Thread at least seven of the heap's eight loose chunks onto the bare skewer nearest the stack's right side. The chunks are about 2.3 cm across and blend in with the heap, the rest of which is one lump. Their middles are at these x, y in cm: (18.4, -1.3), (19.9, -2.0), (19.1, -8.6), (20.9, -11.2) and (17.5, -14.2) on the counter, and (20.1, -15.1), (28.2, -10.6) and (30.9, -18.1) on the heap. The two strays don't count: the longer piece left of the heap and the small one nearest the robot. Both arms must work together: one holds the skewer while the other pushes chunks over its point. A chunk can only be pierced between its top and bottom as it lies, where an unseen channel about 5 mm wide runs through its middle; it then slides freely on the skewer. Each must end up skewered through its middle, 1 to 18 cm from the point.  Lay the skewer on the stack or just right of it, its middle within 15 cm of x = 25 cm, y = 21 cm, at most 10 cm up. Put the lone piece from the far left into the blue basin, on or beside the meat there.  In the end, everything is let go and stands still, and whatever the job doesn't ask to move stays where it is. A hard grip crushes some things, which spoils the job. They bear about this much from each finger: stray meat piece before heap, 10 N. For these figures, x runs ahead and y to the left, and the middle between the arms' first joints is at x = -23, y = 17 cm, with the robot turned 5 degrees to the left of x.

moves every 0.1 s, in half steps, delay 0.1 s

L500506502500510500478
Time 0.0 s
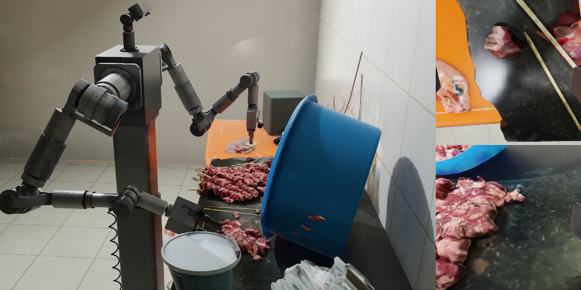C520 R503697595591540491491498400080e352669598 L540692801500600500488500401080e485669814

L504508502500520498478
L505520506500536498491
L505528510500550500500
L503534514500554500500
L505536514500556500500e489490573
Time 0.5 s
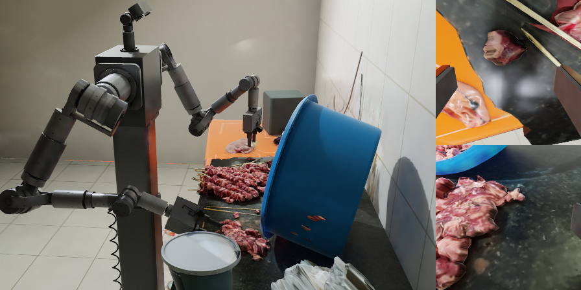C520 R503697595591540491491498400080e352669598 L541697801499600500457499409059e483669821

L503536514502548500500e489488567
L504534518502538498500
L503526510500522498500
L501518506500508500500
L502506502
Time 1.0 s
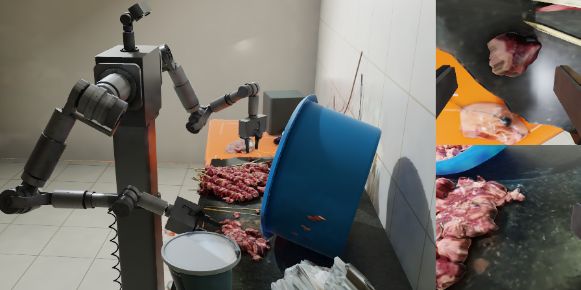C520 R503697595591540491491498400080e352669598 L541706803499600500430499429059e480668833

hold
L504496498
L504498498
L504498500
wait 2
L502506496
L501514492
L501524488
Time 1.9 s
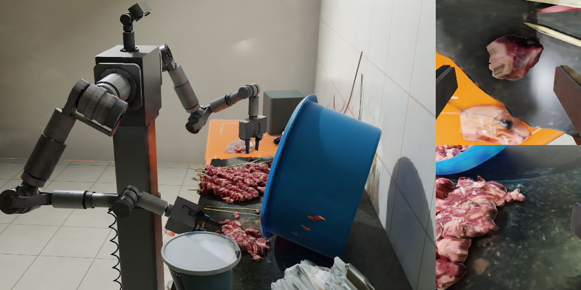C520 R503697595591540491491498400080e352669598 L542707803499600500429499429059e480668833

L501532486
L499532490
L498528496
L498520498
L498514498
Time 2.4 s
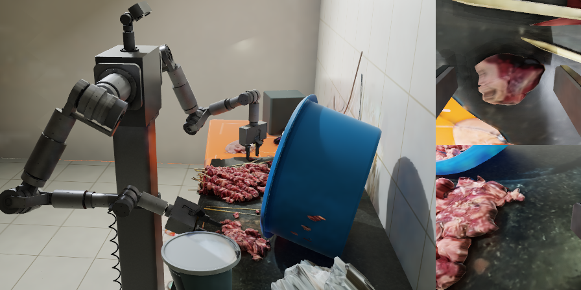C520 R503697595591540491491498400080e352669598 L542714801499600500429499429059e478670832

L500506500
hold
hold
hold
L500504500500500500495
L500508500500500500495
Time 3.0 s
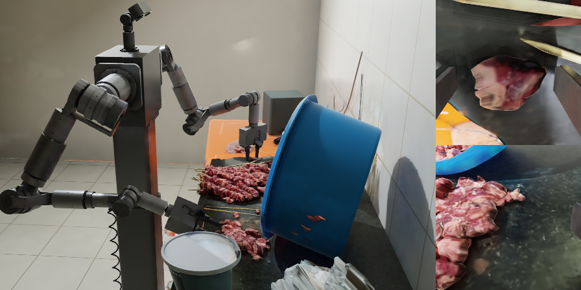C520 R503697595591540491491498400080e352669598 L542715801499600500429499430058e477670832

L498512500500500500494
L498514500500500500494
L498512500500500500494
L500510500500500500494
L498506500502498500494
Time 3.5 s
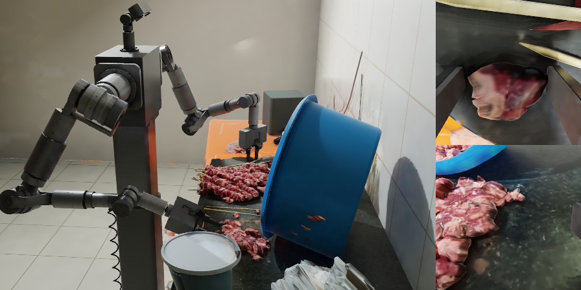C520 R503697595591540491491498400080e352669598 L542717800500600499428499430048e476671832

L496500500502500500494
L500500500500500500494
L500500500500500500494
L502500500500500498494
L500500500500500500494
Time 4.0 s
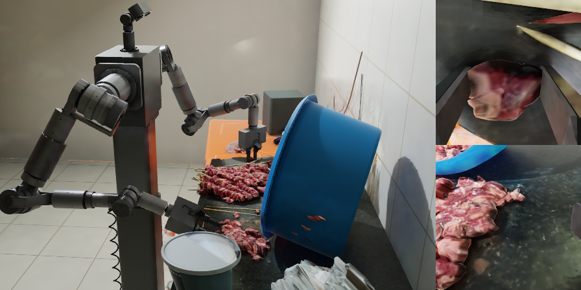C520 R503697595591540491491498400080e352669598 L541718801499600500428500430039e476671832

L500500500500500500494
L500500500500500500494
L500500500500500500495
L500500500500500500495
L500500500500500500507
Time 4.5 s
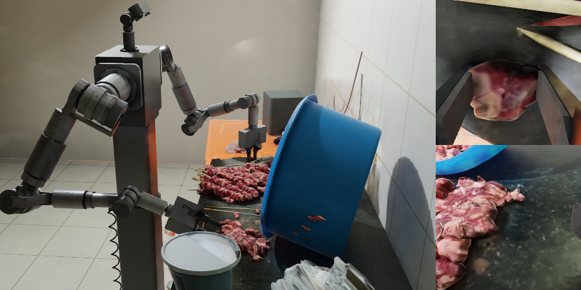C520 R503697595591540491491498400080e352669598 L542717801500600500428500430035e476671832

hold
hold
hold
hold
hold
hold
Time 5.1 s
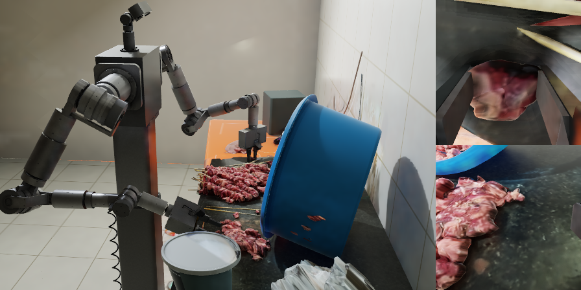C520 R503697595591540491491498400080e352669598 L542717801500600500428500430035e476671832

hold
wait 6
L500490500
L500480500
L504466496498504498500
L505456491496506496500
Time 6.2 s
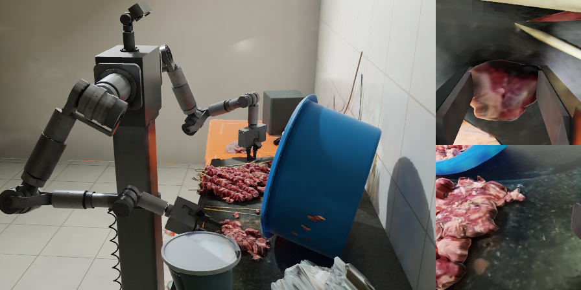C520 R503697595591540491491498400080e352669598 L541715800499600500428500431035e477670832

L508450483489512493500
L512448477485518489500
L513454473483522486500
L513458467480526484500
L510464455481522486500
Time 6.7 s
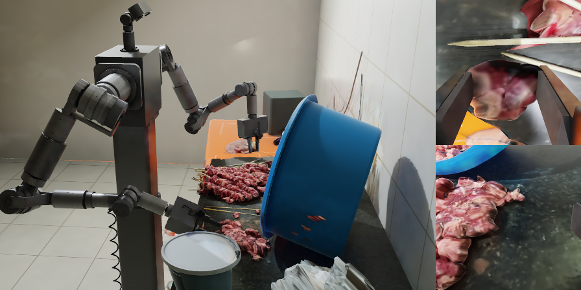C520 R503697595591540491491498400080e352669598 L544703794507599487418498443035e478669833

L510466441479518486500
L508470419477512486500
L505472403477506486500
L503472387475502486500
L502474381473500487500e481532428
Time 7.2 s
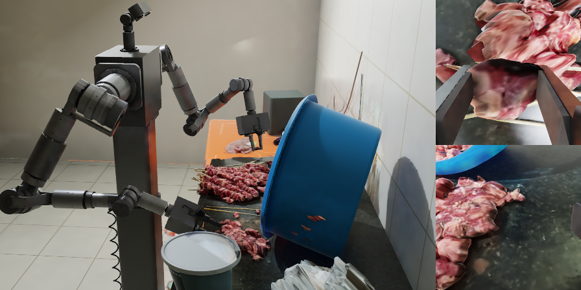C520 R503697595591540491491498400080e352669598 L547694775518592466412500453035e476672828

L500476377473502487500e478530424
L498476376475502488500
L498482378479506488500
L500486377483510486500
L500494377488512483500
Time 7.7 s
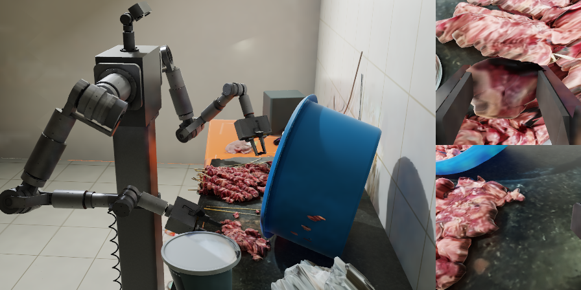C520 R503697595591540491491498400080e352669598 L548688744528580446411501455035e472678812

L500498375492514483500
L500500375492514485500
L502500377492516485500
L503502383494514484500
L503502387496512484500
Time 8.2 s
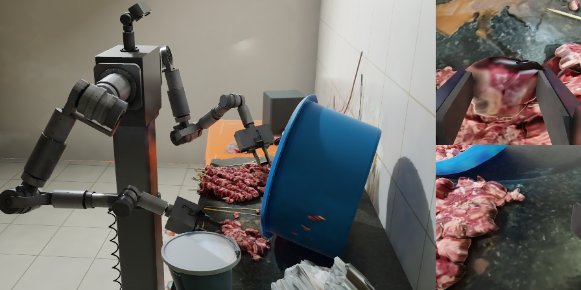C520 R503697595591540491491498400080e352669598 L550688712533570437407513466035e471679798

L506504395497510488500e526484479
L511508403497508490500e537480488
L516512416499508490500
L516512416499506492500
L516510414499506492500
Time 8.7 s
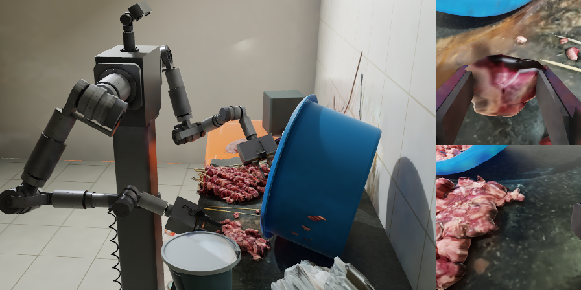C520 R503697595591540491491498400080e352669598 L552690687535565433406522472035e476675790

L514510414497506494500e540470476
L516510414497504494500e546464481
L520512420501506490500
L518508418499506492500
L516508416497504492500
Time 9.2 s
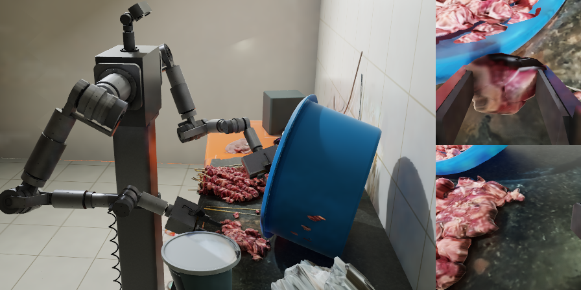C520 R503697595591540491491498400080e352669598 L557694665536561430407528476035e483668780

L516508416497504492500e530458455
L512510418499504494500e536450456
L518514438501504494500
L515514446500504496500
L514520460
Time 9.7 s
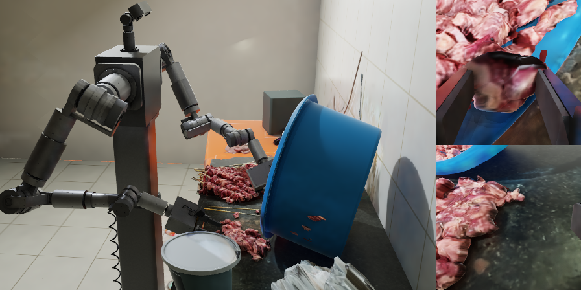C520 R503697595591540491491498400080e352669598 L561697646537558428408533479035e488659769

L513520471
L512520479
L513520487
L509514493502500498507
L506508495
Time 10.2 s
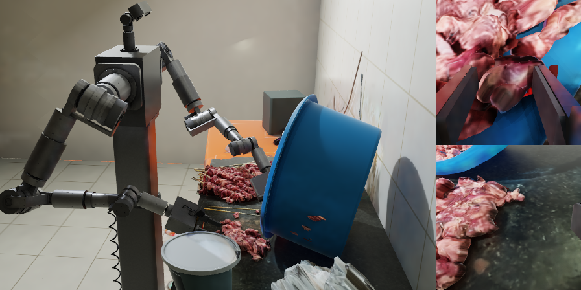C520 R503697595591540491491498400080e352669598 L564702640537558427408533479033e493651763

L502504498
L500500500500500500507
hold
hold
L500502500500500500507
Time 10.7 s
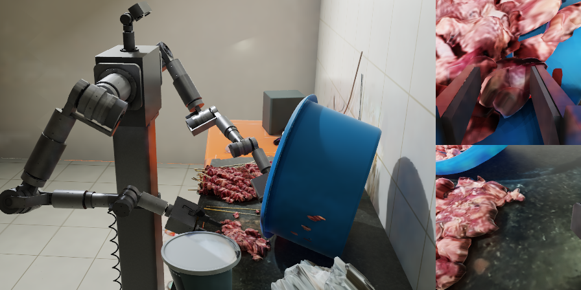C520 R503697595591540491491498400080e352669598 L565703639538557427408534479030e494649763

hold
hold
L500500500500500500507
L500500500500500500532
L500500500500500500533
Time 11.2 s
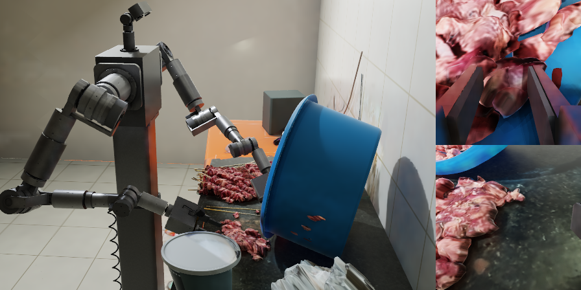C520 R503697595591540491491498400080e352669598 L565702639538557427408534479035e494649763

L500502500500500500517
hold
hold
hold
L495490509
L489480515
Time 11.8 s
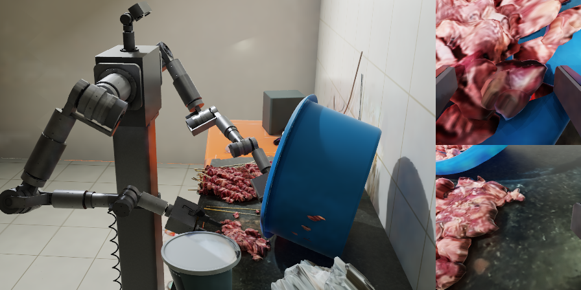C520 R503697595591540491491498400080e352669598 L565702639538557427408534479059e494650763

L477464534502498502500
L467448549502496504500e480550546
L459452576505490510500e471558553
L453460597506484518500
L449466614510480519500
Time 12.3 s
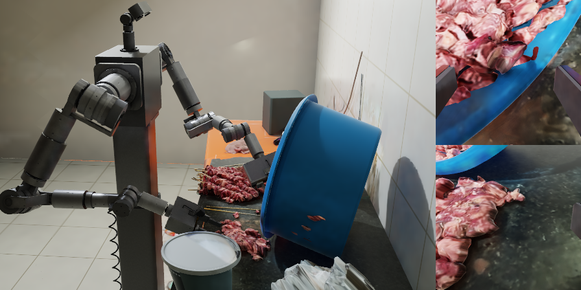C520 R503697595591540491491498400080e352669599 L556692653538563432408529475059e491659773

L448470622512476521500
R509498505503504510500e525522548 L441478600513470527500e471530511
R517496512506508520500e556544581 L439486578511466531500e468522481
R549480525515516535500 L429492537508458537500
R574476535521520550500 L425500511508450539500
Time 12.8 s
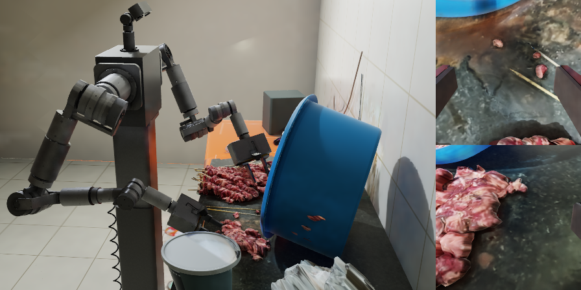C520 R504699596584553489488499401080e364674608 L542687679537580452413510451059e485665778

R581456544524526556500e829574617 L417502492508448541500
R574448553526528562500e852524584 L414506488508448543500e512460441
R578446561528528564500e848470546 L418504488508446543500e552442473
R590442560526526562500e811426518 L432502501512448539500
R589444552521522554500 L434504500512450539500
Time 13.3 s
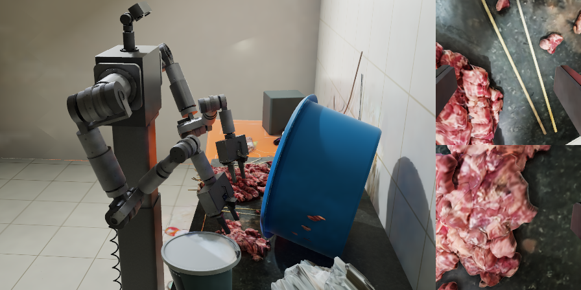C520 R516696606537592489463503407080e431683627 L520689680519595475451487414059e485659764

R577456545519520552500 L436506498512450539500
R556470535514514539500 L454512499509462527500
R540476522508508525500 L470520499506476518500
R519488510505504512500 L482524498503488510500
R508494503 L496520496
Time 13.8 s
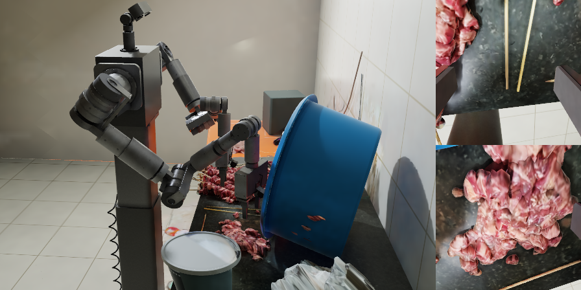C520 R529690614500600498449498414080e469663628 L506693680499599486488486402059e493649762

Re501502490 L500510498
Re501502490
hold
hold
hold
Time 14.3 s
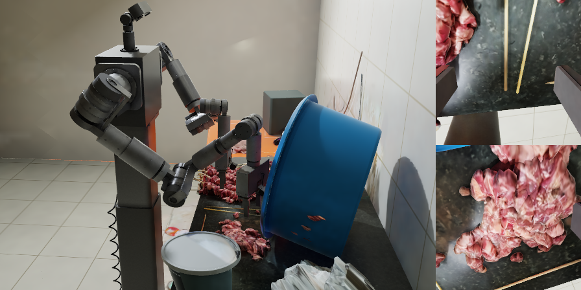C520 R530689615499600499449499414080e470662628 L505695679499599486489486402059e493650762

hold
R500512500500500500460 L500514498500500502460
R500524500500500500460 L500526498500500502460
R498544500500500502467 L500548496500500500470
R498560500500500502484 L499566494500502500486
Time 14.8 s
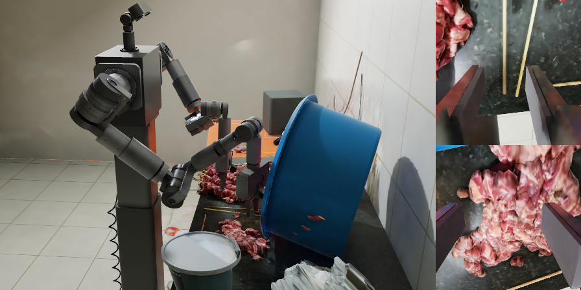C520 R530692615500600499449499414040e469664628 L506699678498599485489485402021e492651762

R496552502500500502493 L498566496502502500494e472530499
R494536503 L498558496e471526495
R496518500e490512483 L491538493
R498506500e496508480 L494524499
R499502494 L498510500
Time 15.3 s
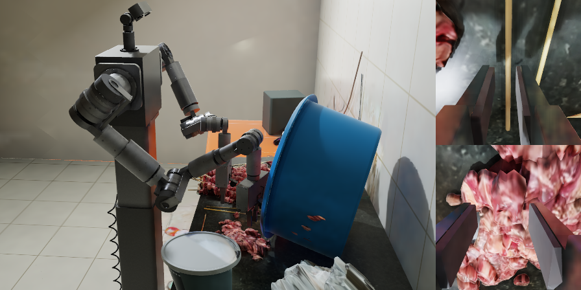C520 R530701616499600500449499414030e465667627 L506712677499599486488486402012e488656762

hold
hold
hold
R500510500 L500504498
R500520500 L500510498
R500534500 L500518500
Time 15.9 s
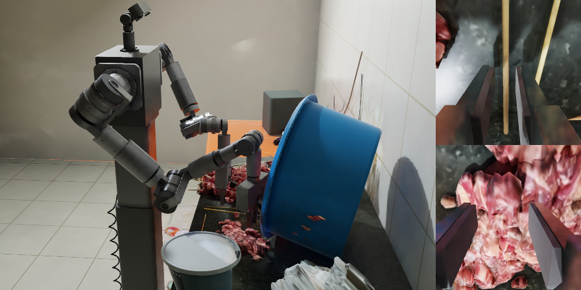C520 R530703615499600499449499414030e464668626 L505713677499599486488486402012e487656762

R498542500 L500522500
R496534502 L498516500
R496522502e488512483 L500510500
R500510500e494508482 L500504500
R499504494
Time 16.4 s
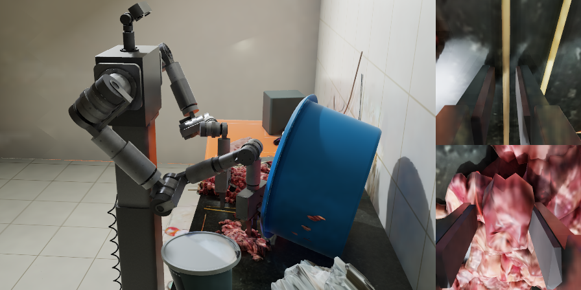C520 R530710616499600500449499414030e461670625 L505717677499599486488486402012e487657762

hold
hold
hold
R500500500500500500482 L500500500500500500488
R500500500500500500482 L500500500500500500488
R500500500500500500493
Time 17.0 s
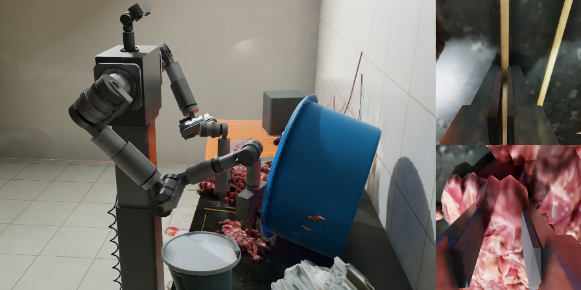C520 R530710616499600500449499414018e461671624 L505717677499599486488486402003e487657762

R500500500500500500495
R500500500500500500495
R500500500500500500495
R500500500500500500505
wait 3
L501488506500508496498
L503474512497516492498
L506452523496530484498e494518521
L509434535496540478498e493524527
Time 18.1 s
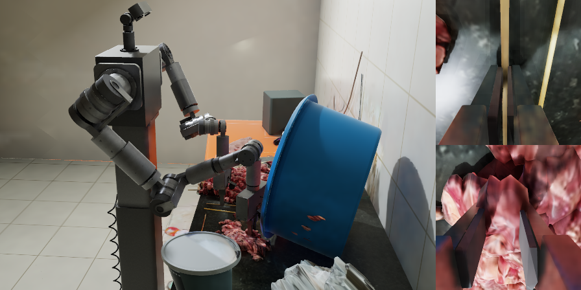C520 R530710616499600500449499414017e461671624 L506713679502599485477486404003e487658765

R500486500 L510434539494548480498
R500472500e509496485 L517440547494552480498
R492448517513496493500e505498485 L528450556496552482498e522508556
R481430528525492490500 L528460556497554486498e517506555
R463426552542490482500 L528462556497554488498
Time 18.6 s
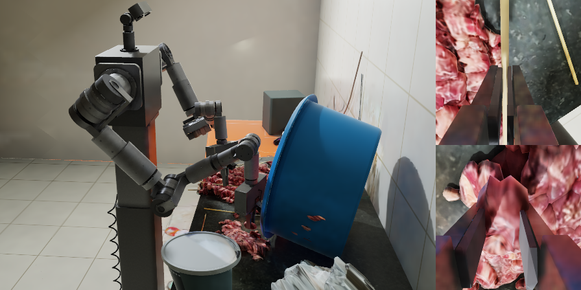C520 R528703618501600506451506413017e461670623 L509698690510597477433490427003e490660776

R451428571558486476500 L530462557497554488498
R440432580564484476500 L532464557497554488498e520496556
R438432582566484475500 L530468557497554488498e509502549
R438432584568484477500e457516532 L519478548495554492498
R438430586570484477500e451516535 L519486550495554494498
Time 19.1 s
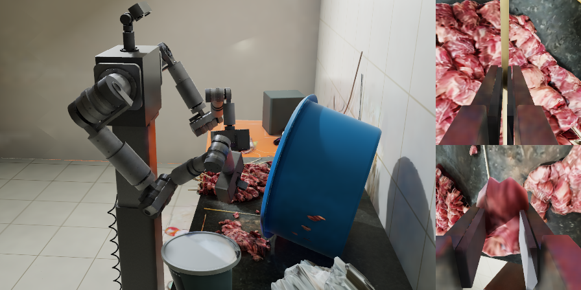C520 R515683638516580558471560426017e455673630 L515689703504595470404496473003e496659790

R442438580564486478500 L517494549497552494498e506500544
R446442582558486480500 L514498545497550494498e497506530
R469462577543490488500e452506543 L505500528496534498498
R493484571527494493500e452512525 L508502521498520500498
R499502548512494497500 L505502512500512500498
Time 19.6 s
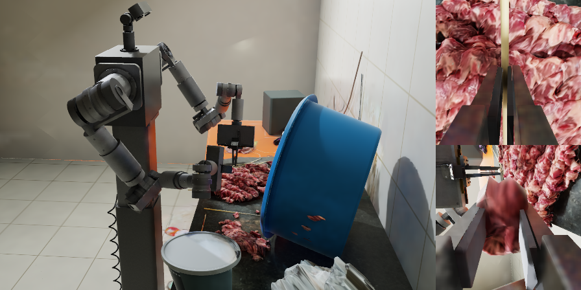C520 R504668659518538591492592462017e444674641 L518688713494594467401499515003e498658800

R505506532 L505500506e487512487
R506504516e485510491 Le484516483
R501500506e487510485 L495498494
R498504498
hold
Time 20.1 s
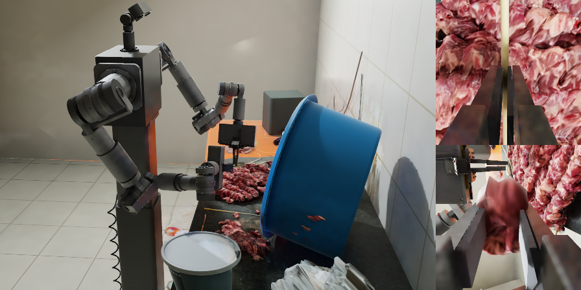C520 R504668665516535592494594466017e439676642 L519688714493594467402499518003e497659800

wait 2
R506502503
R511504509
R518508516e488514479
R524510522e485518469
R516518521
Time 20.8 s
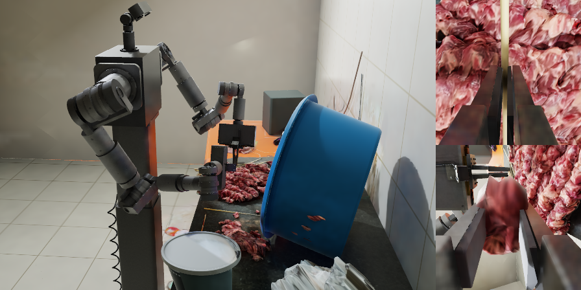C520 R508669667517534592494594466017e438677640 L518688714493594467402499518003e497659800

R510514523
R509512533e479512490
R508512539e474514484
R502520544
R504520546
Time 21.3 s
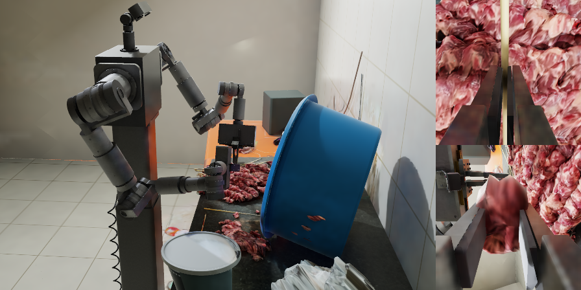C520 R511673675517535592494594466017e435680637 L518688714493594467402499518003e497659800

R504514538e481510490
R503508526e484514475
R499512508
R498504502
hold
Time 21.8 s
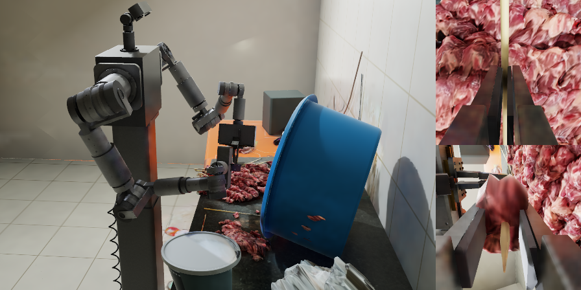C520 R512675682516535592494594466017e431681636 L518688714493594467402499519003e497659800

hold
hold
R500500500500500500514
R500500500500500500512
hold
hold
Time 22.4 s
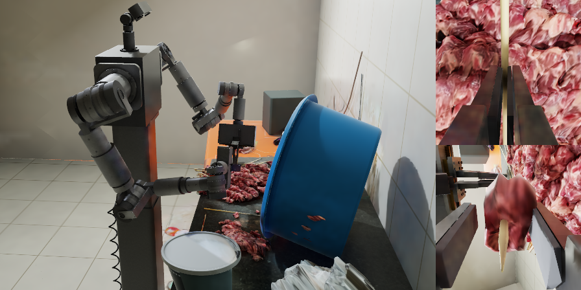C520 R512675682516535592494594466029e431681636 L518688714493594467402499519003e497659800

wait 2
R499496486
R495490470
R493488444494502501500
R491486425488504503500e513512430
R495508424471506507500e522510417
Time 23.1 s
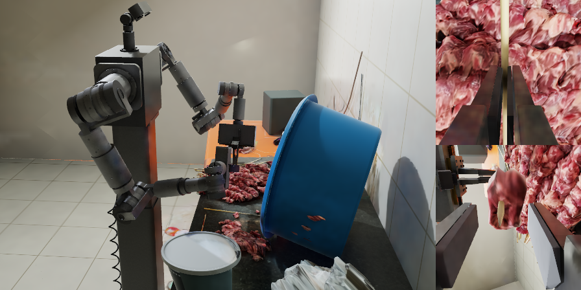C520 R510673675516537592492593464029e433682631 L518688714493594467402499519003e497659800

R497538430451506511500
R502552440437506514500
R505560445429508517500
R505560449427508517500
R505560449427506517500
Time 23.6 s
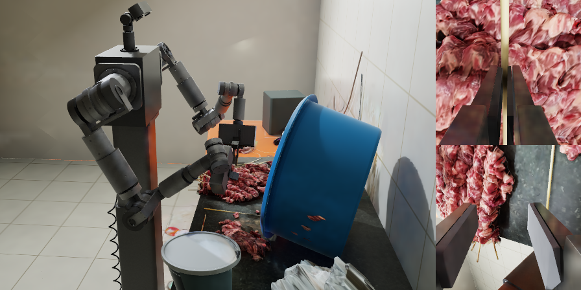C520 R509686658512579560476561425029e443681616 L518688714493594467402499519003e497659800

R505560451429506517500
R507558451431506517500
R504560459445504513500
R503560466459504510500
R498548476478502506500e502500482
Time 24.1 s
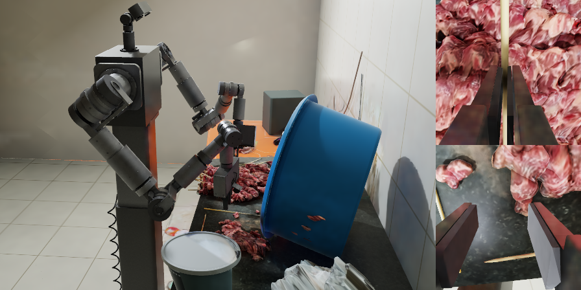C520 R509703646500600506466506406029e455677612 L518688714493594467402499519003e497659800

R499532488494500501500e494504480
R499516490
R498506496
hold
hold
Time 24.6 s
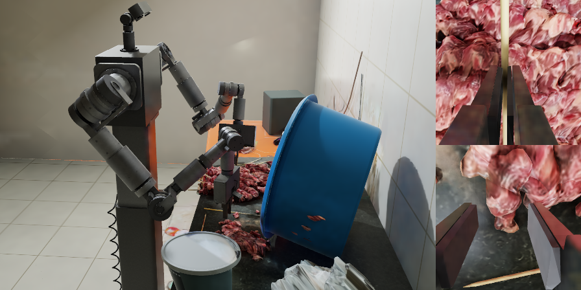C520 R509708643499600500465500406029e454677609 L518688714493594467402499519003e497659800

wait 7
R500510500
R500520500
R498532500
R498540498
R498532498
R498522498
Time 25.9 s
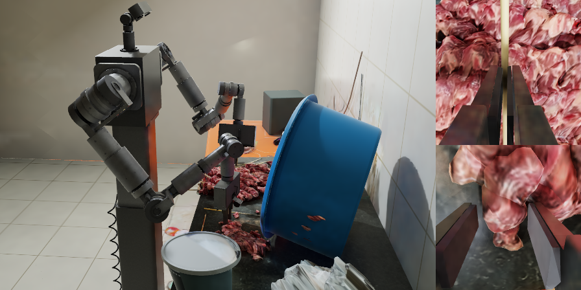C520 R509715643500600500465500406029e451679608 L518688714493594467402499519003e497659800

R498510500
hold
hold
hold
R500500500498500502482
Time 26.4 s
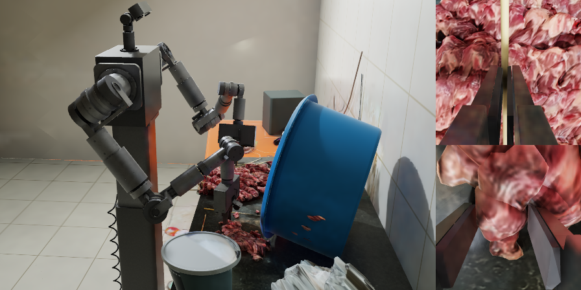C520 R509717643499600500465500406029e450679608 L518688714493594467402499519003e497659800

R500500500500500500482
R502498500500500500490
R500500500500500500491
R500500502500500500491
R500486500
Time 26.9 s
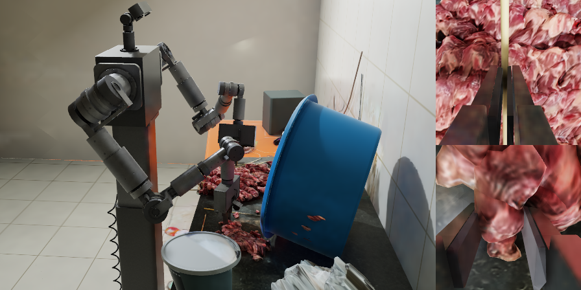C520 R509717643499600499465499406021e450679608 L518688714493594467402499519003e497659800

R500472500
R498446504514498497490
R497426510525496492490
R491418515545496486490
R486414521561494482490
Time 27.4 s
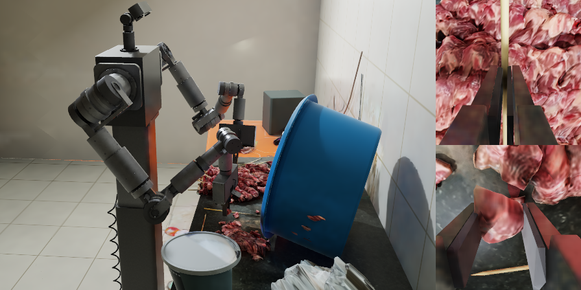C520 R508704645503599514468514406021e450679608 L518688714493594467402499519003e497659800

R480416518567494481490
R480418520569494481490
R478418520569494483490
R478418520569494483490e443516514
R482424526565494484490e450514523
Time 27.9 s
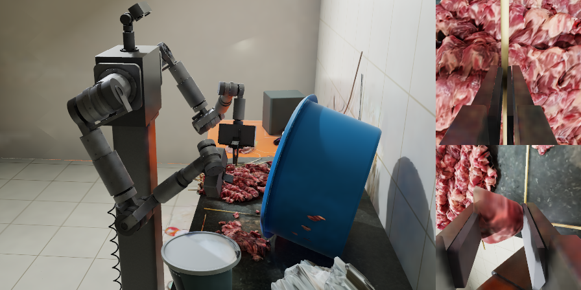C520 R503681652515571569483571432021e438683608 L518688714493594467402499519002e497659800

R484432526561494486490
R496456537543496492490
R508480543526498495490
R512494539512498497490
R511502529
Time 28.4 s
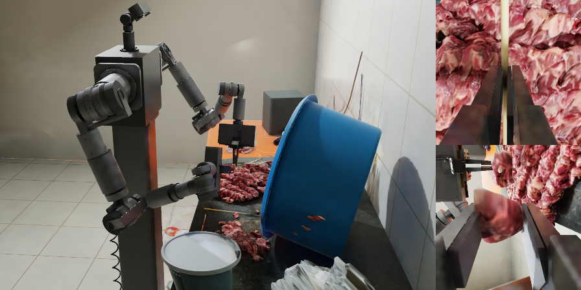C520 R503668660517537591494593464021e430685616 L518688714493594467402499519002e497659800

R506502516
R501500506
hold
hold
R506502503
R511506509
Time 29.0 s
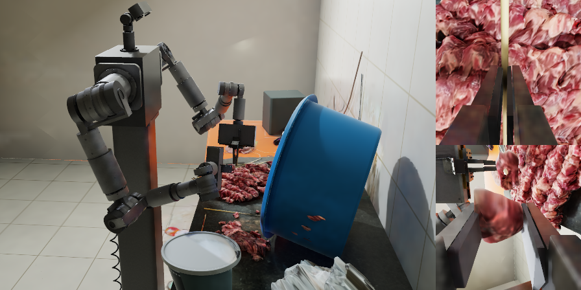C520 R504669663517536592494593465021e430685618 L518688714493594467402499519002e497659800

R518510516
R522512524
R519510526
R513510527
R509512533
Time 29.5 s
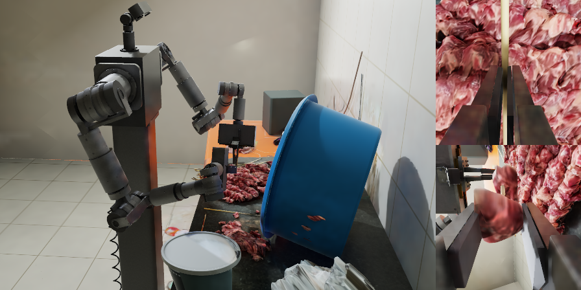C520 R508671668517536592494593465021e431685621 L518688714493594467402499519003e497659800

R506512540
R506514546
R507516550
R504512540
R503508528e494502497
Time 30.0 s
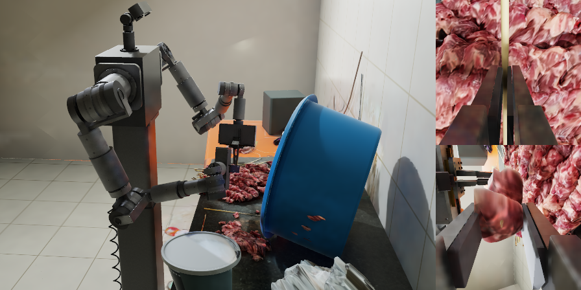C520 R511675678517536592494593465021e430684626 L519687714493594467402499518003e497659800

R501504514e497504488
R498504502
hold
hold
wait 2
R500500500500500500514
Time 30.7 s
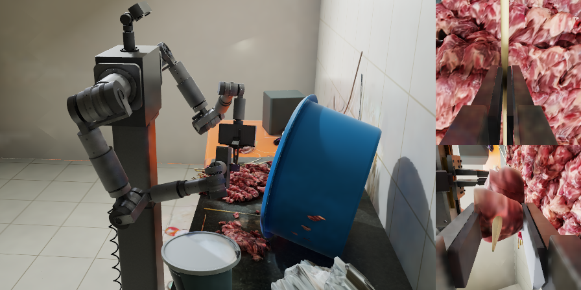C520 R511675682517535592494594465021e429685626 L519687714493594467402499518002e497659800

R500500500500500500508
hold
hold
hold
hold
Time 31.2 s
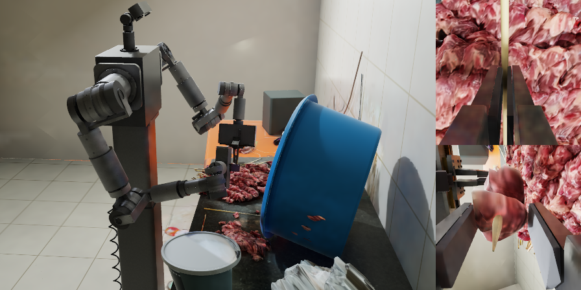C520 R511675682517535592494594465029e429685625 L519687714493594467402499518003e497659800

hold
R497494486
R495490472
R492488440496500500500
R488486417490500503500
R488510397468502505500
R489532389450502507500
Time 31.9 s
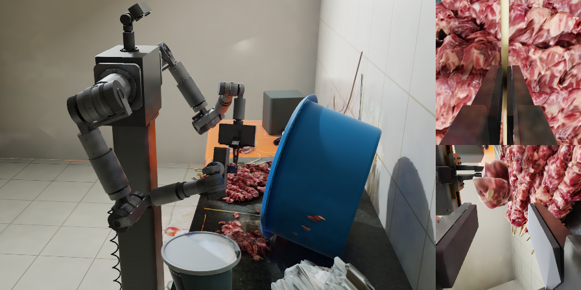C520 R508674668515542590491591459029e432684617 L519687714493594467402499518002e497659800

R493550382436500508500
R494560380429500511500
R494562378427500511500
R492560378425498511500e545466401
R492560380427500511500e539466410
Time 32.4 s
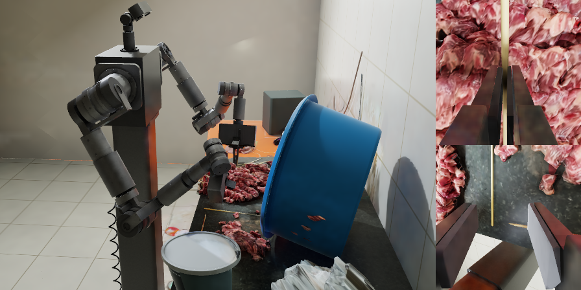C520 R504689638507586550484551415029e443680595 L519687714493594467402499518002e497659800

R492562378427500511500
R492562402443498510500
R495560424458498506500
R493548452478500504500
R496534478492500503500e485498473
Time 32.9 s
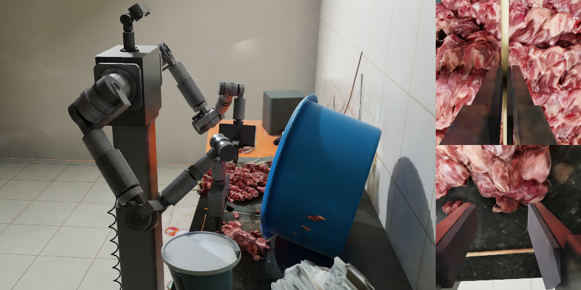C520 R502705614500600501482501402029e447675580 L519687714493594467402499518002e497659800

R497518490e492496481
R497506494
hold
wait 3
R500510500
R500520500
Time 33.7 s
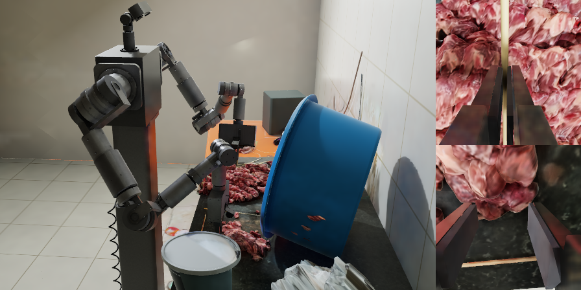C520 R502709612499600499482499402029e445675577 L519687714493594467402499518002e497659800

R498532500
R498540500
R496532498
R496520498
R498510500
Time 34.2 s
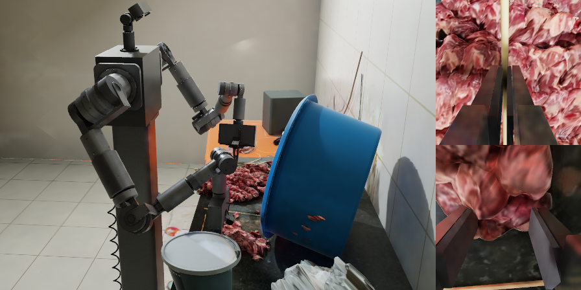C520 R502716612499600499482499402029e442676577 L519687714493594467402499518002e497659800

hold
hold
hold
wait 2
R500500500500500500482
R500500500500500500482
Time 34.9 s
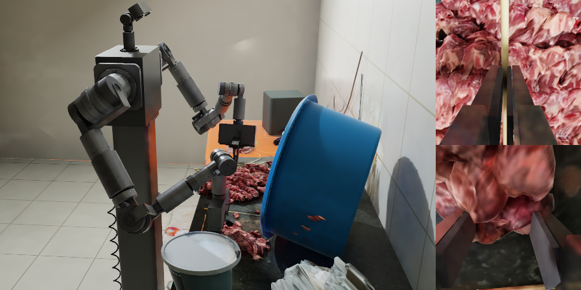C520 R502717612499600499482499402024e442677577 L519687714493594467402499518002e497659800

R500500500500500500493
R500500500500500500495
R500500500500500500495
R500500500500500500494
R500486500500500500505
R500472500
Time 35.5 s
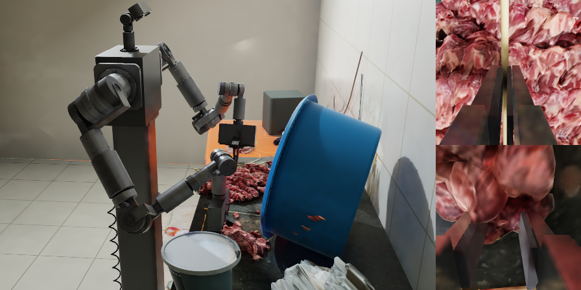C520 R501716612498600499482499402017e442676577 L519687714493594467402499518002e497659800

R502446518514500497500
R501426534525500493500
R502418558545500490500
R500416580561500488500
R496416587569502487500
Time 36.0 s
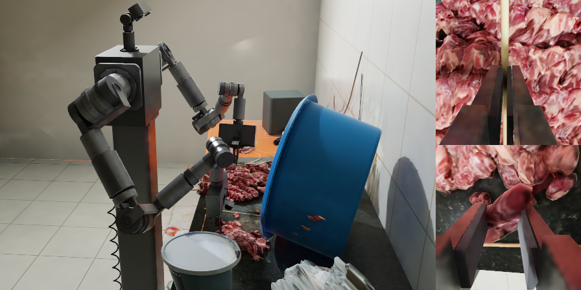C520 R501700620503597524483524404017e442676578 L519687714493594467402499518002e497659800

R495416589571502487500e455526535
R493418591571502489500e450528545
R493418591571502489500
R495424591569500489500
R497432589563500490500
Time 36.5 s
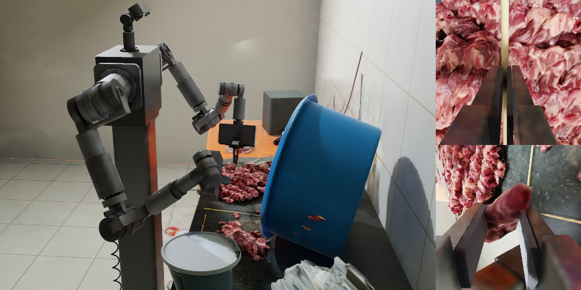C520 R501677645514562577490579439017e432683590 L519687714493594467402499518002e497659800

R506456580544500494500
R511480571528500497500
R511494551514500499500
R509502533
R506502516
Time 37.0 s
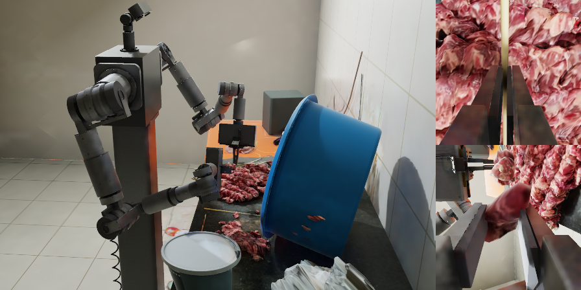C520 R503669662517535592494593465017e426686606 L519687714493594467402499518002e497659800

R500500504
hold
hold
hold
hold
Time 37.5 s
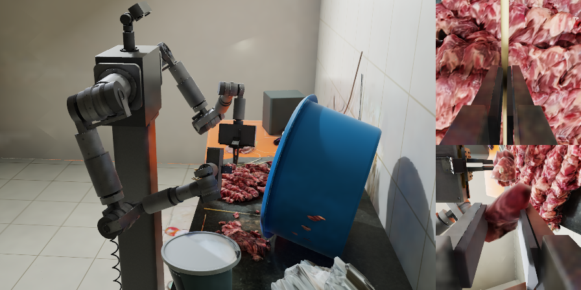C520 R503669663517535592494594465017e426686606 L519687714493594467402499518002e497659800

hold
hold
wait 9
R506502503
R511502509
R519504514
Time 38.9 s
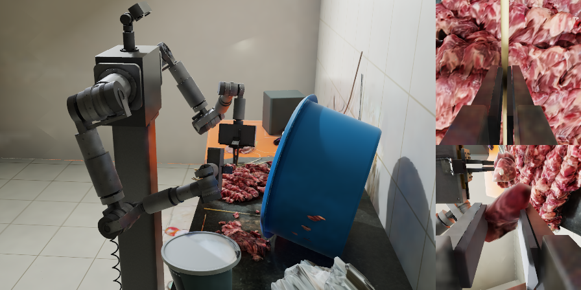C520 R504669663517535592494594465017e427686607 L519687714493594467402499518002e497659800

R524506520
R522506522
R516504523
R510506525
R507508525
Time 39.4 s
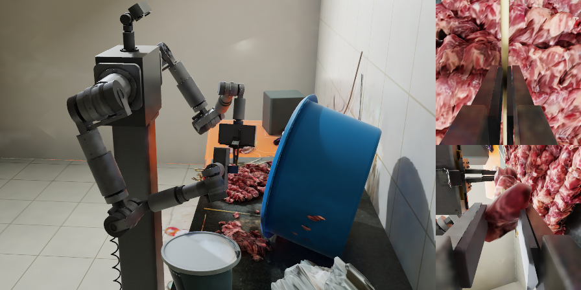C520 R509671668517535592494593465017e430686610 L519687714493594467402499518002e497659800

R505510532
R506512538
R506514542
R506514544
R503510534
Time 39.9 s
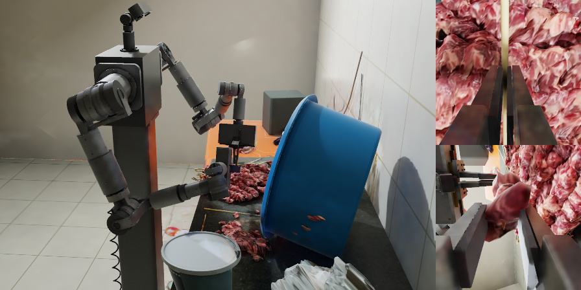C520 R512674677517536592494593465017e429686614 L519687714493594467402499518002e497659800

R502506522
R501504510
R500500504
hold
hold
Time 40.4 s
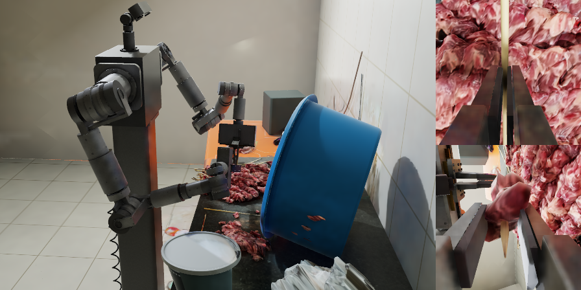C520 R512675681517535592494594465017e429686617 L519687714493594467402499518002e497659800

R498500500500500500514
R500500500500500500512
hold
hold
hold
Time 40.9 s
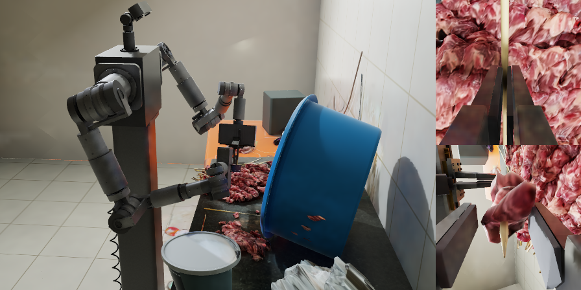C520 R512676681517535592494594465029e429686617 L519687714493594467402499518002e497659800

hold
R497496486
R493490473
R492486440494500501500
R490486415490500503500
R494508394470502505500
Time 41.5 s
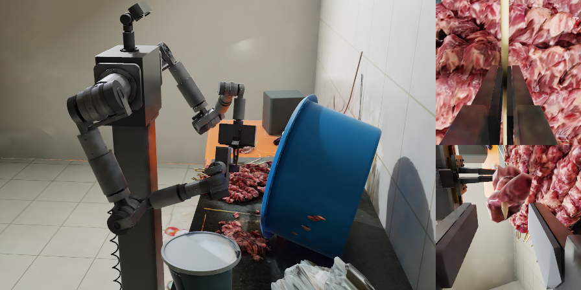C520 R510673673515537592493593464029e431685612 L519687714493594467402499518002e497659800

R497530384450502507500
R502546375436500508500
R503556371427500511500
R505556371425500511500
R505556371427500511500
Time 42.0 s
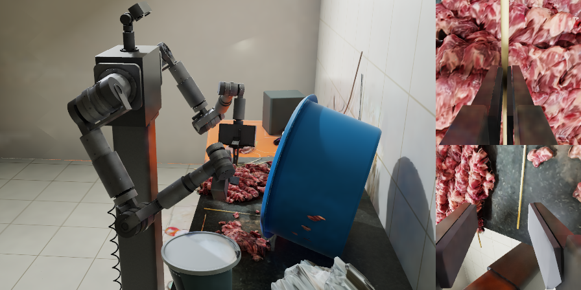C520 R508685643509579561485562423029e443679590 L519687714493594467402499518002e497659800

R504556373427500511500
R502556375427500511500
R502554397444500507500
R500556420458498506500e504480455
R497548450476500504500e493490467
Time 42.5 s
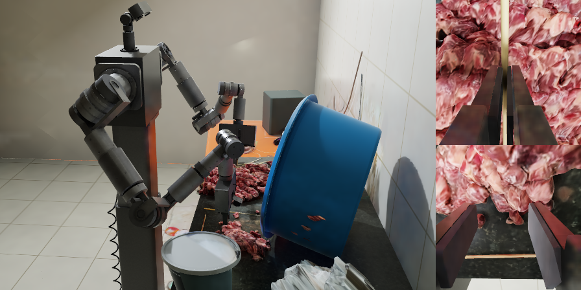C520 R508700613501600506482506402029e453671576 L519687714493594467402499518002e497659800

R499532474492500503500
R497516490
R498506496
hold
hold
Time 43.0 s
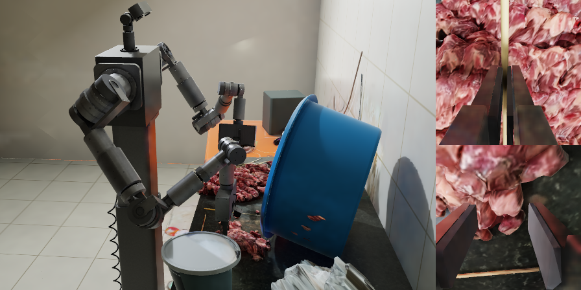C520 R508706608499600500482499402029e451670572 L519687714493594467402499518002e497659800

R500510500
R500520500
R498532500
R496540500
R496532498
R496522498
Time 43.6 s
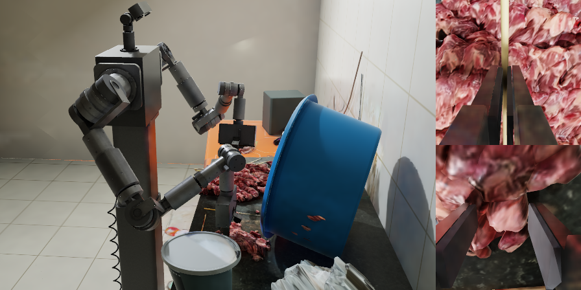C520 R508712609499600500482500402029e448672572 L519687714493594467402499518002e497659800

R498510498
hold
hold
hold
R500500500500500500482
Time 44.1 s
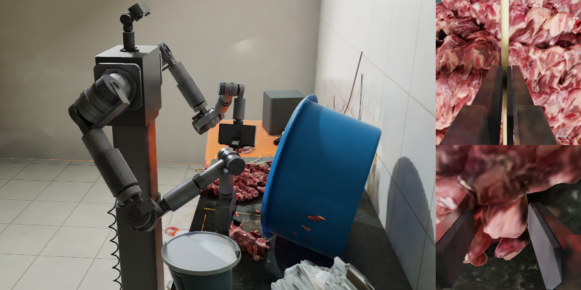C520 R508714608499600500482499402029e447672572 L519687714493594467402499518002e497659800

R500500500500500500482
R500500500500500500493
R500500500500500500495
R500500500500500500495
R500500500500500500494
R500486500500500500504
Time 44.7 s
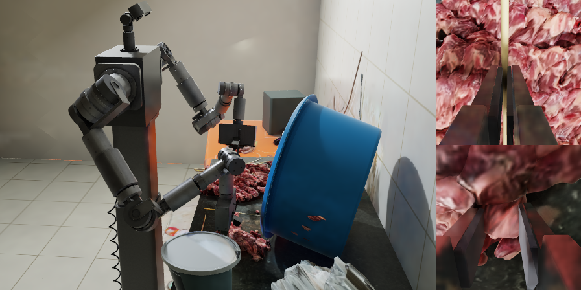C520 R508714608499600500482499402017e447672572 L519687714493594467402499518002e497659800

R500472502
R500448520512500497500
R498428536525500493500
R494420563545502490500
R490418585561502488500
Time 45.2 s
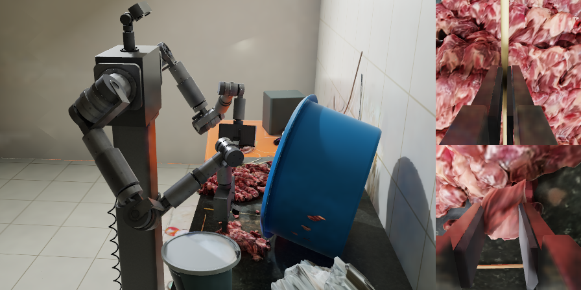C520 R507702614501599513482513402017e448672573 L519687714493594467402499518002e497659800

R485420594569500487500
R483422598571500487500
R481422598571502489500
R480422600573502489500
R483428598569500489500
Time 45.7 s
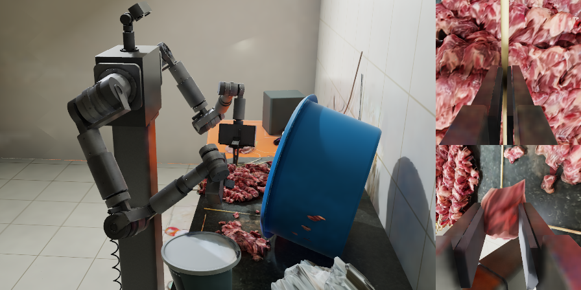C520 R504680639513571569487570430017e437679582 L519687714493594467402499518002e497659800

R485434596563500490500
R496458587544500494500
R507482576526500499500
R511496551512500499500
R509502533
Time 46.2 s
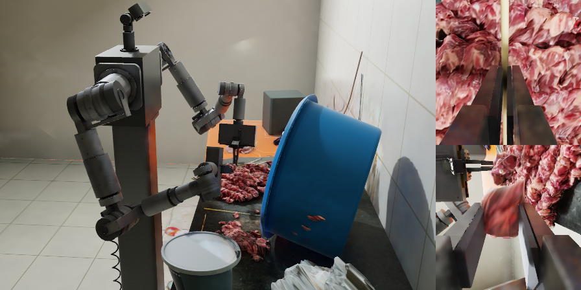C520 R503668660517537592494593464017e427686600 L519687714493594467402499518002e497659800

R506502516
R501500506
hold
hold
R504502504
R511504507
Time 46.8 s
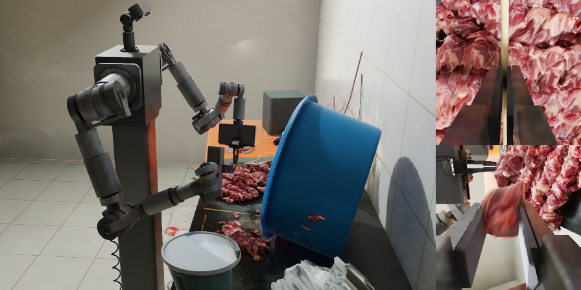C520 R504669663517536592494593464017e427686603 L519687714493594467402499518002e497659800

R517506514
R522508520
R520508522
R516508523
R508508523
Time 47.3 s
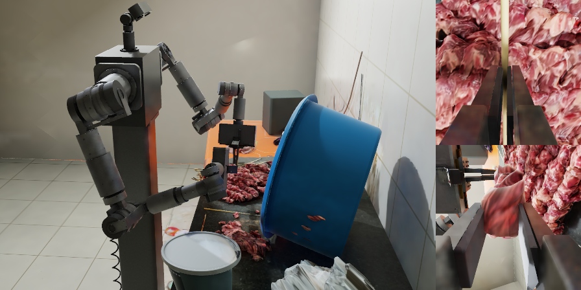C520 R509671667517536592494593464017e429686605 L519687714493594467402499518002e497659800

R505508526
R505510532
R506512538
R506514542
R506514544
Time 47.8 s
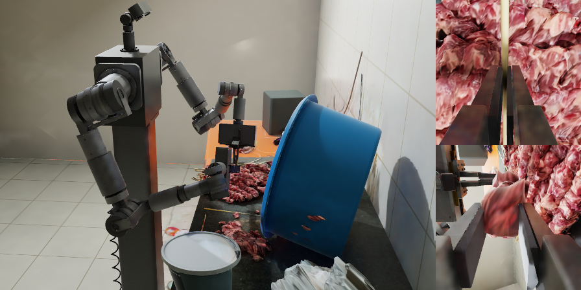C520 R511674675517536592494593464017e429686609 L519687714493594467402499518002e497659800

R503508534
R502504524
R501502510
hold
hold
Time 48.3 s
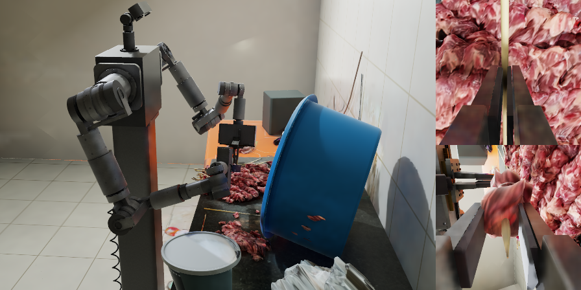C520 R512676681517536592494593465017e429686613 L519687714493594467402499518002e497659800

hold
hold
R500500500500500500514
R500500500500500500512
hold
hold
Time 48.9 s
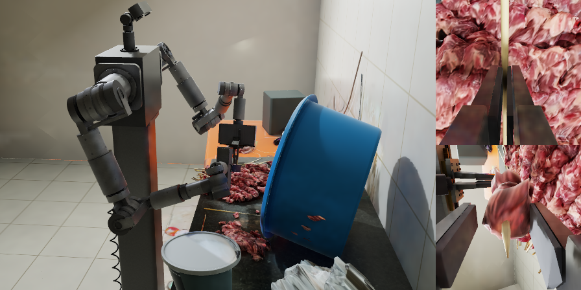C520 R512676681517536592494593465030e429686613 L519687714493594467402499518002e497659800

hold
hold
R497496486
R495490472
R492488442496502502500
R488486421492504505500
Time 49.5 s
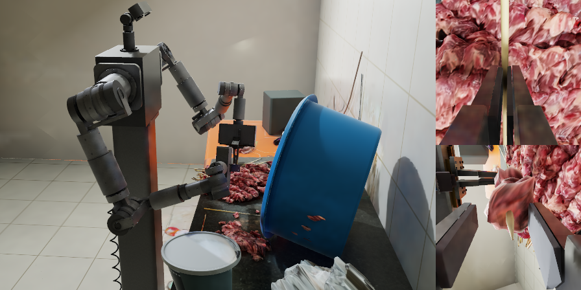C520 R511674678516536592493593465029e429686611 L519687714493594467402499518002e497659800

R493510408473512511500
R497534406458518518500
R499550406446522521500
R501560407438524524500
R503560409436524524500
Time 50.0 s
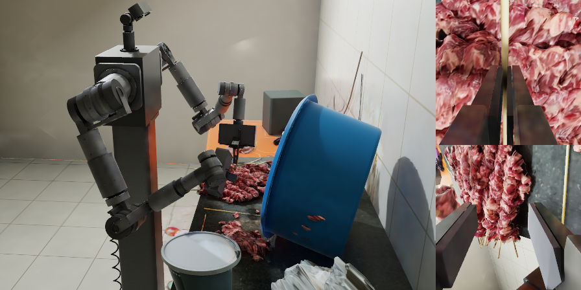C520 R508682655519567572471574439029e434684597 L519687714493594467402499518002e497659800

R503560409436526526500
R503560411436524526500
R502558413438522526500
R501558430452518519500
R503558443465514513500
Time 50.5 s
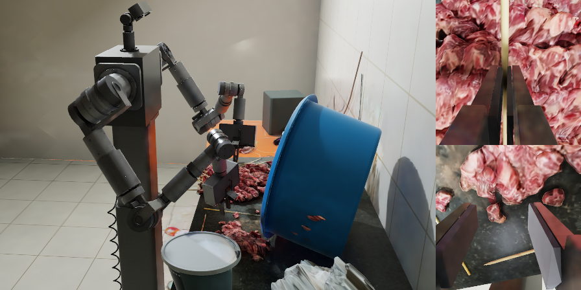C520 R508700631509598519443521421029e448678589 L519687714493594467402499518002e497659800

R498548464481508508500
R498532482492502503500
R497516492
R498506496
hold
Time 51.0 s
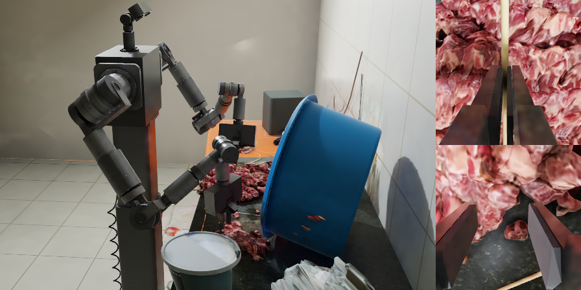C520 R508708625504600506438508422029e448677587 L519687714493594467402499518002e497659800

hold
R500510500
R500520500
R498532500
R498542500
R496534500
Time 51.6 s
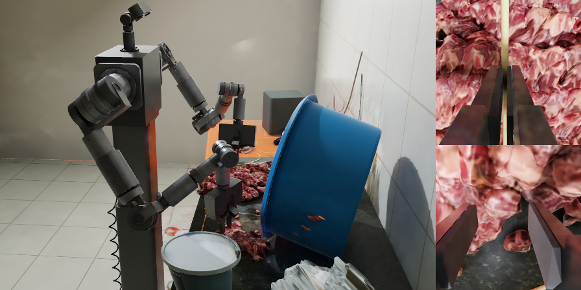C520 R508713625505600506438508422029e446678587 L519687714493594467402499518002e497659800

R496520498
R498508498
hold
hold
hold
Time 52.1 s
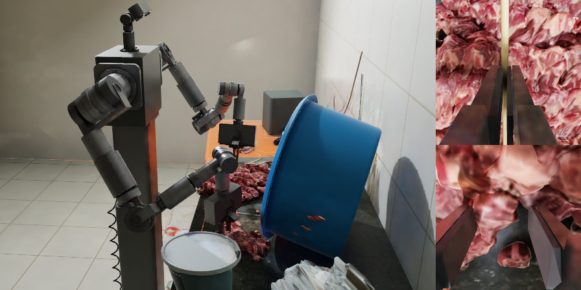C520 R508717624504600506438508422029e443679586 L519687714493594467402499518002e497659800

R500500500500500500482
R500500500500500500482
R500500500500500500493
hold
hold
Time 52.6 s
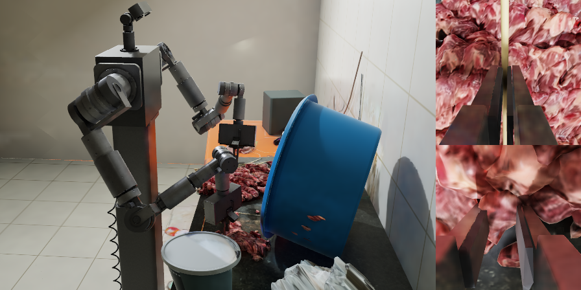C520 R508717624504600506438508422015e443679586 L519687714493594467402499518002e497659800

hold
R500486500502500500507
R500472502
R501446512514496495500
R498424524525490488500
R494418539542484480500
R489416553556480474500
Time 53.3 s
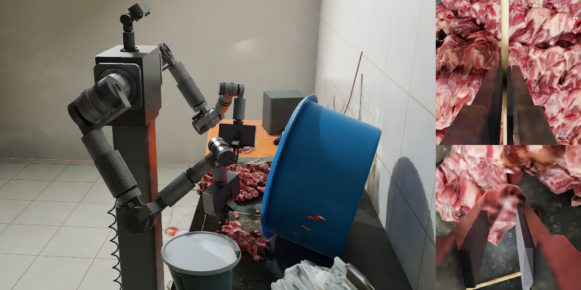C520 R507704629509597521444523420014e443679586 L519687714493594467402499518002e497659800

R483418556562480472500
R484420560564478472500
R480422560566478471500
R482422558566478473500
R482426560562478476500
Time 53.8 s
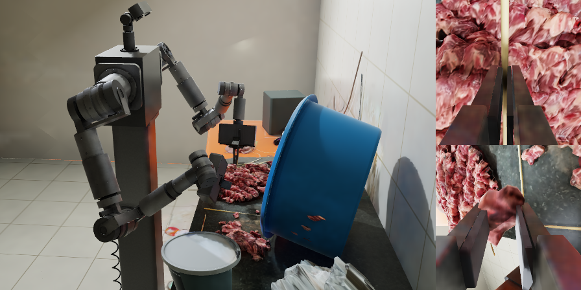C520 R504681645522564573475576441014e427684588 L519687714493594467402499518002e497659800

R488430563558480476500
R500456562543486484500
R510478561527492493500
R513492547512496497500
R511502533
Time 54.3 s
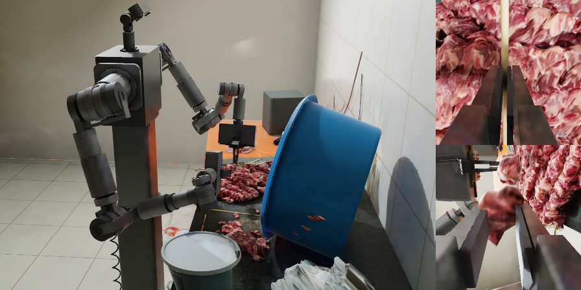C520 R503669660518528594494596472014e422687600 L519687714493594467402499518002e497659800

R506502516
R501498506
hold
hold
R506502503
R513504509
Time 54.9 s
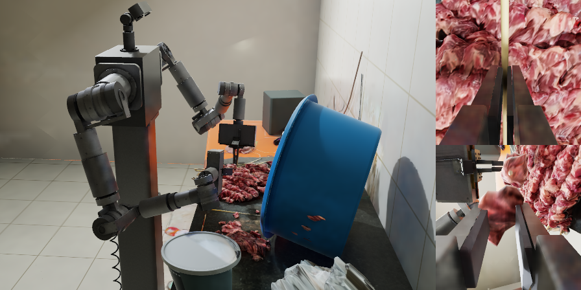C520 R504669663517528594495596473014e423687603 L519687714493594467402499518002e497659800

R520508516
R524510524
R519510528
R513508529
R509510533
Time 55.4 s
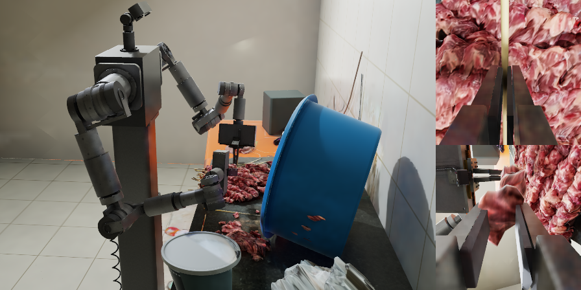C520 R509672668518528594495596473014e425687606 L519687714493594467402499518002e497659800

R508512539
R507514548
R507514550
R506510540
R503506528
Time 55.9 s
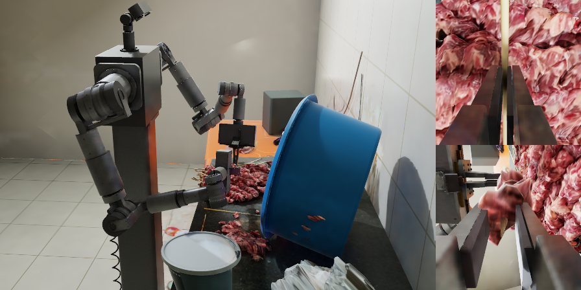C520 R512675678518528594495596473014e426687612 L519687714493594467402499518002e497659800

R501502514
hold
hold
hold
hold
R500500500500500500515
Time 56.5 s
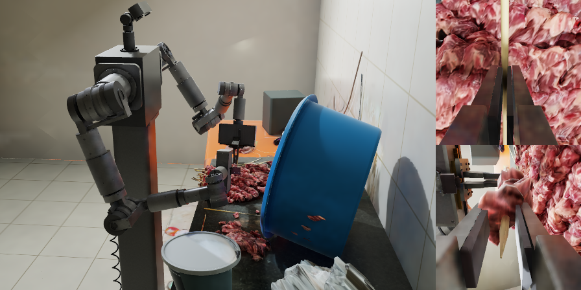C520 R512676681517528594495596473014e426687614 L519687714493594467402499518002e497659800

R500500500500500500515
R500500500500500500505
hold
hold
hold
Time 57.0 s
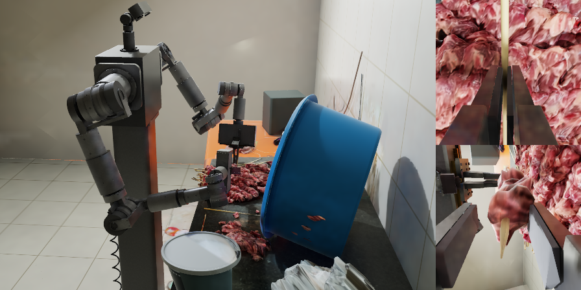C520 R512676681517528594495596473029e426687613 L519687714493594467402499518002e497659800

R499496486
R495492472
R491486447498500500500
R489484427494502503500
R496504414477506506500
R499522410463506510500
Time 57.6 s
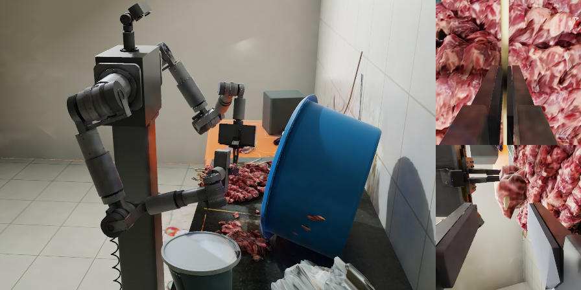C520 R509673670517532593492595469029e427686607 L519687714493594467402499518002e497659800

R503536407447508515500
R505548407437512518500
R507550409435512516500
R507550409435510516500
R509548411435510518500
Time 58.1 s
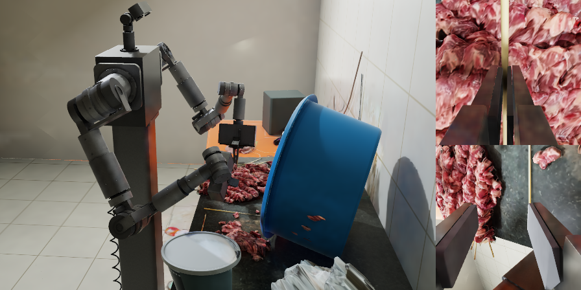C520 R509686647515576564473565429029e439681589 L519687714493594467402499518002e497659800

R509546411435510518500
R508546413437510516500
R508546415437510518500
R505548431451506515500
R505550447467504509500
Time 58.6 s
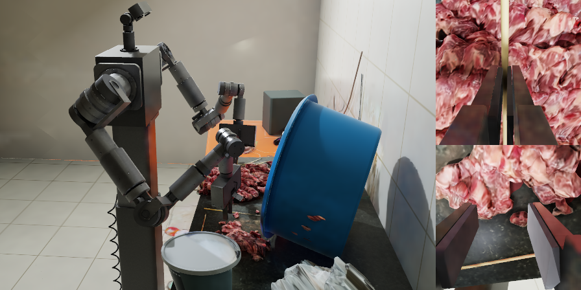C520 R510700624502599511459511410029e454673582 L519687714493594467402499518002e497659800

R499542468482502506500
R496530484
R497516494
R498506498e499496488
Re503496490
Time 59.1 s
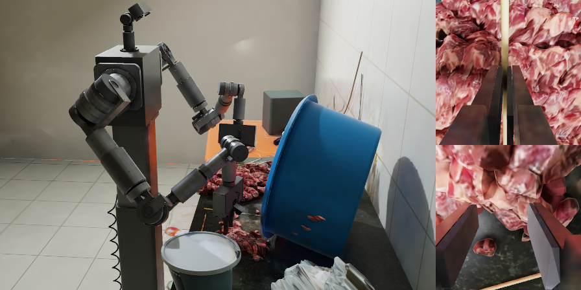C520 R510708618499600500458499409029e454672580 L519687714493594467402499518002e497659800

R502500496
hold
hold
R500510500
R500520500
R498532498
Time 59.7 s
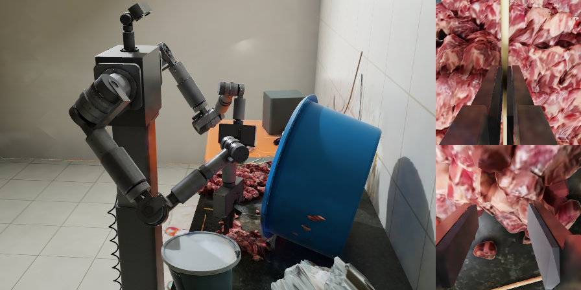C520 R510709618499600500457499410029e454672579 L519687714493594467402499518002e497659800

R498540498
R496532498
R496522500
R498510500
hold
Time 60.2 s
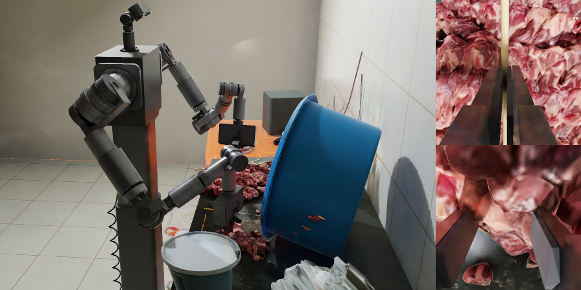C520 R510716618499600500457499410029e450673579 L519687714493594467402499518002e497659800

hold
hold
R500500500500500500483
R500500500500500500483
R500500500500500500493
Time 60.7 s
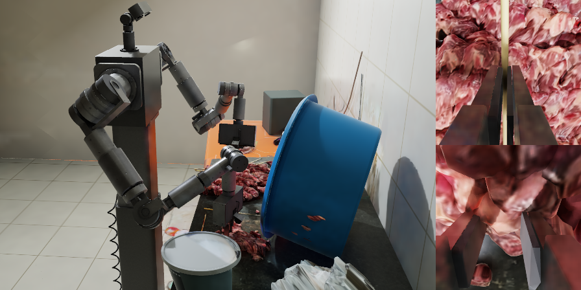C520 R510716618499600500457499410017e450674579 L519687714493594467402499518002e497659800

R500500500500500500495
R500500500500500500495
R500500500500500500495
R500486500500500500505
R500472500
R500448516514498495500
R497428528525496492500
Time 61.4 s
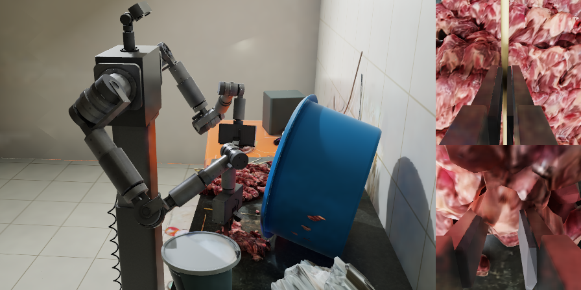C520 R509712618499600501458501409016e450673579 L519687714493594467402499518002e497659800

R491418547543492486500
R485418568560490480500
R479420570566490477500
R475422573568488477500
R475422575568488479500
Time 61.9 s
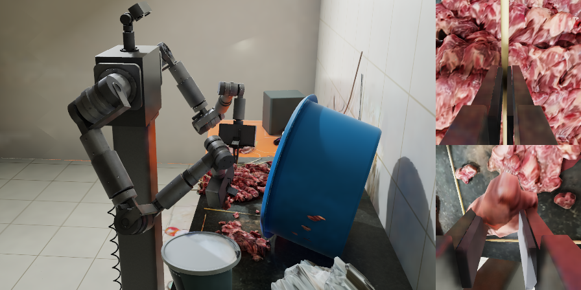C520 R506690635512587548471550418016e441677579 L519687714493594467402499518002e497659800

R475424573569490481500
R477428575565490482500
R479434574561490484500
R493458571543492490500
R507482568526496495500
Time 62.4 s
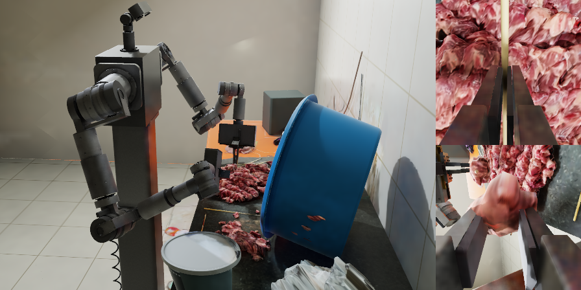C520 R502671654517544588491590457016e425684590 L519687714493594467402499518002e497659800

R511494549512498497500
R509502533
R506504516
R503500506
hold
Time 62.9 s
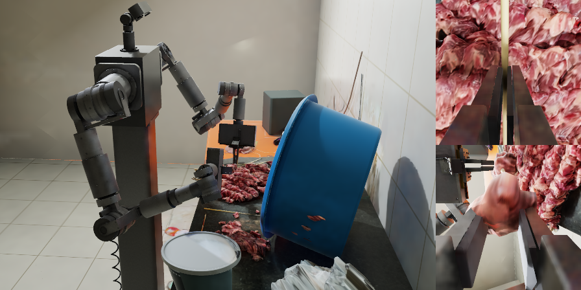C520 R504670663517536592493593465016e424686598 L519687714493594467402499518002e497659800

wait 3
R504502504
R511504509
R516506517
R520508524
R517510527
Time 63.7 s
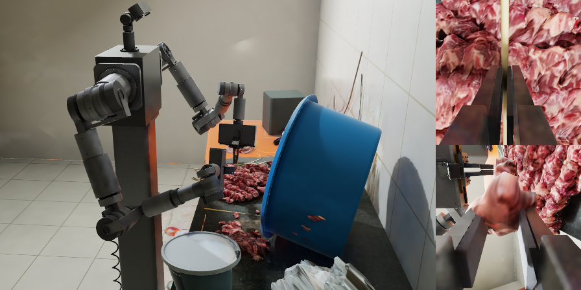C520 R506671665517536592493593465016e426686599 L519687714493594467402499518002e497659800

R511508527
R507510533
R506512540
R506514546
R507514550
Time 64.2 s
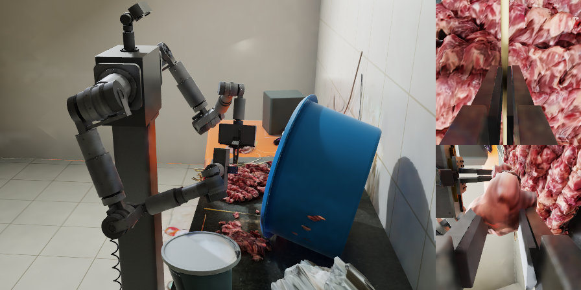C520 R509674673517536592493593465016e427686604 L519687714493594467402499518002e497659800

R506510538
R503506526
R501504512
R498500504
hold
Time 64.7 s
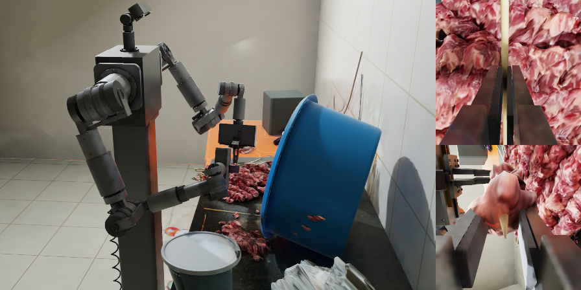C520 R510676680517536592493593465016e427687608 L519688714493594467402499518002e497659800

hold
hold
R500500500500500500514
R500500500500500500509
hold
hold
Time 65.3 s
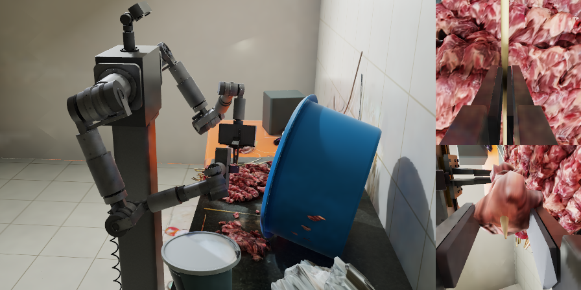C520 R510676680517536592493593465027e427687608 L519688714493594467402499518002e497659800

hold
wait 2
R499496486
R495490472
R493488444494500501500
R491488425490500501500
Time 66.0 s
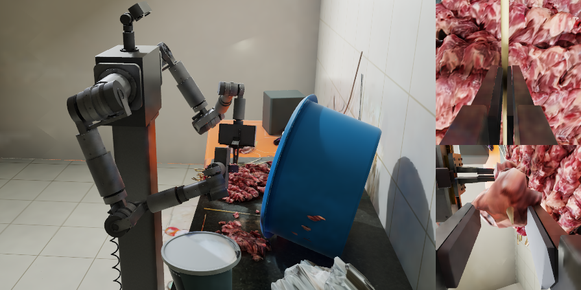C520 R509675677516536592493593465026e428686606 L519688714493594467402499518002e497659800

R499510424470500505500
R505532429453500509500
R512544437436500508500
R516556442429500511500
R519556446427498509500
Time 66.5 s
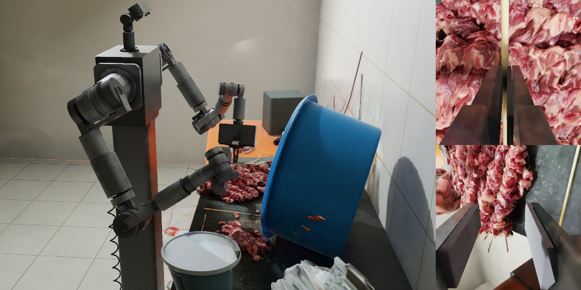C520 R509683659511570571486572432026e440681593 L519688714493594467402499518002e497659800

R519554448427498509500
R517554448429498511500
R517554450429498511500
R514554460444498507500
R511554467458498506500
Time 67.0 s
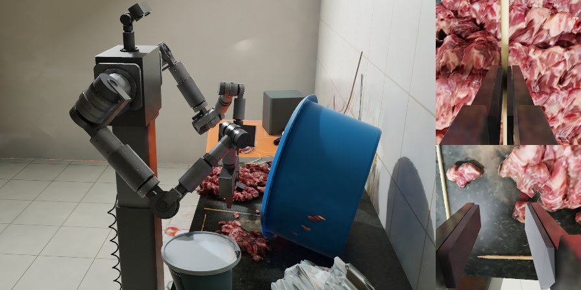C520 R512699644502599513481513403026e461671591 L519688714493594467402499518002e497659800

R502546476478498504500
R499532490494498501500
R497518494
R498506498
hold
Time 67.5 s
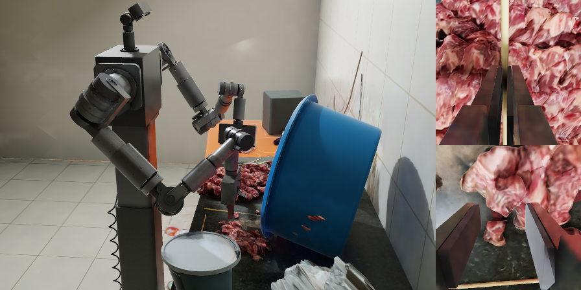C520 R513708641499600500482500402026e463670592 L519688714493594467402499518002e497659800

hold
R500510498
R500520498
R498532500
R498542500
R498532500
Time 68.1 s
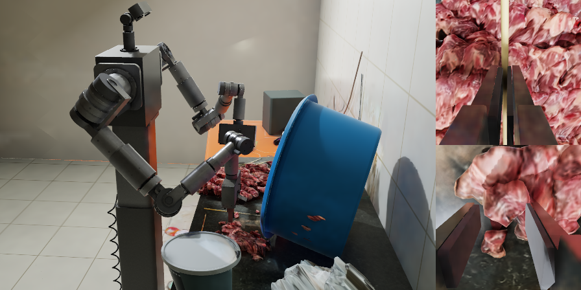C520 R513712641500600500482500402026e462671592 L519688714493594467402499518002e497659800

R498520498
R498510498
R498504500
hold
hold
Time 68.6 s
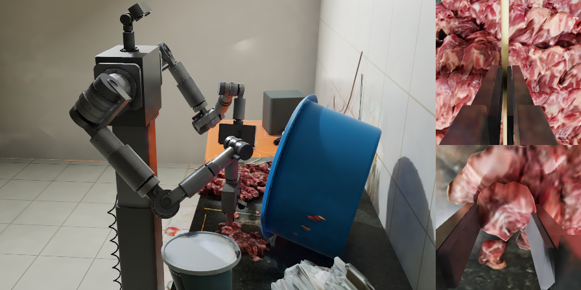C520 R513716641500600500482500402026e460672592 L519688714493594467402499518002e497659800

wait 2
R500500500500500500486
R500500498500500502485
R500500500500500500494
R500500500500500500495
R500500500500500500495
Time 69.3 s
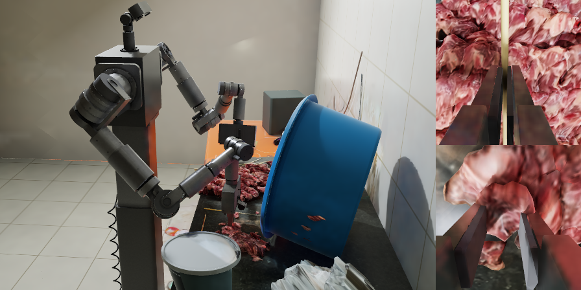C520 R513716640499600500482499402017e460672592 L519688714493594467402499518002e497659800

R500500500500500500505
R500486500
R500472500
R497448506512500497500
R493428513526500495500
R488420517545502492500
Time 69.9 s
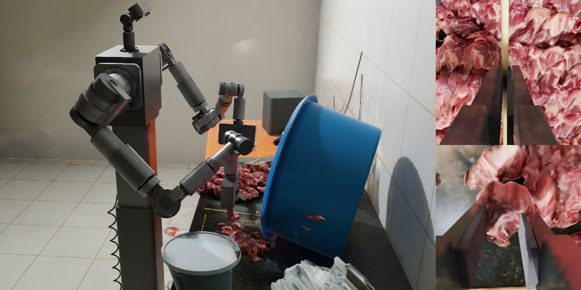C520 R512708642500600506483506402017e459672591 L519688714493594467402499518002e497659800

R480418524561502488500
R474420523567502487500
R472424523569502487500
R472424521571504489500
R470424521571502489500
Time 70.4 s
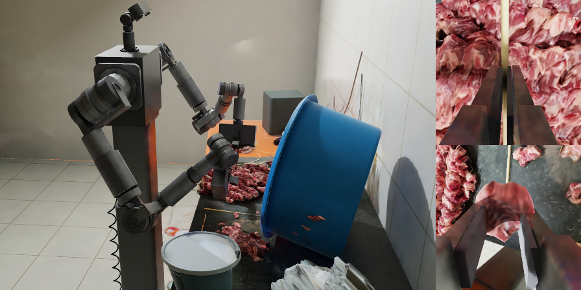C520 R507685650510579560487561422017e444678585 L519688714493594467402499518002e497659800

R472432525565502490500
R477438530562502492500e421532554
R490462541544500496500e452522559
R505484548528502499500
R510496539512500499500
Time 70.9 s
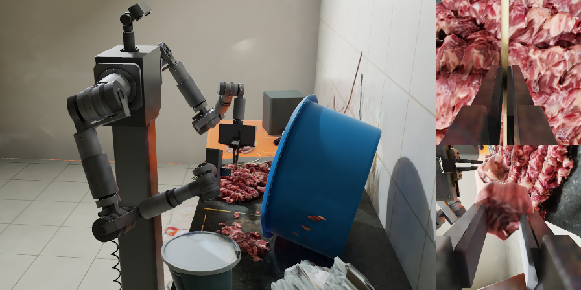C520 R503670658517539590493592461017e425685593 L519688714493594467402499518002e497659800

R509504529
R506502516
R500500504
hold
hold
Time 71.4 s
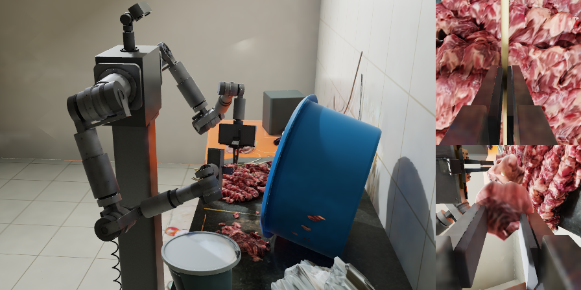C520 R504670663516536592494593465017e425686597 L519688714493594467402499518002e497659800

R507502505
R511504509
R518506516
R522508522
R517508527
R513508527
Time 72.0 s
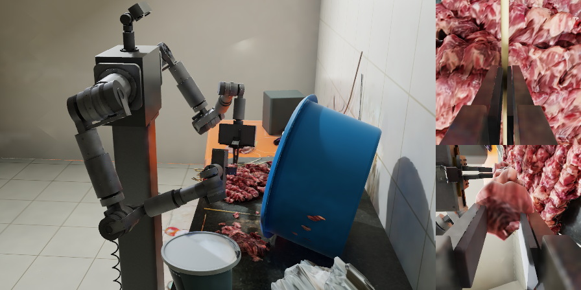C520 R508672666517536592494593465017e427686600 L519688714493594467402499518002e497659800

R509510533
R508512539
R507512548
R507514550
R504510538
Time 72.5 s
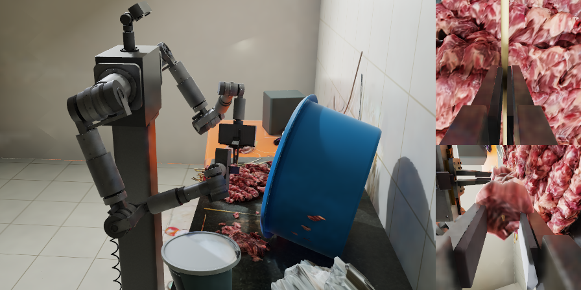C520 R511675676517536592494593464017e428686605 L519688714493594467402499518002e497659800

R503506526
R501502512
R500500504
hold
hold
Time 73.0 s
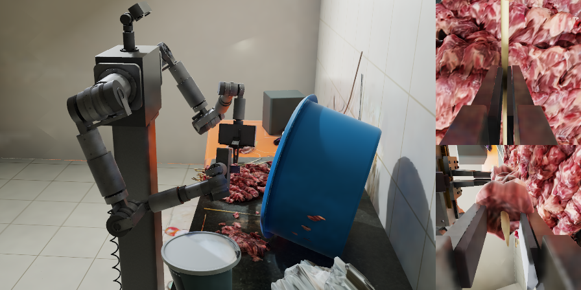C520 R511676680517536592494593465017e428686608 L519688714493594467402499518002e497659800

hold
hold
R500500500500500500514
R500500500500500500512
hold
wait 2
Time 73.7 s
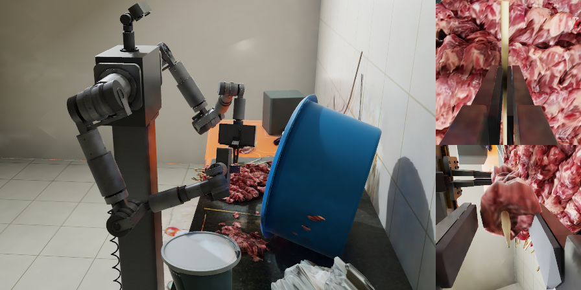C520 R511676680517536592494593465029e428686607 L519688714493594467402499518002e497659799

hold
R497496486
R495492472
R490484441
R486476417 Le491510491
R486476393 L499502494500490500498e484514479
R487476383 L494502482500480502498
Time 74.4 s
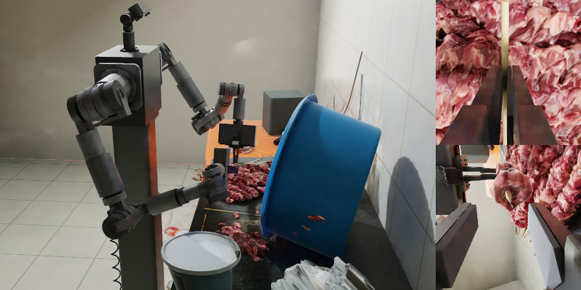C520 R508672668516535592494594466029e428686601 L519688714494594467401499517003e496660798

R486478379 L491502471503462506498
R486480381 L490502461505448508498
R491486410 L487504451505444508498
R496492440 L487504447505442508498
R497496472 L481512446505440512498
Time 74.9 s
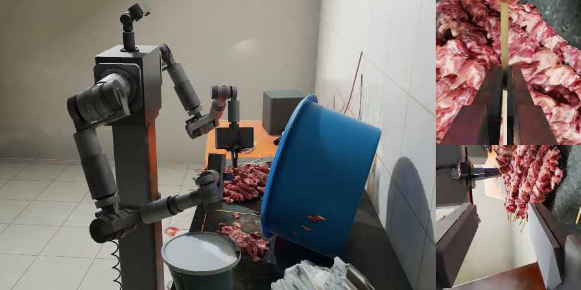C520 R505667641516536592494593465029e427683585 L518688706503595470404495473003e490664786

R501498490 L476518444505440514498
L474526442506442516498
L472528440506442518498e476490436
L472532440508442519498e484484443
L479536446508444517498
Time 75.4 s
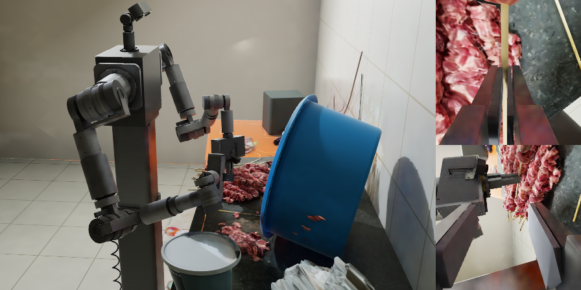C520 R505666639516535592494594465029e427682584 L512695692505598479437487424003e483664769

L481546448507450513498
L488558455509454509498
L495560466507462505498
L500558476504472504498
L499548486504484502498
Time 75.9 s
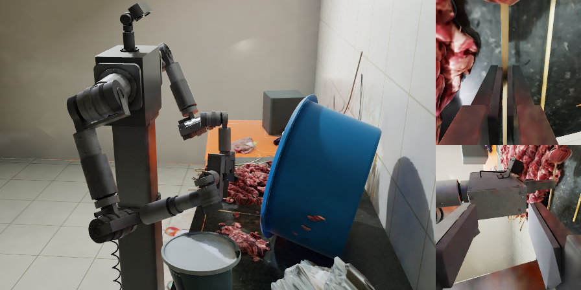C520 R505666639516535592494594465029e427682584 L508709679502599485477486404003e486658763

L502536496504494500498
L500522500
L500514502
L500506500
hold
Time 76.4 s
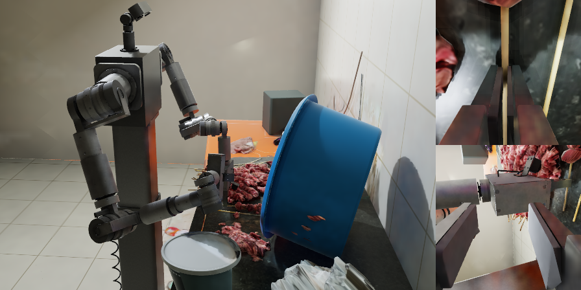C520 R505666639516535592494594465029e427682584 L508716678503599487482487402003e486657762

hold
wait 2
L500500502500502500514
L500500502500502500512
hold
hold
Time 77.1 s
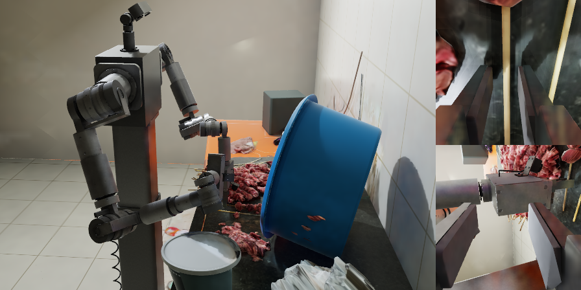C520 R505666639516535592494594465029e427682584 L508716678503599487482488403015e486657762

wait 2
L498486502
L498472504
L501440512
L506412520
L514398541499506494500
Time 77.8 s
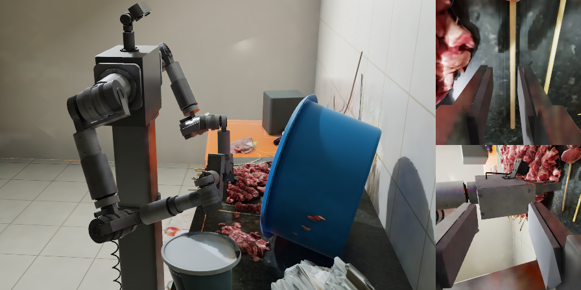C520 R505666639516535592494594465029e427682584 L508708680502599488481488403015e488656763

L518394561501510490500
L522418586506522481500e524500540
L526440600509532473500e522510556
L518466581506526479500
L514482559505518485500
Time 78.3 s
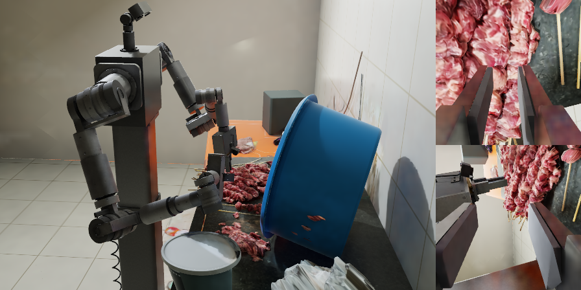C520 R505666639516535592494594465029e427682584 L512686699514599491463496407015e494655771

L509494531503508492500
L505500510e494508501
Le491508493
L496500498
hold
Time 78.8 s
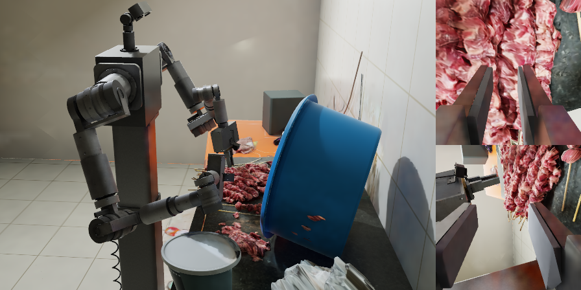C520 R505666639516535592494594465029e427682584 L514685705519598491458500409015e495656776

hold
hold
hold
hold
hold
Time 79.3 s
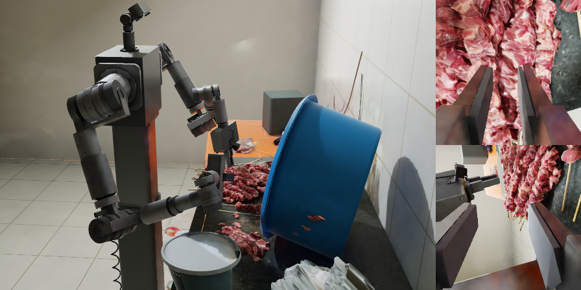C520 R505666639516535592494594465029e427682584 L514685705519598491458500409015e495656776

hold
hold
hold
hold
hold
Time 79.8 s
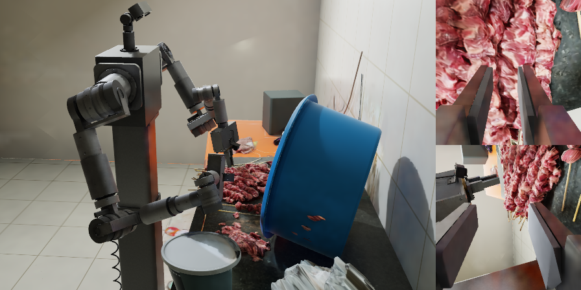C520 R505666639516535592494594465029e427682584 L514685705519598491458500409015e495656775

hold
hold
hold
hold
hold
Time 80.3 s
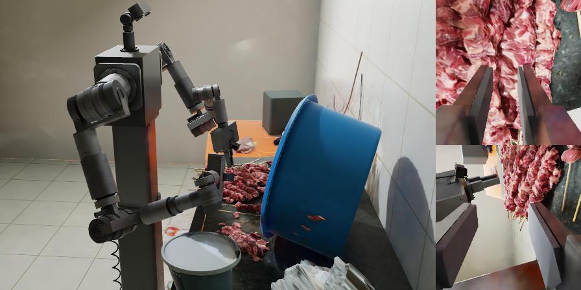C520 R505666639516535592494594465029e427682584 L514685705519598491458500409015e495656775

done
